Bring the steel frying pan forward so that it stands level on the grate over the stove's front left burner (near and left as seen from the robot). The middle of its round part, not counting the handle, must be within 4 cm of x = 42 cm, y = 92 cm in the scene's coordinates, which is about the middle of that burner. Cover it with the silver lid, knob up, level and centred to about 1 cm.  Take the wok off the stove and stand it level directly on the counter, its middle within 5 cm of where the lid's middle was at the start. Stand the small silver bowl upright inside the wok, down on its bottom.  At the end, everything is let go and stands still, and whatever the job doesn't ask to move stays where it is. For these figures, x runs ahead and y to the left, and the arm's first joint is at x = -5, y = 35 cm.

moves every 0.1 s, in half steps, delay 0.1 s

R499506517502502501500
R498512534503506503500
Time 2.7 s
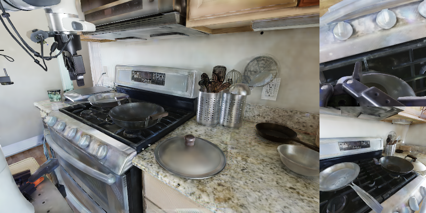C518 R422530393497599513433488574087e384438274

R497524562505510504492
R495532583506514507492
R495536598507516509494
R496526579503512508500
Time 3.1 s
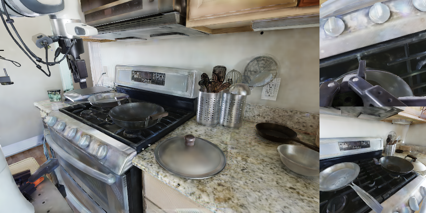C518 R421533399496599517436485575079e386435280

R497526582503514508494
R499526589505516509494
R498528601507518509494
R499524582505514509500
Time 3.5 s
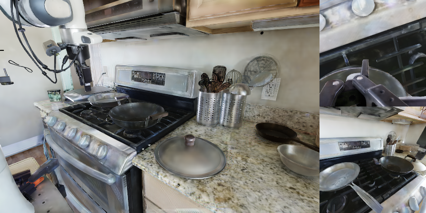C518 R421538411494598520441480578073e392430293

R498528586505514509494
R500528591507516509494
R498532601509518510494
R499526582507516509500
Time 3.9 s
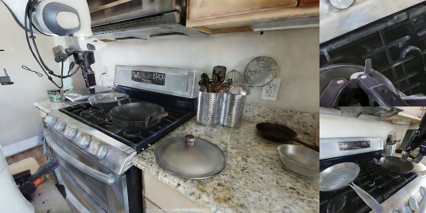C518 R420542421493597523445477580066e396427303

R498528586505516509495
R500528591507516509495
R499530602508518508494
R501524583506514507500
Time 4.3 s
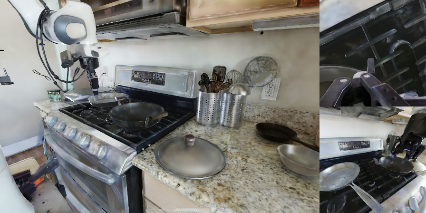C518 R420546432491596527452472583061e402427315

R502528586506514507494
R504530591508514508494
R503532599508516508494
R504526582506514507500
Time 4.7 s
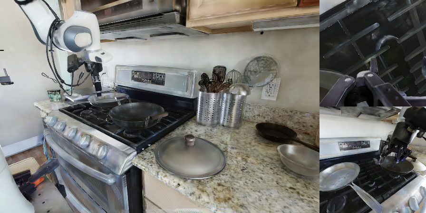C518 R419551445490594532458467585055e409429327

R502528586506514507494
R503528593508514508494
R502532601508516506495
R499526582507512505500
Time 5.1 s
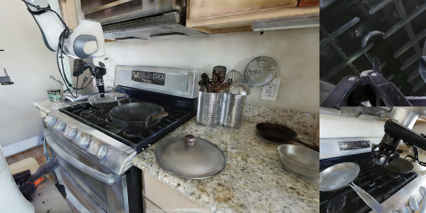C518 R420554454489593534464464586049e414431336

R497528582506512507494
R499524578506512507494
R500522576507512505495
R500520570507512505500
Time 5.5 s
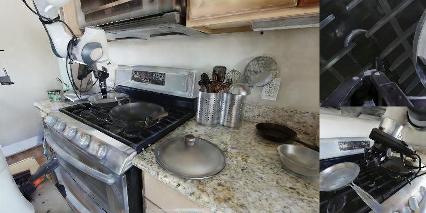C518 R419558464488592537469461587043e419436345

R502516562506510502500
R503512549504508502500
R503508543504508502500
R504506537504508502500
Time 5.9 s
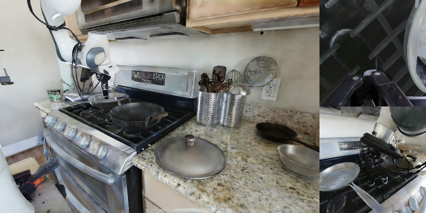C518 R419561471488591540473459587043e421439351

R503504534504506502500
R504504532504506500500
R504504532504506500500
R503504529503506499500
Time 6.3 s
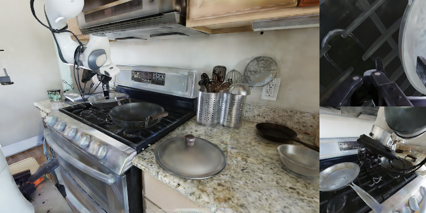C518 R419562474488590541475457587043e422441353

R503502523
R503500519
R503498514
R504498511
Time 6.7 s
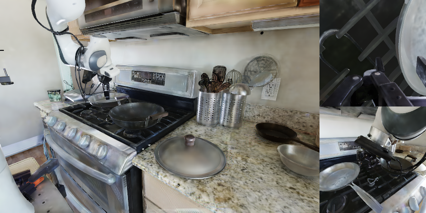C518 R418563476488590541476457587043e422442355

R504496511
R504496511
R503498508
R502498505
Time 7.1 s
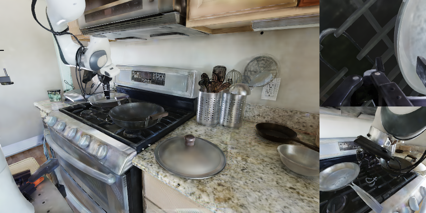C518 R419563477489590542477457587043e422442355

hold
hold
hold
hold
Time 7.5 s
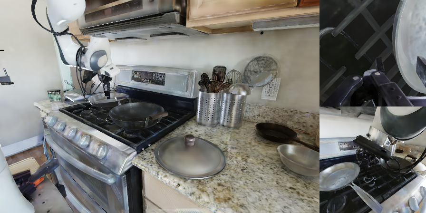C518 R419563478489590542477457587043e422443356

hold
R494510504
R489518510
R479540524
R470558535
R471574542501500503490
R477580544501500503490
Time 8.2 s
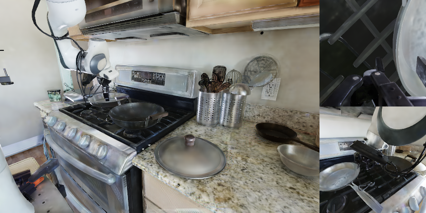C518 R415569481489590542477457587041e421447361

R486576542501500503490
R495566541
R499546532
R500528526
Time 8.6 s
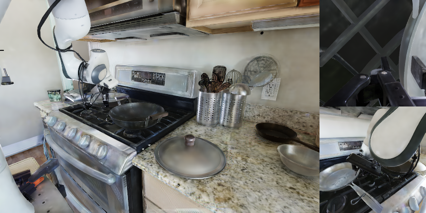C518 R413580485488590542477456587031e422454368

R499512517
R500502511
R502498505501502498468
R501496503500502500468
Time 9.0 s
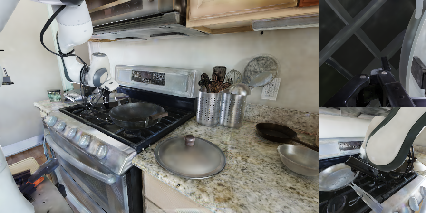C518 R413582487488590542477456587030e422457371

R502498501500500500471
R501498498500500500481
R501500498498500499491
R502500496498500499493
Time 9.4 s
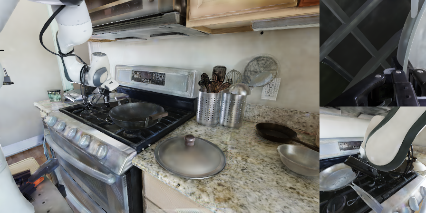C518 R413582488489590543477456587006e421457371

R502494496498500499493
R502486496498500499493
R502468496
R502448496
R502440496
R502432496
R502440496
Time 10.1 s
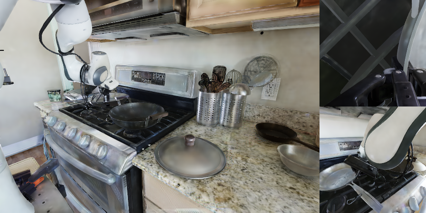C518 R413580488489590542477456587006e421456370

R500450496
R502458496
R499460497
R499460497
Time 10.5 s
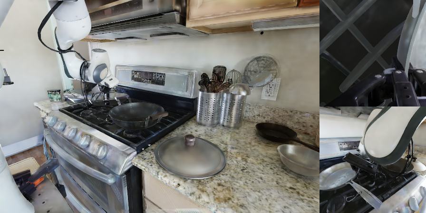C518 R413578488489590541477457587006e421454369

R499460497
R500460500
R500466500
R498474499
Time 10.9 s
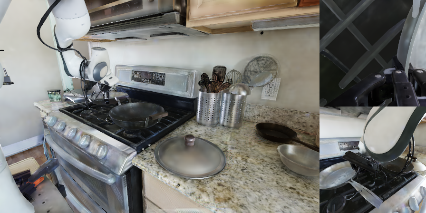C518 R413575488489590541477457587006e420453368

R498488499
hold
R497506501
R498506504
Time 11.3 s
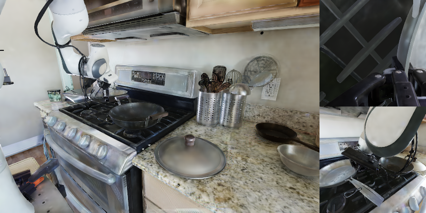C518 R413572487489590542477457587006e420451366

R499504506
R499502506
R499502508
R490502498
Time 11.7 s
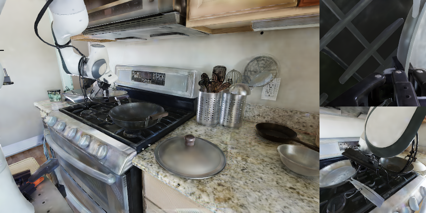C518 R413573487489590541477457587006e420451366

R479504489
R459504469504500502494
R443504451
R442500447
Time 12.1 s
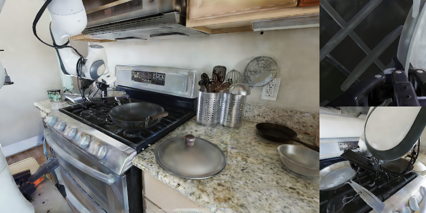C518 R409574485488590542477457587006e418451366

R437496438506500501494
R437490434506500501494
R445488435506502501494
R442488432
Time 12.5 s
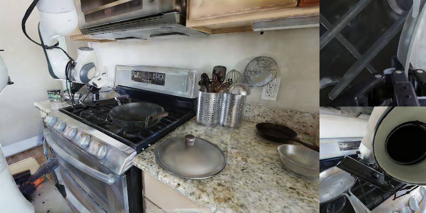C518 R400576478487590543477456587006e415448364

R439488430506502501494
R444488437507500499494
R453496443507500499494
R464502452
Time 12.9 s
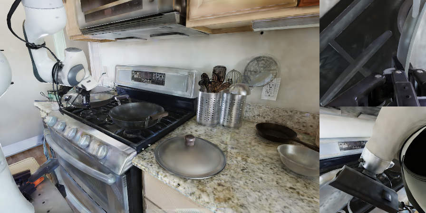C518 R389577468487589544477454586006e410445361

R474504460
R484500471
R491502481
R494502489
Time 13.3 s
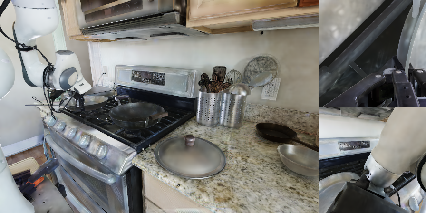C518 R385579463487589544477454586006e407445360

R496504494
R495508496
R493512495
R494516498
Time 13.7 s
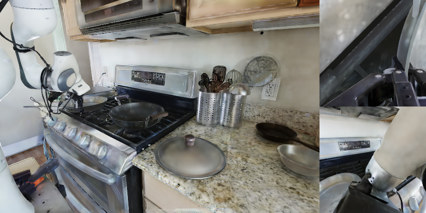C518 R384580462487589545477454586006e406445360

R496522498
R496520498
R496520498
R497518497
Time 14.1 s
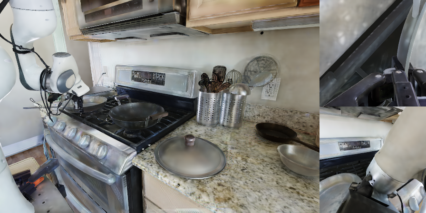C518 R384581462487588546478453585006e406445361

R497516497
R497516497
R497516497
R497516497
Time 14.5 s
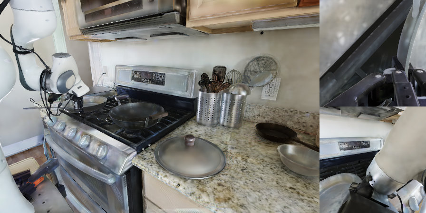C518 R384581462487588546478452585006e406446361

R500514496
R500512496
R501510494
R501510494
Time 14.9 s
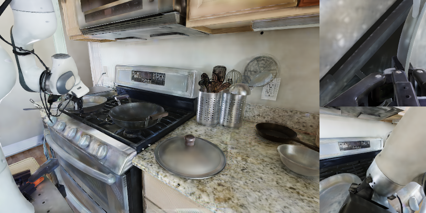C518 R383581462487587547478451585006e406446362

R501510494
R501510494
R501510494
R501510494
R501510494498500499526
R501510494498500499526
R501510494498500499525
R501504498500500500516
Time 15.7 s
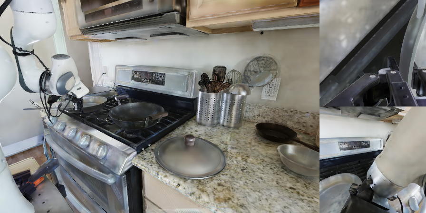C518 R383583461488588546478452585020e405446362

R503482497502500501506
R503470488
R510442472
R519416456
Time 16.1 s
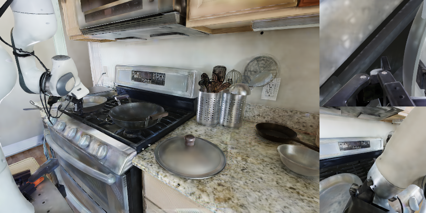C518 R383583461488588546478452585031e406445360

R537408440496500500500
R555410428494498499500
R561424428493498497500
R573440427492496494507
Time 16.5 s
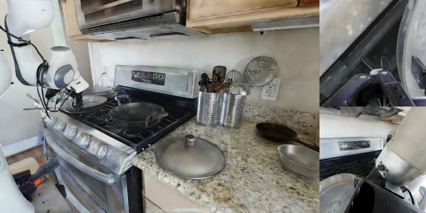C518 R387573456487588546479452585031e409440353

R579452427490494493507
R584458427490494493506
R568466442492496492500
R568468442492496492500
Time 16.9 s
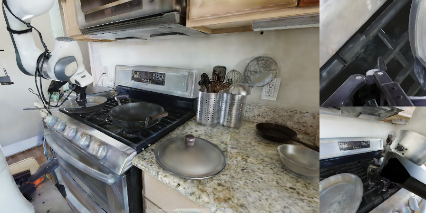C518 R397567448487589543479455587038e415434342

R568470438492494492500
R576466435492494494500
R565470445492494492500
R567468446492494492508
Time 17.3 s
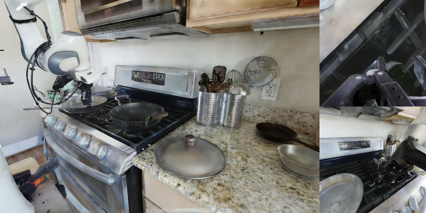C518 R407565440487591539478459588038e413431334

R566468443492494492508
R573464438492494492506
R561468450494496493500
R563466449494496493500
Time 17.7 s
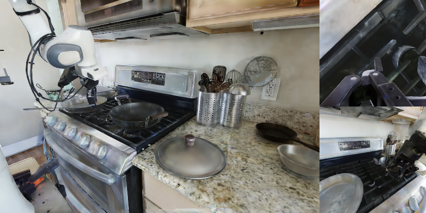C518 R417562433489593536476463590046e406429327

R567466446494496493500
R574464440493494495500
R561468450495494496500
R561468450495496496508
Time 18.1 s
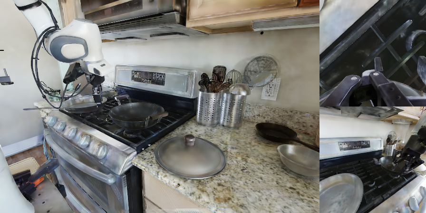C518 R427559427490594532475467591046e400428321

R562468446495496496508
R571468441493494495507
R561472450495494496500
R563474449493494495500
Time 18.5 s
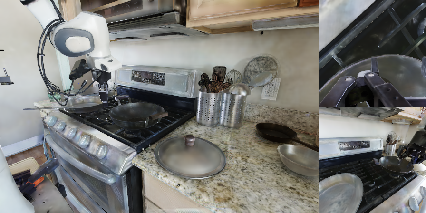C518 R437555420491595530475469592054e396428317

R566476448493492495500
R575476443491492496500
R559478454493494497500
R564480453493494497508
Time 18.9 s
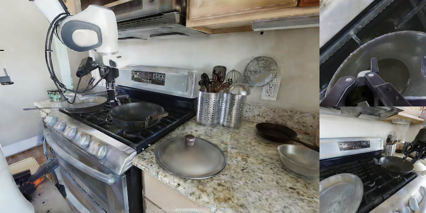C518 R448553412492596526474473593054e395428315

R566482454493492497508
R576480450493492497507
R562482462494492498500
R565482465494492498500
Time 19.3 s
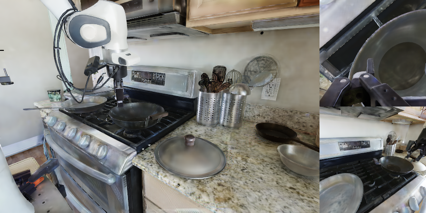C518 R457552406494597523473477594062e395428315

R568484464494492498500
R578484462492492499500
R565488471494492499500
R568490473495492502507
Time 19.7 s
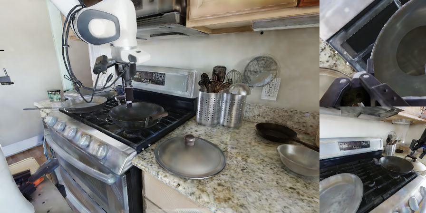C518 R468551398496598519472481594062e397427315

R571492472495492502507
R582494466493492501506
R568494475495492502500
R569494475495492502500
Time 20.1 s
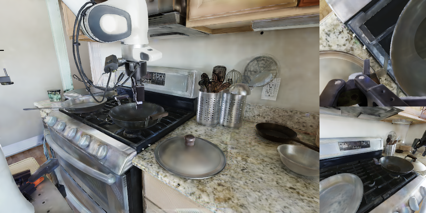C518 R479551392497599515472485595070e402427317

R573494473495492502500
R583494468493492501500
R569494475495492502500
R573500477495492502508
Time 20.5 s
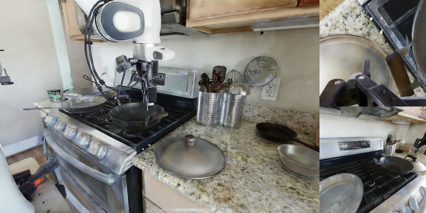C518 R488551388498599512471488595070e407427318

R577504479495492502508
R585508474493492501507
R566504483495494502500
R571514487495494502500
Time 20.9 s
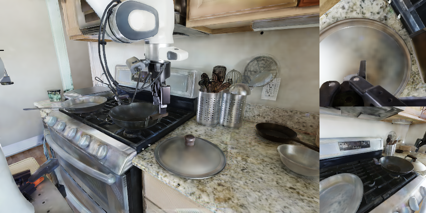C518 R500553382499600508470492595078e415427319

R576520491495494502500
R585526489493494501500
R590536493495496502508
R585540500495496502508
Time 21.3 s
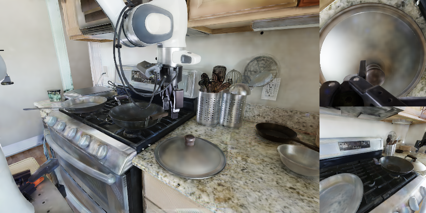C518 R508556379500600504468496595078e423428320

R574538506497498501506
R564532513
R555524513498500499500
R545514513
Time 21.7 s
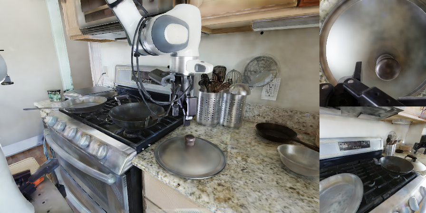C518 R516562377498600501467498594086e435431321

R538508512
R535506511
R533504510501498498500
R531504509
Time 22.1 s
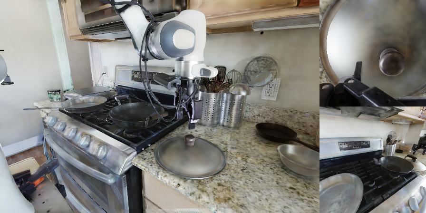C518 R520565378498600500467499594085e440433322

R531504509
R530506511502500496500
R526502511
R521500511
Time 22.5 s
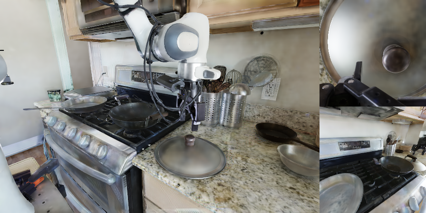C518 R523567377499600500466500594085e442434322

R517496512
R515492511
R515492511
R515492511
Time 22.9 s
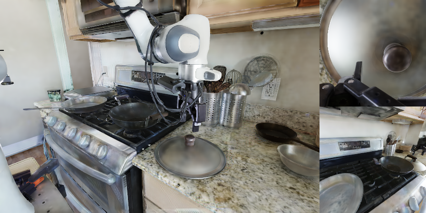C518 R523567378499600500467500594085e443435322

R511494509
R507496505
R503498503
hold
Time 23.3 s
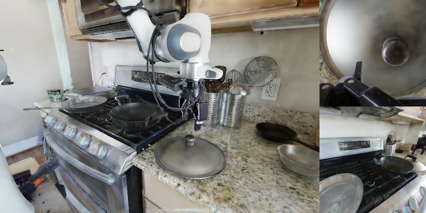C518 R525566379500600500467500594085e443435323

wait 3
R499514502
R499526502
R500548504499500502490
R498560504499500502490
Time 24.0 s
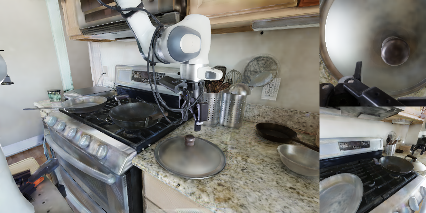C518 R525569379500600500466500594084e445436323

R498562504500500500492
R501546503
R502538501498500499494
R501530498498500499494
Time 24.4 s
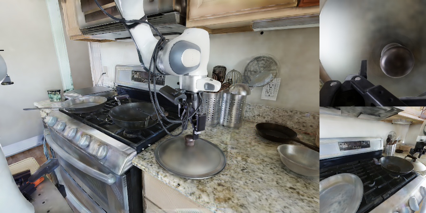C518 R525576380500600501466499594075e450439324

R503524499498500499495
R503522499
R503520497
R503518497
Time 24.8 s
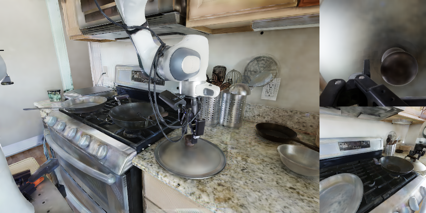C518 R524580380499600501466499594069e452441325

R503518497
R503518497
R503514497
R503508497
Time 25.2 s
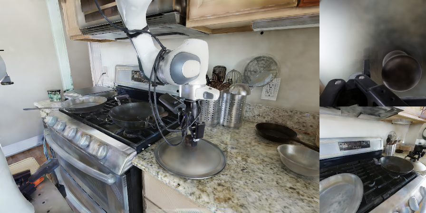C518 R524583380499600501466499594069e454441325

R503504497
R503500497
R503500497
hold
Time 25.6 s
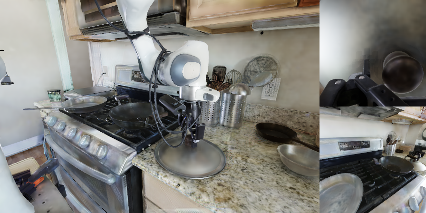C518 R525584380499600500466500594069e454442325

hold
hold
hold
hold
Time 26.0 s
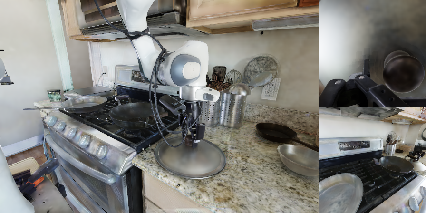C518 R525584380500600500466500594069e454442326

R499498497500500500460
R499498497500500500460
R499498497500500500460
R498498499500500500460
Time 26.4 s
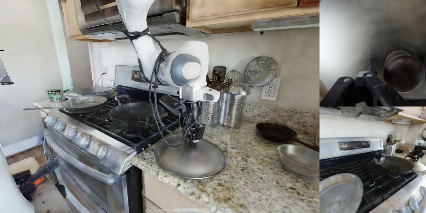C518 R525584380500600500466500594047e454442326

R498498499500500500460
R498498499500500500460
R498498499500500500460
R498498499500500500460
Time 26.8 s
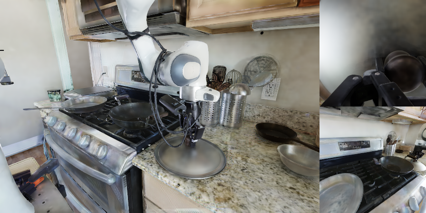C518 R525584380500600500466500594043e454442326

R502492496
R502486494
R510466487
R517448481
R522428475
R522414470
R519408471
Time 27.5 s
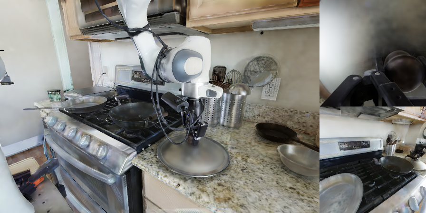C518 R529578377501600500467501594043e451440324

R516408472
R510424478
R505440485502498505490
R497460492502496505490
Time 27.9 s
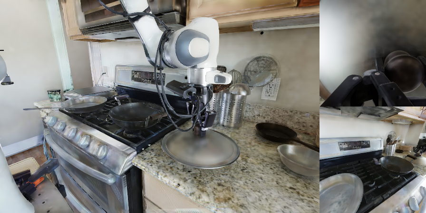C518 R532568373502600499468502595043e447437322

R493474497502496505490
R491482501502496505490
R491484501502496505490
R491486501502496505490
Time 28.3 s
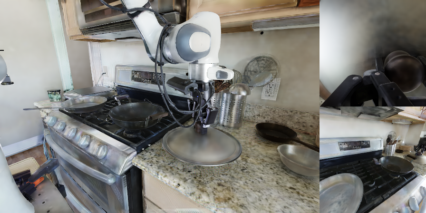C518 R532567373502600499467502595043e446436322

R491486501502496505490
R496486500
R498486499
R500492500
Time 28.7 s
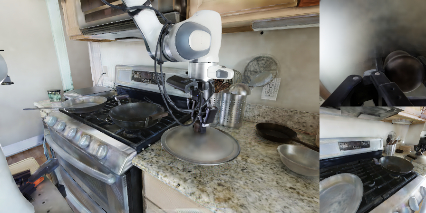C518 R531565373500600500466501594043e445436322

hold
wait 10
R503486499
R506468496
R509426493
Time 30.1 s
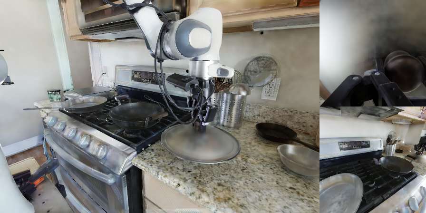C518 R531564373500600500466500594043e444435321

R512386488
R501358494
R487348501
R458364521
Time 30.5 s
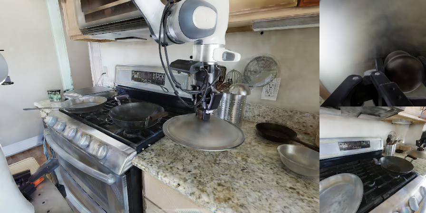C518 R533551373499600500466500594043e439433320

R433386539
R420420550
R415448555
R417466551
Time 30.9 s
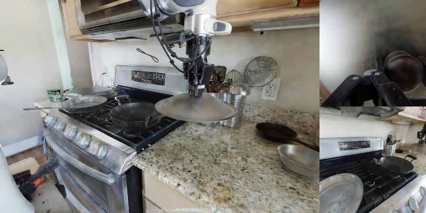C518 R525534379499600501464499593043e428429320

R417484547
R417490547498506499490
R415494546499506497490
R433494534499506497490
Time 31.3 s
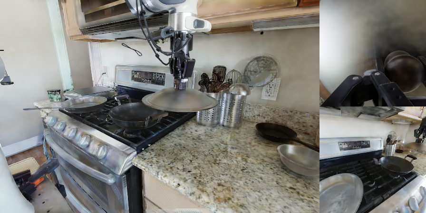C518 R513532389498600500464499593043e422428320

R433494534499506497490
R432494536500506496490
R425494544500506496490
R435494535500506496490
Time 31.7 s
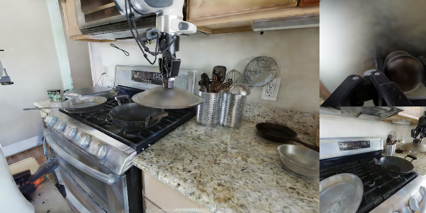C518 R503532396498600500464499593043e418428321

R434492537500506496490
R433492539500506496490
R428494545500506496490
R438494537500506496490
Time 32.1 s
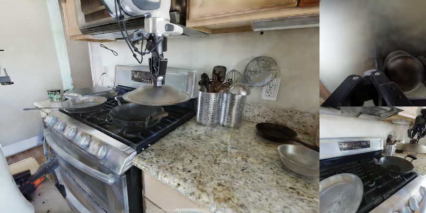C518 R492532404498600500464499593043e415427321

R438494538500506496490
R435494539500506496490
R427494547500506496490
R439494539500504496490
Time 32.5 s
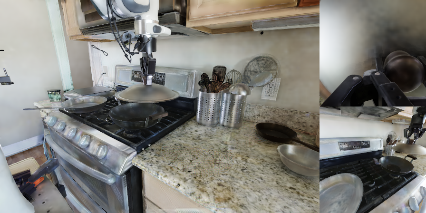C518 R482532411498600499464500593043e413427322

R437492540502504496490
R438492543502506496490
R431492549502506496490
R444490543502506496490
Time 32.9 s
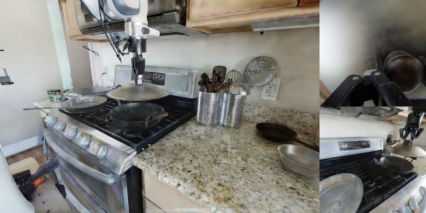C518 R471533418498600499464500593043e411428323

R442490549502506496490
R442488553502506496490
R434490561502504496490
R447492553
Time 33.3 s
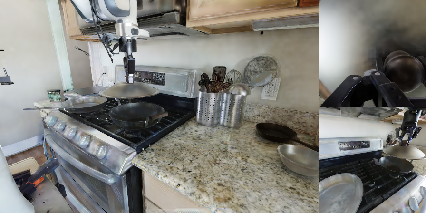C518 R462532423499600499464500593043e410428323

R448496556
R447498558
R442500564
R454498556
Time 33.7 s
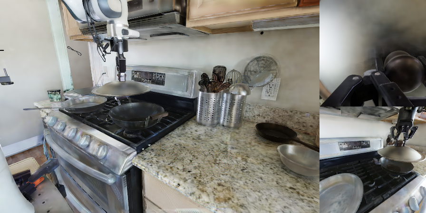C518 R452532430499600500464500593043e410428325

R450502559
R448504560
R441506566
R451506557
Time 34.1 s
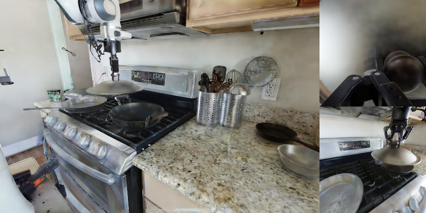C518 R443532438499600500464500593043e413429328

R450508561
R447512562
R440516568
R450514559
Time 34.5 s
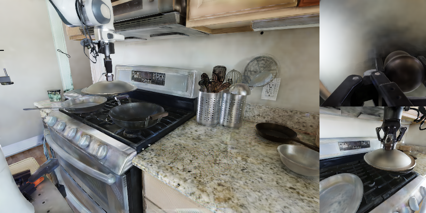C518 R433534445499600500464500593043e416430332

R448516560
R446520564
R438522569
R448520560
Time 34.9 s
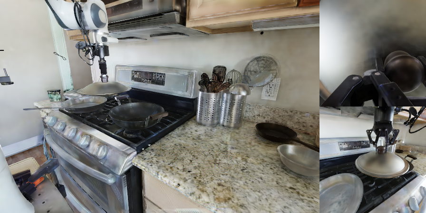C518 R423537453499600500464500593043e421433339

R445522561
R444524563
R438526567
R450522559
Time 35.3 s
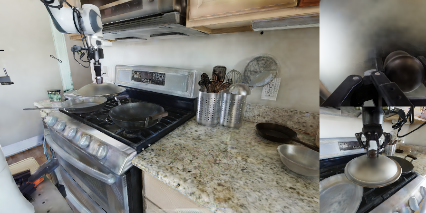C518 R414539459499600500464500593043e424437345

R448524560
R446526564499506497490
R439528570500506496490
R450526561
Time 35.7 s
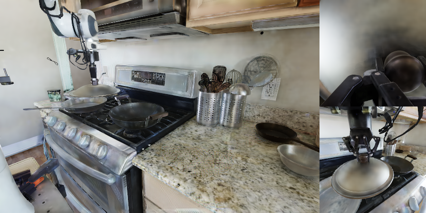C518 R405543466498600500464500593043e425441353

R447528562
R444528565
R439528570
R448526560
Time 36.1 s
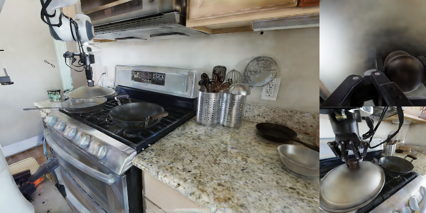C518 R395546474498600500465500594043e423448362

R444528563
R444532565
R442532569500504496490
R450528559
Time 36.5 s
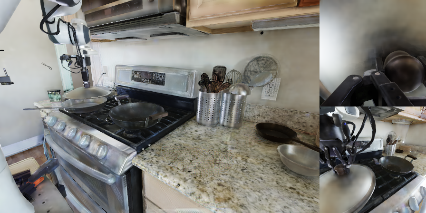C518 R386550481498600499465500594043e420455369

R460534552500504496490
R470534544501504494490
R476534540501504494490
R480530535502504494490
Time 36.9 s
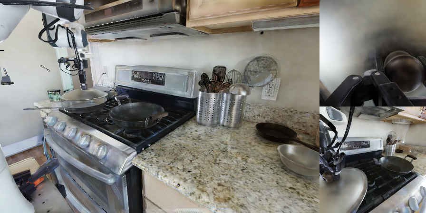C518 R379554486497600499465500594043e417462375

R483526530503504493490
R487522525501504492490
R491522520501504492490
R492522518501504492490
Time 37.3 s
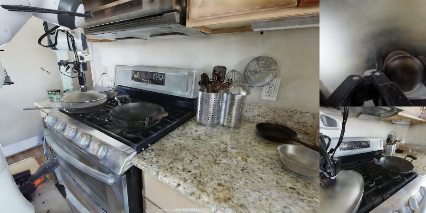C518 R377557489497600499465500594043e415466378

R495524515501504492490
R496524514501504492490
R499518513503504493490
R500512511503504493490
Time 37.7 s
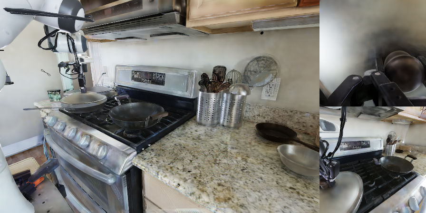C518 R376559490497600498465500594043e414468379

R500508511503504493490
R499506513503502493490
R499506513503502493490
R500506511503502493490
R499506508502502494490
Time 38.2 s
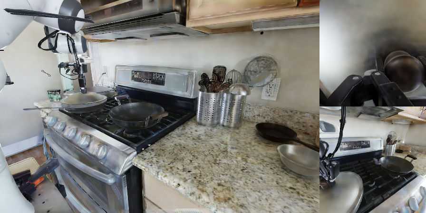C518 R377560490498600499465500594043e414468379

R498506506
R500502504
hold
hold
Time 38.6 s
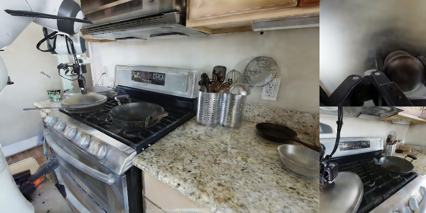C518 R376561491500600500466500594043e413469380

hold
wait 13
R500506496
R499510493
R499516491
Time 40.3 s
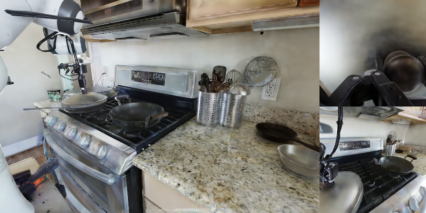C518 R376561491500600500466500594043e413469380

R499520491
R501522494
R500520496
R500518500
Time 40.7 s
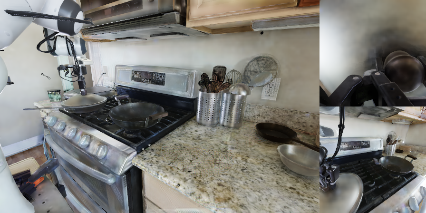C518 R376563490500600498466502594043e413469380

R501516503
R501512503
R502512501
R502512501
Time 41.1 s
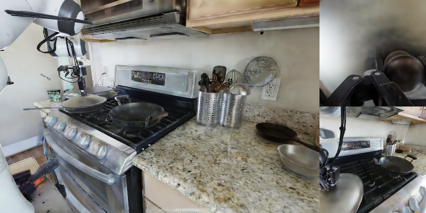C518 R376564490500600498465501594043e413469380

R502512501
R502512501
R502512501
R504510500
R505508498
R503508497
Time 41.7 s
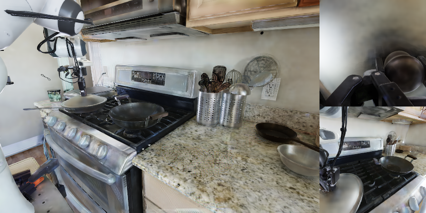C518 R376564490499600499465500594043e413469380

R503508497501502498527
R505508498501502498527
R503508497501502498527
R503504499501502498520
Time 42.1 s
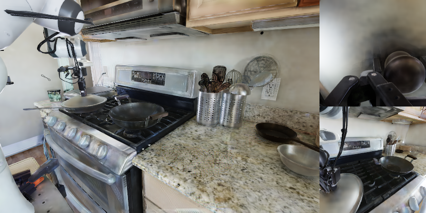C518 R376565490500600500466500594054e413469380

R500482500500500500511
R499462502
R507438494
R513418484502502501500
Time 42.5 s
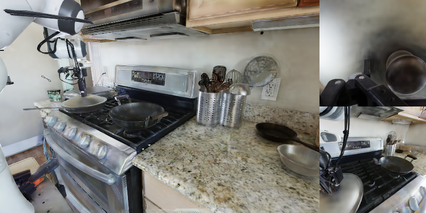C518 R377564490500600501466499594070e414467379

R531426459502504501500
R545442432501504503500
R548460425503504503500
R551478417505506504495
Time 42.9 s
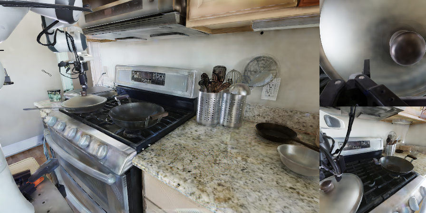C518 R382556488501600504468497595070e416461374

R553488412505506504495
R556492406507506505500
R540490422505504504500
R542486422506502502500
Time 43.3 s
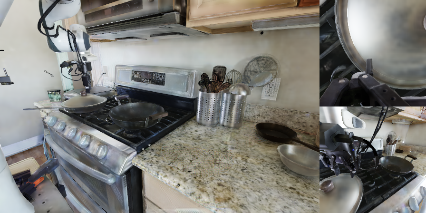C518 R393556477500600508473493596064e421449364

R542484422507502503500
R547484420509502504500
R537484433507500503500
R542482433507500503495
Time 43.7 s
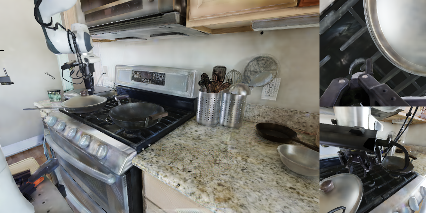C518 R400557468499599511476489597064e422442355

R542482433507500503495
R545482430509500504500
R535482443508500501500
R538480442508500501500
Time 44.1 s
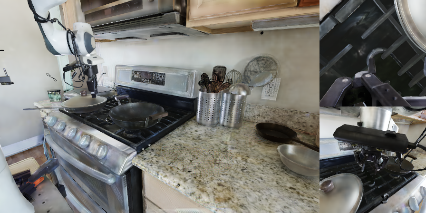C518 R410558457499599515480486597059e420436345

R539480440510500502500
R545480437512500503500
R537480450511498500500
R540480448509498499495
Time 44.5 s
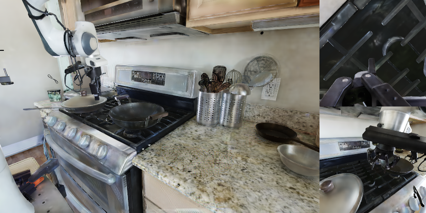C518 R416558449498598518483482597059e417432338

R540480448511498500495
R544482443513500501500
R534480456511498500500
R538480453510498498500
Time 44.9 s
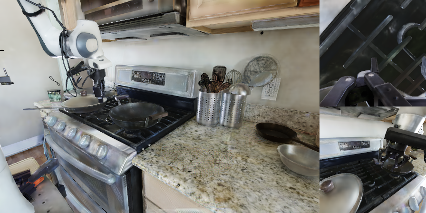C518 R425558439498598522486478597054e413429331

R541480455512498498500
R548482449511498500500
R538482462511498500500
R538482462511498500495
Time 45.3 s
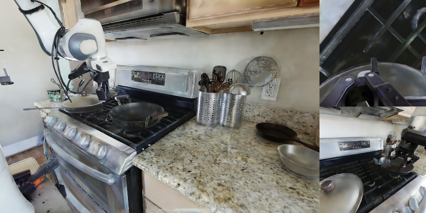C518 R435559429499596526490474596054e408428324

R536482461511496500495
R541482455513496501500
R527482468511496500500
R527482468511496500500
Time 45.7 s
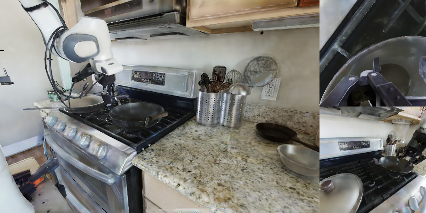C518 R443559420500596529493471595049e405427319

R527482468513496501500
R534482462514496502500
R524482475513494501500
R526482474513494501495
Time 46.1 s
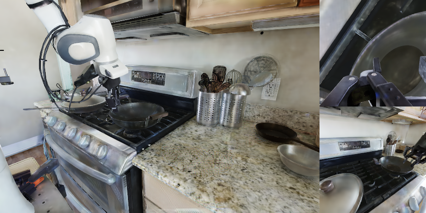C518 R452560410501594534497466594049e403427314

R529482473513494501495
R538484466514496502500
R528484480512494503500
R528482481513494501500
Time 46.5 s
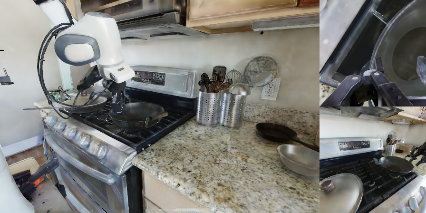C518 R459560402501593537499463593044e403426311

R523482488513494501500
R522482490512494503500
R519482495512494503500
R514480504512492503500
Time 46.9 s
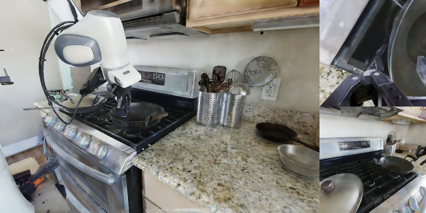C518 R466561394503592539502461592044e404426308

R506480511512492503500
R501480518510490502500
R499480522509490504500
R499478523509490504500
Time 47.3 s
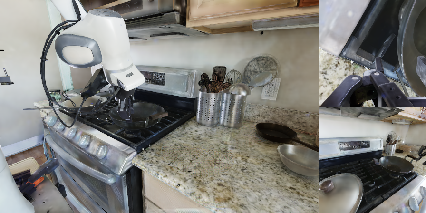C518 R469561390503591541503459591044e404426307

R499478522509490504500
R501478522509490504500
R502478520510490502500
R499478523510490502500
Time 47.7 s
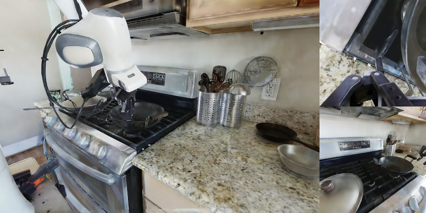C518 R471561388503591541504459591044e405426306

R494480528509490504500
R493478532509490504500
R492478534509490504500
R492478534507490503500
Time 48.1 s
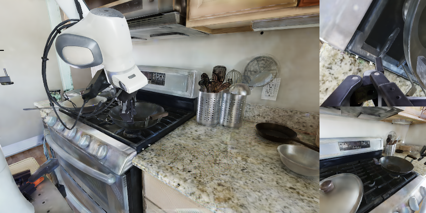C518 R471561387503591542504458591044e404426306

R492478534507490503500e491500505
R496478533508492501500
R502484527506494501500
R502492516
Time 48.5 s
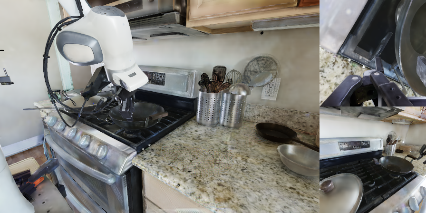C518 R470559390501589545501455589044e404426305

R502500505
R502504501
R501506498
R501506498
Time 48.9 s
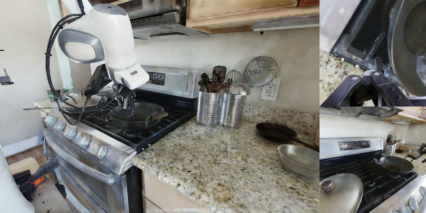C518 R470557391500589546500454589044e403426305

R501506498
R501506498
R500506500
R502504501
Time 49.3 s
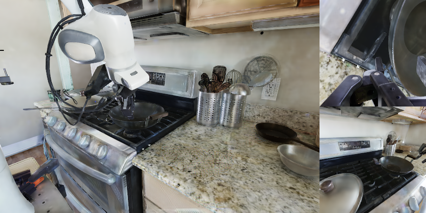C518 R470558391500589546500454589044e403426306

hold
hold
hold
hold
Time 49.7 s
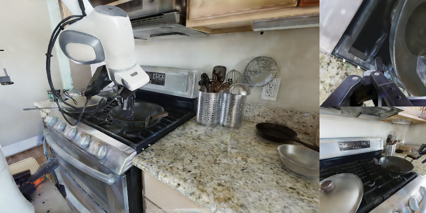C518 R470558391500589546500454589044e404426307

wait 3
R498510504
R496520509
R492544523
R489566535
R490582544496500498489
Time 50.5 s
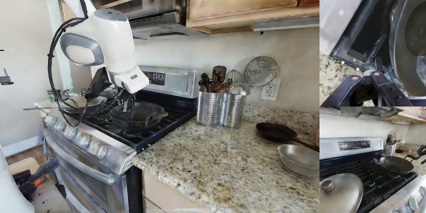C518 R469562393500588547501453588044e408427311

R494590545494498499489
R501586542494498499489
R506576537
R510558528
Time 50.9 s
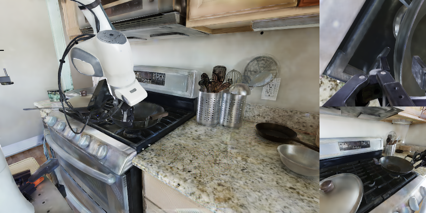C518 R468572398499588547501453588032e416428322

R508540521
R505522513
R503508508
R500500504498500495468
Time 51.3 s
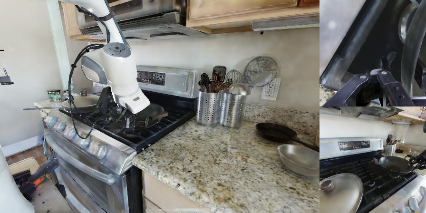C518 R469579401498589546501454589031e422430330

R498496504498500495468
R497496501497500497471
R497498501499500497481
R496498498499500497491
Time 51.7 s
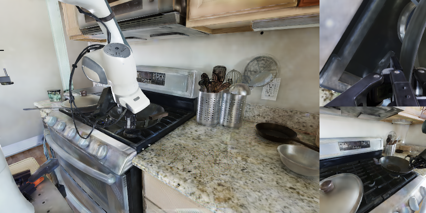C518 R469578402499589546500454589008e422430331

R498500495498502499493
R498492495498502499493
R500486496500502500493
R500466496
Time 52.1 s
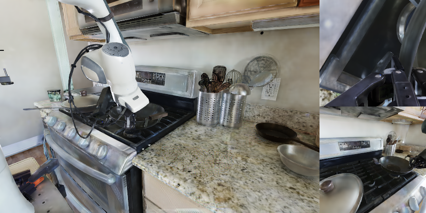C518 R469578402500589545499455589006e422430331

R500446496
R501440494
R499436493
R500444496
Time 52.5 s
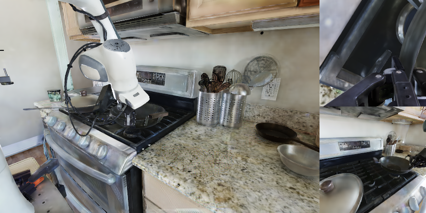C518 R469576401500590543499457590006e420430329

R498448504506502501494
R502450510509502499494
R503450512509502499494
R503452512509500499494
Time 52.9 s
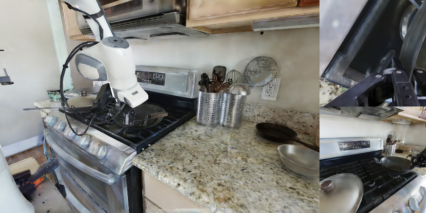C518 R468575400500591541500459591006e419429327

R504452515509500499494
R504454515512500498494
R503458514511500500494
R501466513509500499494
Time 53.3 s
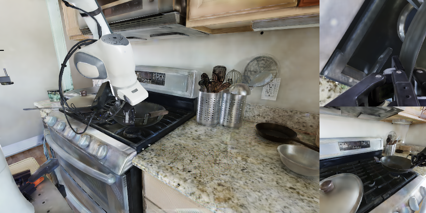C518 R468572400500590543500457590006e417428324

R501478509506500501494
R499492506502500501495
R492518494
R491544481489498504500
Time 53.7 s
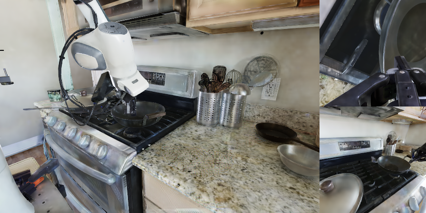C518 R470563404502587550500450587000e414427319

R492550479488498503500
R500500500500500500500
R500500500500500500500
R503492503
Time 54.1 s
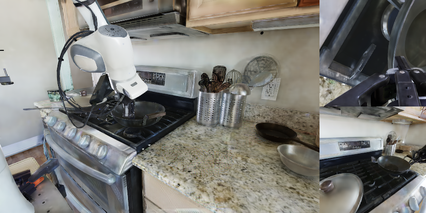C518 R468566402500588547500453588000e414427319

R503492503
R503494503
R499494502501502498538
R497494501500506500538
R492494499500512500535
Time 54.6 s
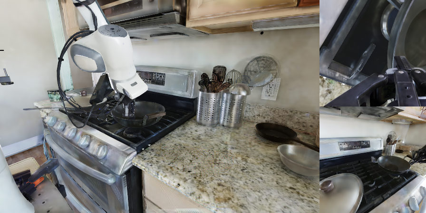C518 R468566402500588547501453588007e414427319

R487494494498518499526
R488494493496518498516
R488494493497516497507
R494500499500510496500
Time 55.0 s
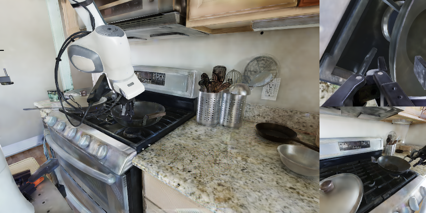C518 R466567402502589546508454589037e413427319

R497506503500506496500
R502524512500504496495
R507540520498502495495
R510554528498502495495
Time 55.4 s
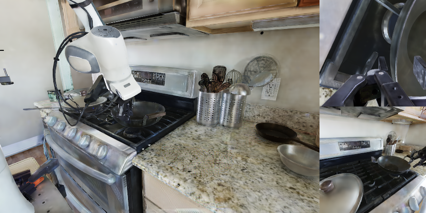C518 R465568402503588547510453588034e413427321

R514560534498500495500
R516550529496500494500
R516540524496500494500
R515530520496500494500
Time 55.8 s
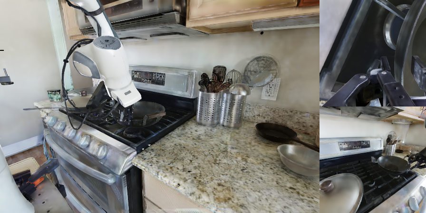C518 R465574405502588547511453588032e418429328

R512518514497500492500
R510512511497500492500
R509508508497500492468
R508506508496500494468
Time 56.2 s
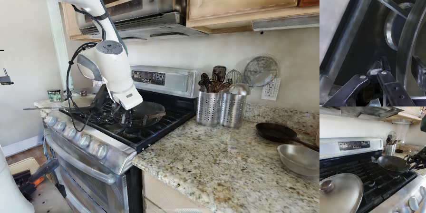C518 R466576406503588547511453588029e420430331

R507506505498500495470
R507506505498500495481
R505506504498500495490
R506502507499502497495
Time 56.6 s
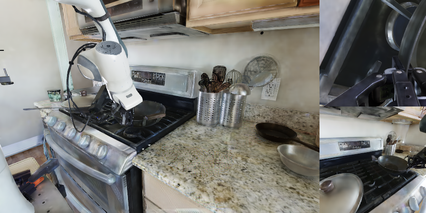C518 R466577406504589546509454588004e420431332

R507502505
R507502505
R507498503
R507496503
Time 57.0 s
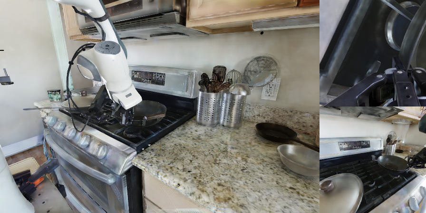C518 R466577406505589545509454589004e420431332

R506486502
R506478502
R506466502
R504456502
R502454501
R500452500
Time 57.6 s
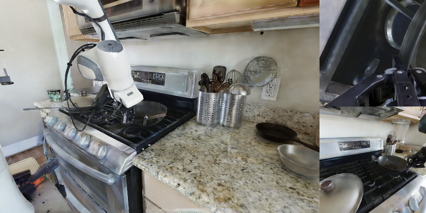C518 R467576407504590543509457590004e420431332

R500452500507502499496
R498452499507502499496
R500454500507502499496
R500454500507502499496
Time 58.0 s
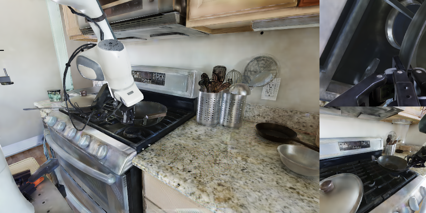C518 R467576406504590543509457590004e420430332

R499454502507502499496
R499454502507502499496
R501456503508502497496
R501456507510500498496
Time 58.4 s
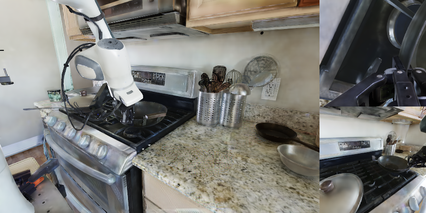C518 R466576405504591542510458590004e419430331

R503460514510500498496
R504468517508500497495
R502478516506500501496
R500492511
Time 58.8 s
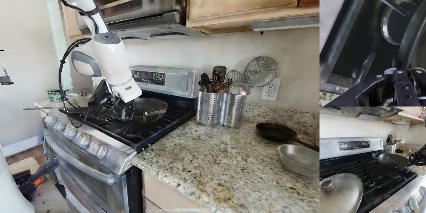C518 R467570406506589545510454588003e416429326

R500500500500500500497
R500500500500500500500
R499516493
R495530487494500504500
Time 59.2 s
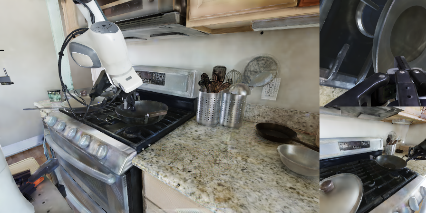C518 R469560411509585552508448585000e413427321

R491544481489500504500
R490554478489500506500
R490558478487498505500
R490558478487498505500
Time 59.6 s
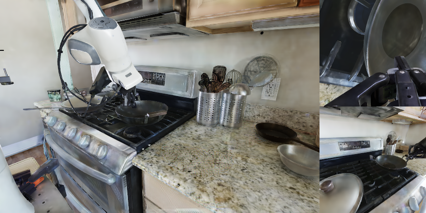C518 R469558411510584553508446584000e412427319

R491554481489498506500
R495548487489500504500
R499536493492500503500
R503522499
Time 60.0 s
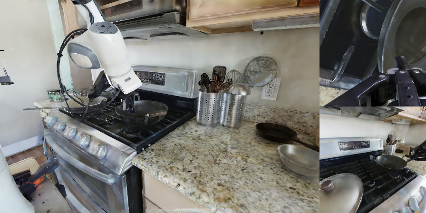C518 R468563408508586550509450586000e413427321

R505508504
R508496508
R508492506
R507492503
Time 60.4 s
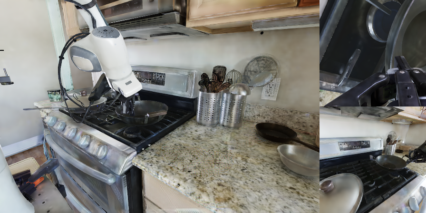C518 R468566408507587548509451587000e415428324

R504496500
R503498497
R502498496
hold
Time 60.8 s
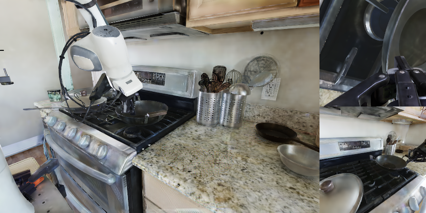C518 R468565409507587549509451587000e415428324

hold
hold
hold
R495500496501500507538
R494502493502502512538
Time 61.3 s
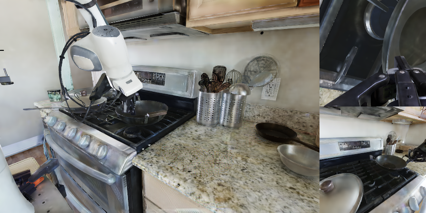C518 R468565409508587548510451587001e415428324

R488504488502506527536
R480506481502508540526
R479504478502508540517
R481500479503508534507
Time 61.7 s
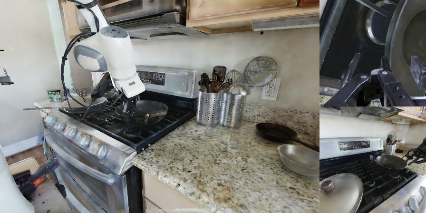C518 R468566408499588548518453586034e416428323

R481500488503504523500
R480502496503502514500
R480514507503498508500
R480526515504498506500
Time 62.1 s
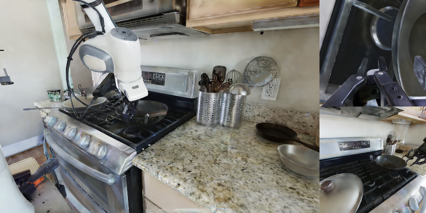C518 R467567407493587548525455585037e417428323

R482540523502498505494
R482548531502496505494
R489538530503496503495
R493536532
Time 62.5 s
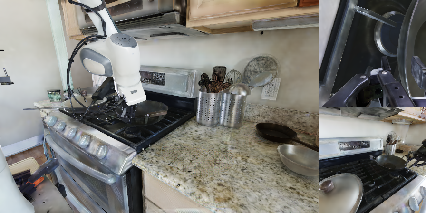C518 R465572408490587548527455585031e419429326

R496534529
R497526527
R499522523
R499520522
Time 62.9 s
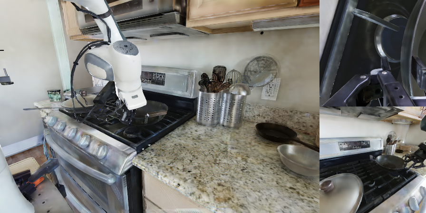C518 R464575410489587549527455585031e422430330

R499514517
R498510514
R499506513502498496468
R499504513502498496468
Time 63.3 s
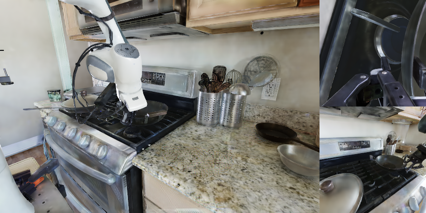C518 R464577411489587549527455585030e423431332

R498504510502498496471
R499504508501498498481
R498506504500500500491
R502504501500500500494
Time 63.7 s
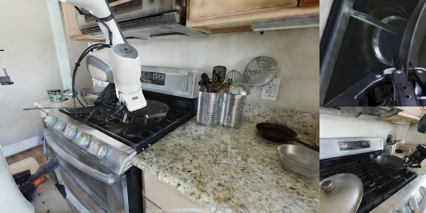C518 R464577412490586549526455585006e423431333

R502504501500500500494
R502504501500500500494
R502502501
R502498501
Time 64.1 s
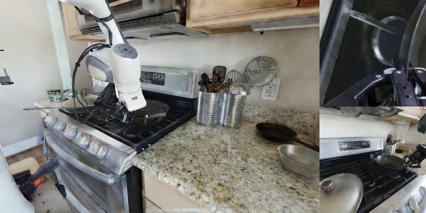C518 R464577413490586549526454585006e423431333

R502492501
R502484501
R502480501
R502478501
R500478500
R500478500
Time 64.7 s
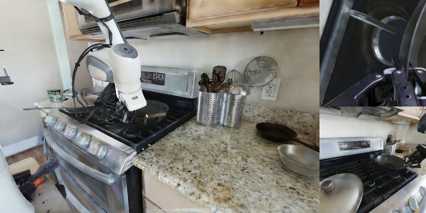C518 R464577413490587549525455586006e423431333

R500478500
R500478500
R500478500
R500478500
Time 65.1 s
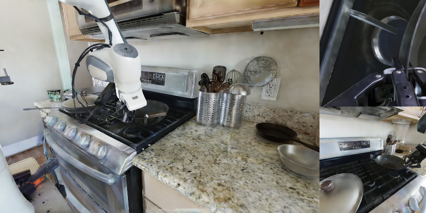C518 R464577413490587548525455586006e423431333

R500480500
R501480498
R501480498
R500482500
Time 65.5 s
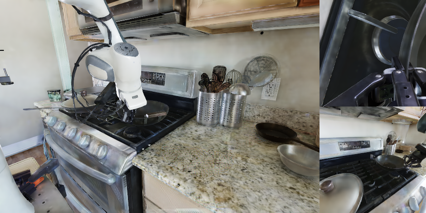C518 R464576412490587548526456586006e422431332

R500484504
R499486506
R501490509
R499494508
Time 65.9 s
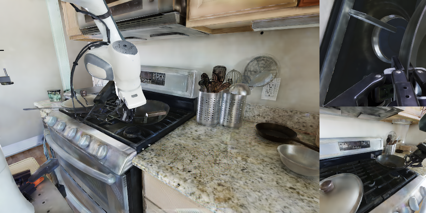C518 R464574412490587549526455585006e422430331

R498496506
R498500506
R498502504
hold
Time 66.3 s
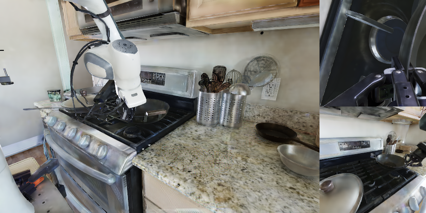C518 R464574412490587549526455585006e421430331

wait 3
R501494503
R501488503
R501472503
R501456503
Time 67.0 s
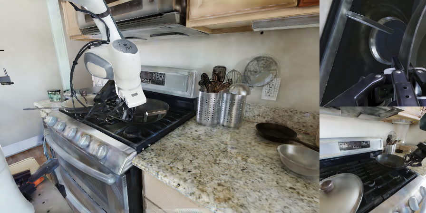C518 R464574412490587549525455586006e421430330

R500454500
R500458496
R498472490
R498484488
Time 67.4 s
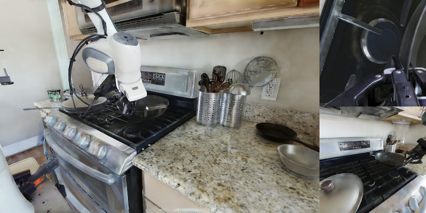C518 R464568414490586549525454585006e419429327

R500492489
R502496490
R503498493
R503496493
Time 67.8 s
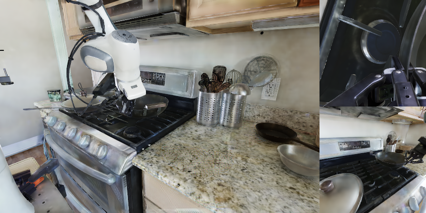C518 R464567413490586549525454585006e418428325

R504496495
R504496495
R503496497
hold
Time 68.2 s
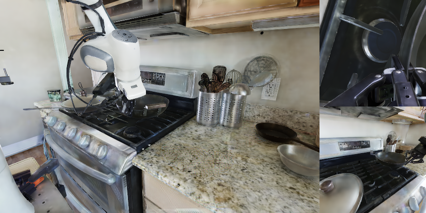C518 R464567413490587549526455585006e418428325

hold
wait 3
R509504489
R519504476
R537508455
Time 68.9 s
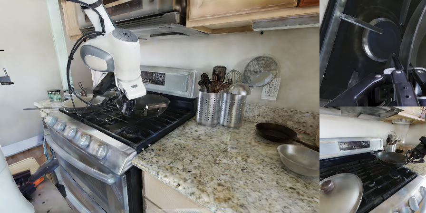C518 R465567411490587549527455585006e418428324

R553508438
R557508433
R559506430
R559506430
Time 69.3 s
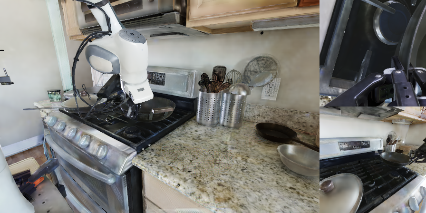C518 R472568403490587549528456585006e419428323

R553506433
R555506432503496497493
R555506432503496497493
R555506434
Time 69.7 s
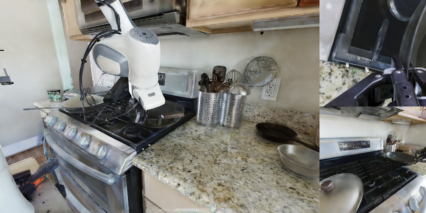C518 R481569392490587549528455585006e421428320

R555508432
R558510431
R558512436
R563512436
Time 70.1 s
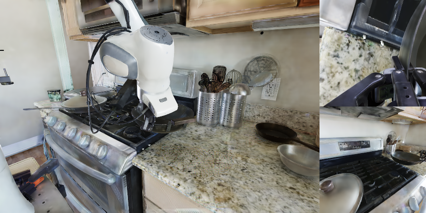C518 R489570381491587549528455585006e423428318

R566514437
R569516441
R572520440
R574524438
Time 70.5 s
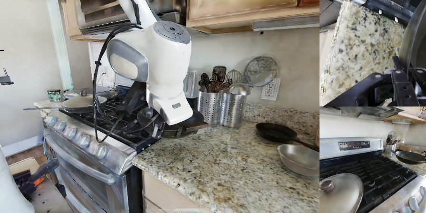C518 R498570369491586550528454584006e426428316

R572524440
R574530438
R575534437
R563534449500494500493
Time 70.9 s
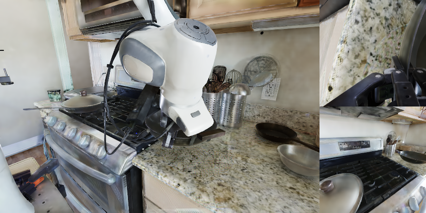C518 R505571360491586550528454584006e431429316

R554548460498494499493
R542558473500494500493
R533560484500494500493
R524560495
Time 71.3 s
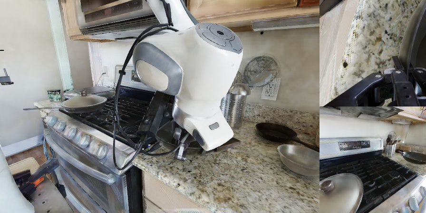C518 R512576352491587548527455585006e437432318

R521556502
R518552508
R517546507
R516542509
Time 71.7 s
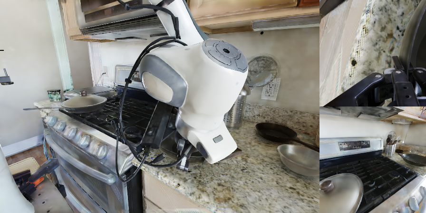C518 R513581351490587548527456586006e442434320

R514538508
R514538508
R512538507
R513536506
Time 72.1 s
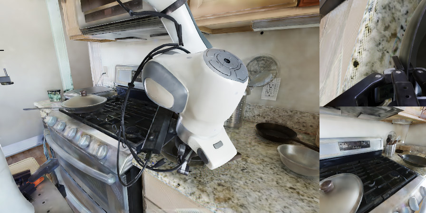C518 R513584351490587548527455586006e445436322

R513532506
R514528504
R513524506
R511522505
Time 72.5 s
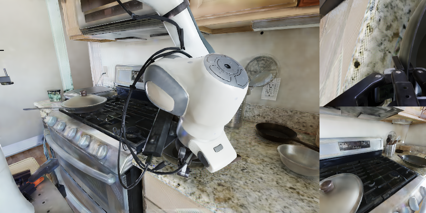C518 R513585351490587548526455585006e446437323

R509522504
R509522504
R508520501
R504518500
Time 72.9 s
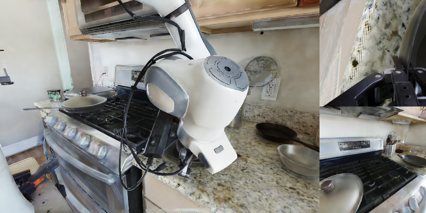C518 R514586352491586550526454585006e447437323

R501516498
R497516497
R495516496
R493516495
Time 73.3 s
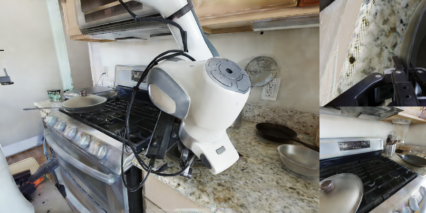C518 R515586352492586550525453585006e448437323

R493516495
R493516495497500503525
R493514495497500503525
R493514495497500503525
R492514492497500503516
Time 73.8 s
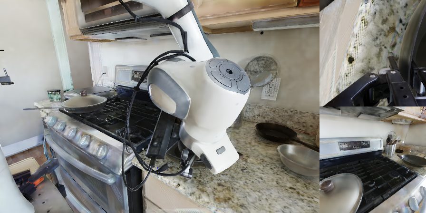C518 R515587353491586550526453585025e448438324

R497496488497500501506
R501476483
R507442468
R509414454
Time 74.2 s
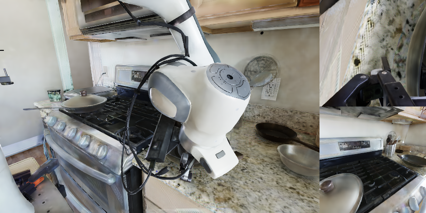C518 R515588351490587549526454585031e449438324

R522384455498502499500
R531364459499504497500
R549354473497506497500
R561352485493506495500
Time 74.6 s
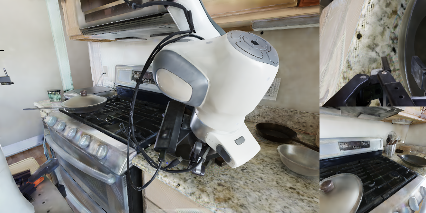C518 R522576345493588547524456586031e443435319

R576366491492508494500
R583382494490508493500
R584414493492508494500
R583442490491506496500
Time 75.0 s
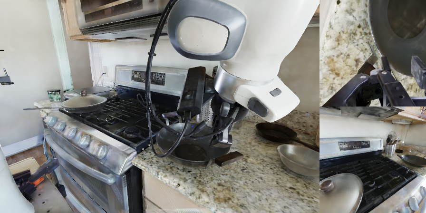C518 R535557344500589545524457587031e438432315

R570466489490506498500
R575490487489506500505
R582506487489506500505
R587514485489506500505
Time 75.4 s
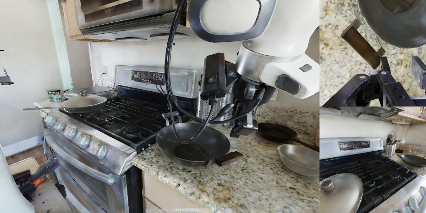C518 R547552343505590542525458587034e441433317

R593522486489506500500
R597526487490506498500
R600528491490506498500
R578520497492506499500
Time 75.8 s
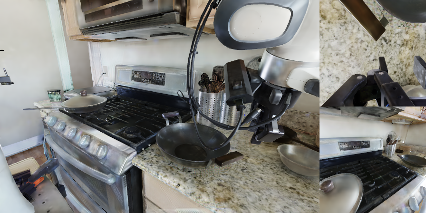C518 R562556341508592537525462589037e451439321

R580520497494508498500
R585518500495508496500
R595520497493508495500
R580514497495508496500
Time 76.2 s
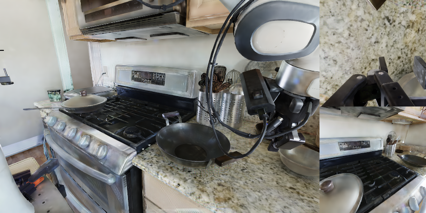C518 R573560340510593534525464590037e460446324

R583516499495508496500
R588516499494508493500
R598518499494508493500
R582512501496508494500
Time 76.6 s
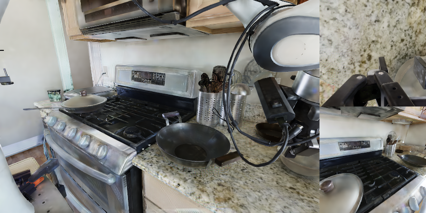C518 R582564339512594532526466590037e466452326

R583514499496508494500
R579512499496508494500
R576508500496508494500
R569504501495506496500
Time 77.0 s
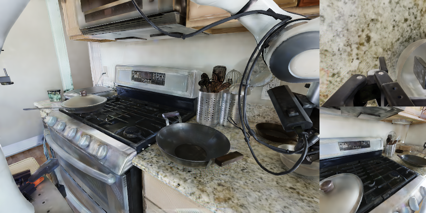C518 R594569339516594529526468591037e473461327

R560500502495506496500
R549496504497506497500
R539492501
R532490501
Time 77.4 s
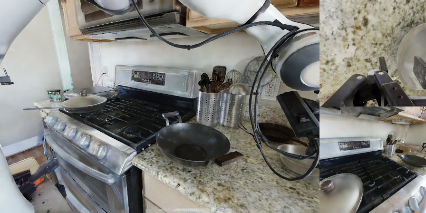C518 R600571339518594528527468591037e477467327

R530488502
R525488502498504499500
R525488502
R523488503
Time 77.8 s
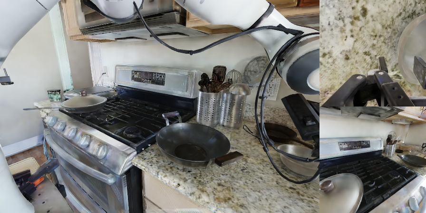C518 R604572338519594527527468591037e479470327

R518486503
R512484503
R507482503
R503480503
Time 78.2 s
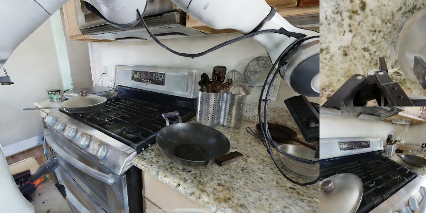C518 R606573338520594527527468591037e480472327

R501478503
R499482502
R498486499
R496492498
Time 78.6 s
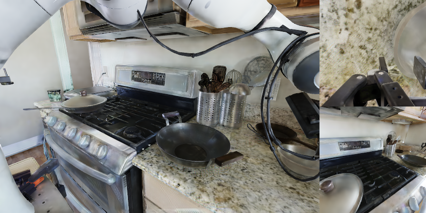C518 R607572339520594527528468591037e480473327

R494496498
R494496498
R494496498
R494496498
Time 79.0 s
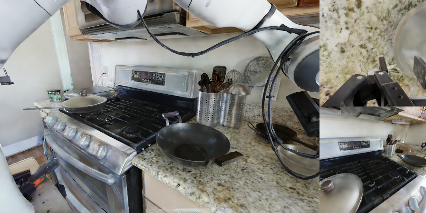C518 R607571339520594526528469591037e480473327

R496498500
R496498500
R496500500
R496502500
R496502500
R496502500
hold
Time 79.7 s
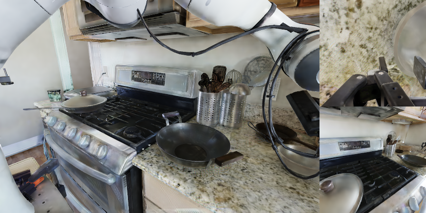C518 R607571338519595526529469591037e480472327

hold
hold
hold
hold
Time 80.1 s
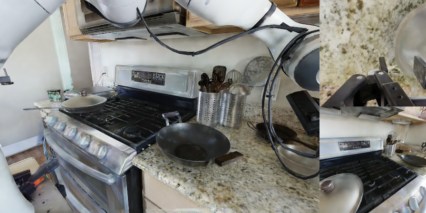C518 R606571338519595526529469591037e480472327

hold
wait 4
R503508503
R503516508
R507538518
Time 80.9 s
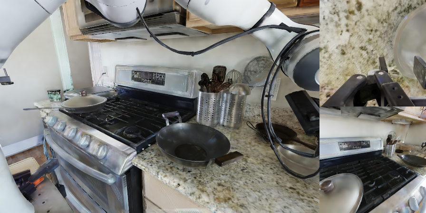C518 R606571339519595526529469591037e480472327

R511556524497500497500
R519572526497500497493
R525584524497502497493
R529580519497502497494
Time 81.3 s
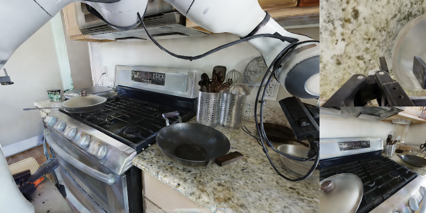C518 R605578343518595526528470591029e481475328

R535570515
R536550511
R536534511
R534522508502504494500
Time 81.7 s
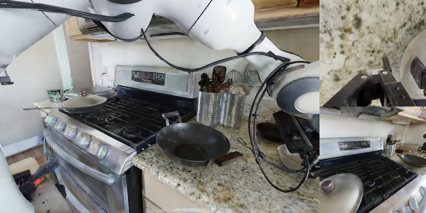C518 R605586344518595525527471592030e483479329

R530514506504504495500
R528510506503504497470
R526510505503504497470
R526510505503504497473
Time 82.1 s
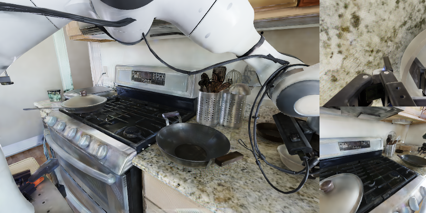C518 R606587345519595524527471592022e483481329

R523512503503504497483
R521512502503502497492
R517514501
R511506500
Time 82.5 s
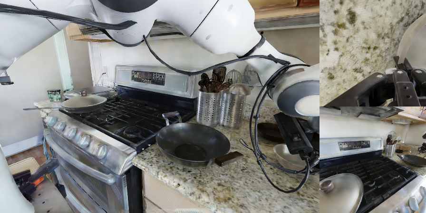C518 R608587345520595525528470591004e484482329

R501498503
R485478504
R473460508
R459440509
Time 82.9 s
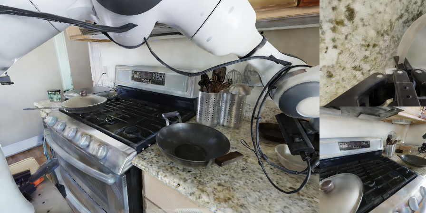C518 R608587345520595525528470591003e483481329

R447420512
R446418509
R447426506
R454446500
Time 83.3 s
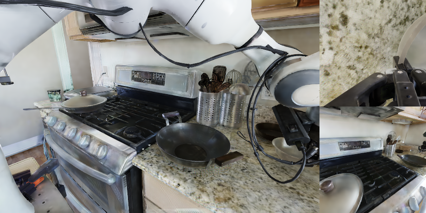C518 R605579347521594526528468591003e481476330

R463466495
R470478494
R475482493
R478482495
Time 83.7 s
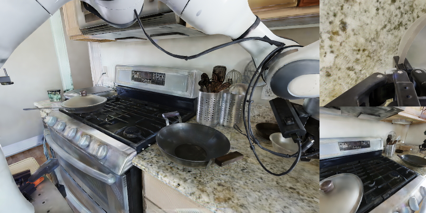C518 R603577347520594527529468590003e479471330

R482478497
R482480497
R484488497
R487498494
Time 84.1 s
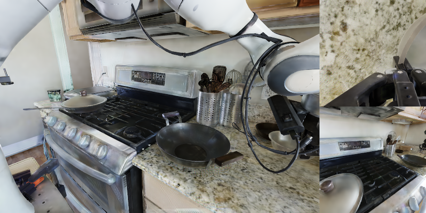C518 R601574347521594526528469591003e477469331

R493504495
R500508496
R503506499
R506502501
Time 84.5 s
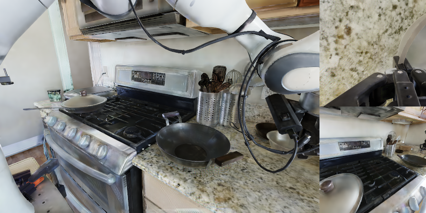C518 R600574347520594526528469591003e476468331

R506502501
R507502503
R507502503
R507502503
R506502502
R506502501
R506502501
R506502501
R506502501
R504504500
R503502499
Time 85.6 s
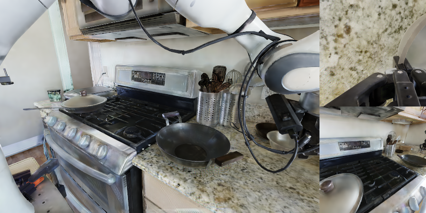C518 R600574347521594526527469591003e477468331

hold
hold
hold
hold
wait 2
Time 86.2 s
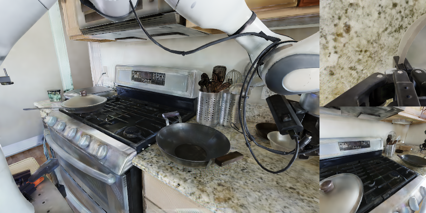C518 R601574347521594526527469591003e477468331

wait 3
R489490504
R480480507
R453466512
R427452518
R418452519
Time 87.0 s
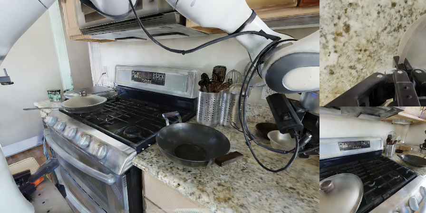C518 R600573347521594526528469591003e476467331

R400456520
R386464516
R377470517499502502496
R369476515
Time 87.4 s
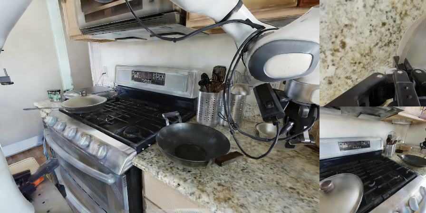C518 R591568351520594526527469591003e469458332

R367478516
R367480515
R366484514
R366488514499500502496
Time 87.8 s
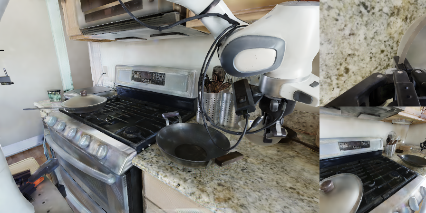C518 R577566355520594526528469591003e460449332

R368492513
R371498512
R373502513
R374506513
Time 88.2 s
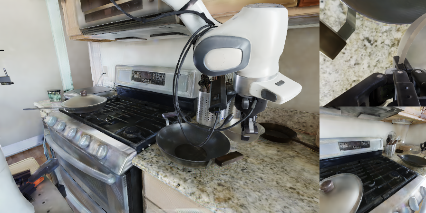C518 R560567359519595526528470591003e451442331

R375510516
R377514517502502501496
R377516517
R408508511
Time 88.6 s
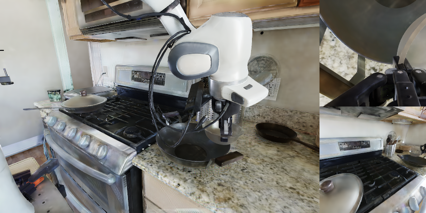C518 R547570362518595525528471592003e445438330

R410512511
R408516511
R408520512
R413530510
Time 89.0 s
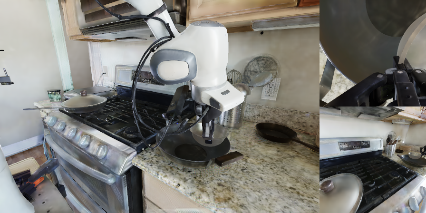C518 R536573364517595525529470591003e442436330

R426534505
R439536500
R457524493
R472526488
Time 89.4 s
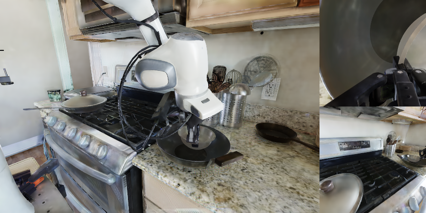C518 R527578368517595527530469590003e440436331

R482528486
R487532484
R489532484
R493528486
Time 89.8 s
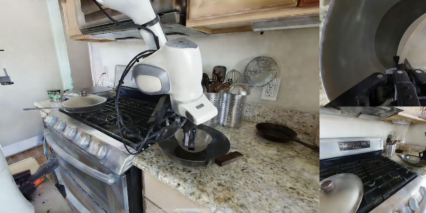C518 R525582368517595527530469590003e441437332

R497524488
R499522491
R502522490
R502518490
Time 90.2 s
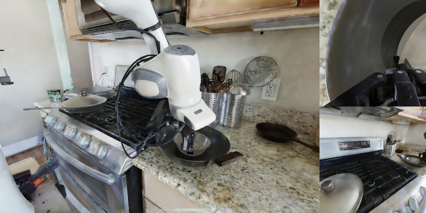C518 R524585367517595527530469590003e443438333

R502514490
R500510489
R498510488
R497510488
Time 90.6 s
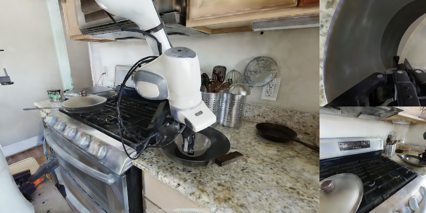C518 R525586367517595527530469590003e444439334

R497510488
R496510489
R496510489
R496510489
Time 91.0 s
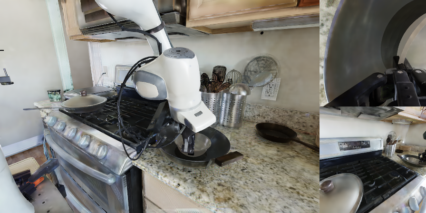C518 R525586367519594527529468590003e444439334

R495510491
R495510491
R493510491
R493510491
R493508491499500502526
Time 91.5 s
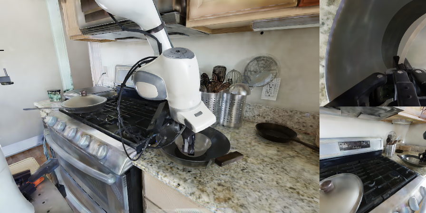C518 R525586367519594527529468590003e445439334

R492508492499500502526
R494508493499500502525
R496502498499500502515
R497480503500500500506
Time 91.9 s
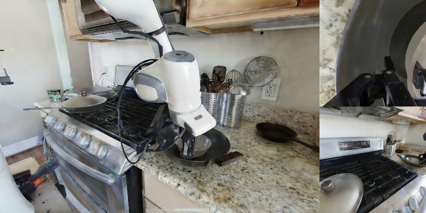C518 R524589365518595526529470591030e445439334

R497464501
R492434494
R484406487
R471378485504502502515
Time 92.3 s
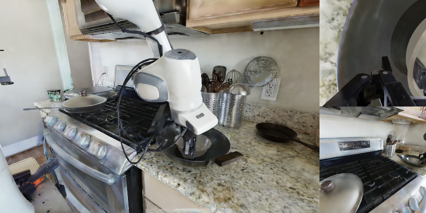C518 R526586364519595524528471592029e444438333

R460360487507502503515
R454350491508502506540
R451346492508502506536
R452370495507502505540
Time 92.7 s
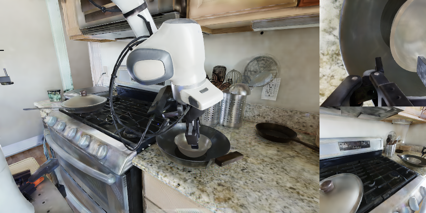C518 R526569361520595524527471592047e433431323

R454396495506502507536
R459438495504504506527
R468468493501504507518
R474488491501504507509
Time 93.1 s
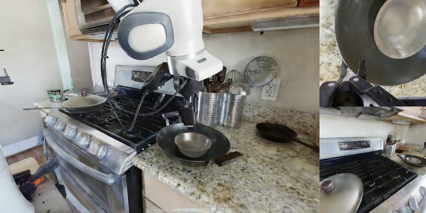C518 R523553362521594527527468591087e422427312

R479496493499502506500
R481496494499502506500
R483494495499502506500
R485492495
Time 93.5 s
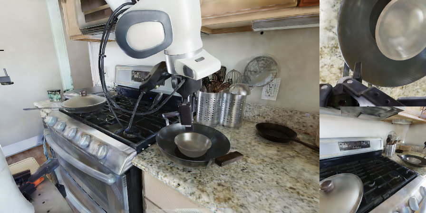C518 R522554361519595526528469591087e420427311

R489490495
R493492497
R496496498
hold
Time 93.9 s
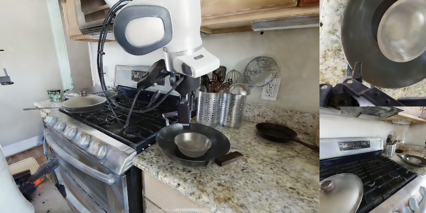C518 R521553361518595526529469591087e419427309

hold
R501504503
R503502503
R503502503
R503502503
R503502503
R503502503
R503502503
R503502503
R503502503
R503502503
R504502502
R504502502
R504500502
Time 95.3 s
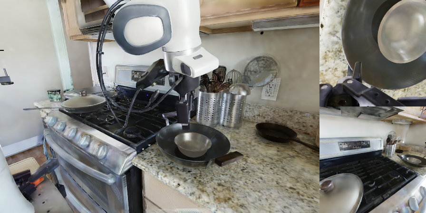C518 R520553361518595526529469591087e419427309

R504500502
R504498502
R504498500
hold
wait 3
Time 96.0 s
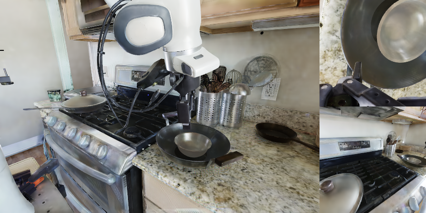C518 R520553361518595526529469591087e419427309

hold
hold
hold
hold
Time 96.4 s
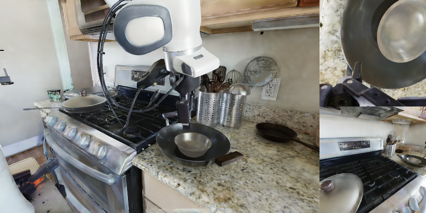C518 R520553361518595526529470591087e419427309

hold
hold
hold
hold
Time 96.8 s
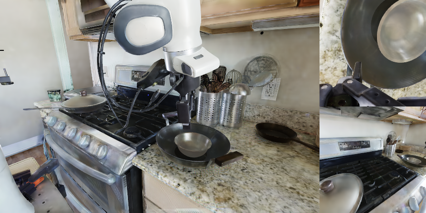C518 R520553361518595526529470591087e419427309

hold
hold
hold
hold
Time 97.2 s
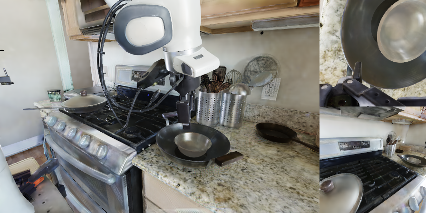C518 R520553361518595526529470591087e419427309

done
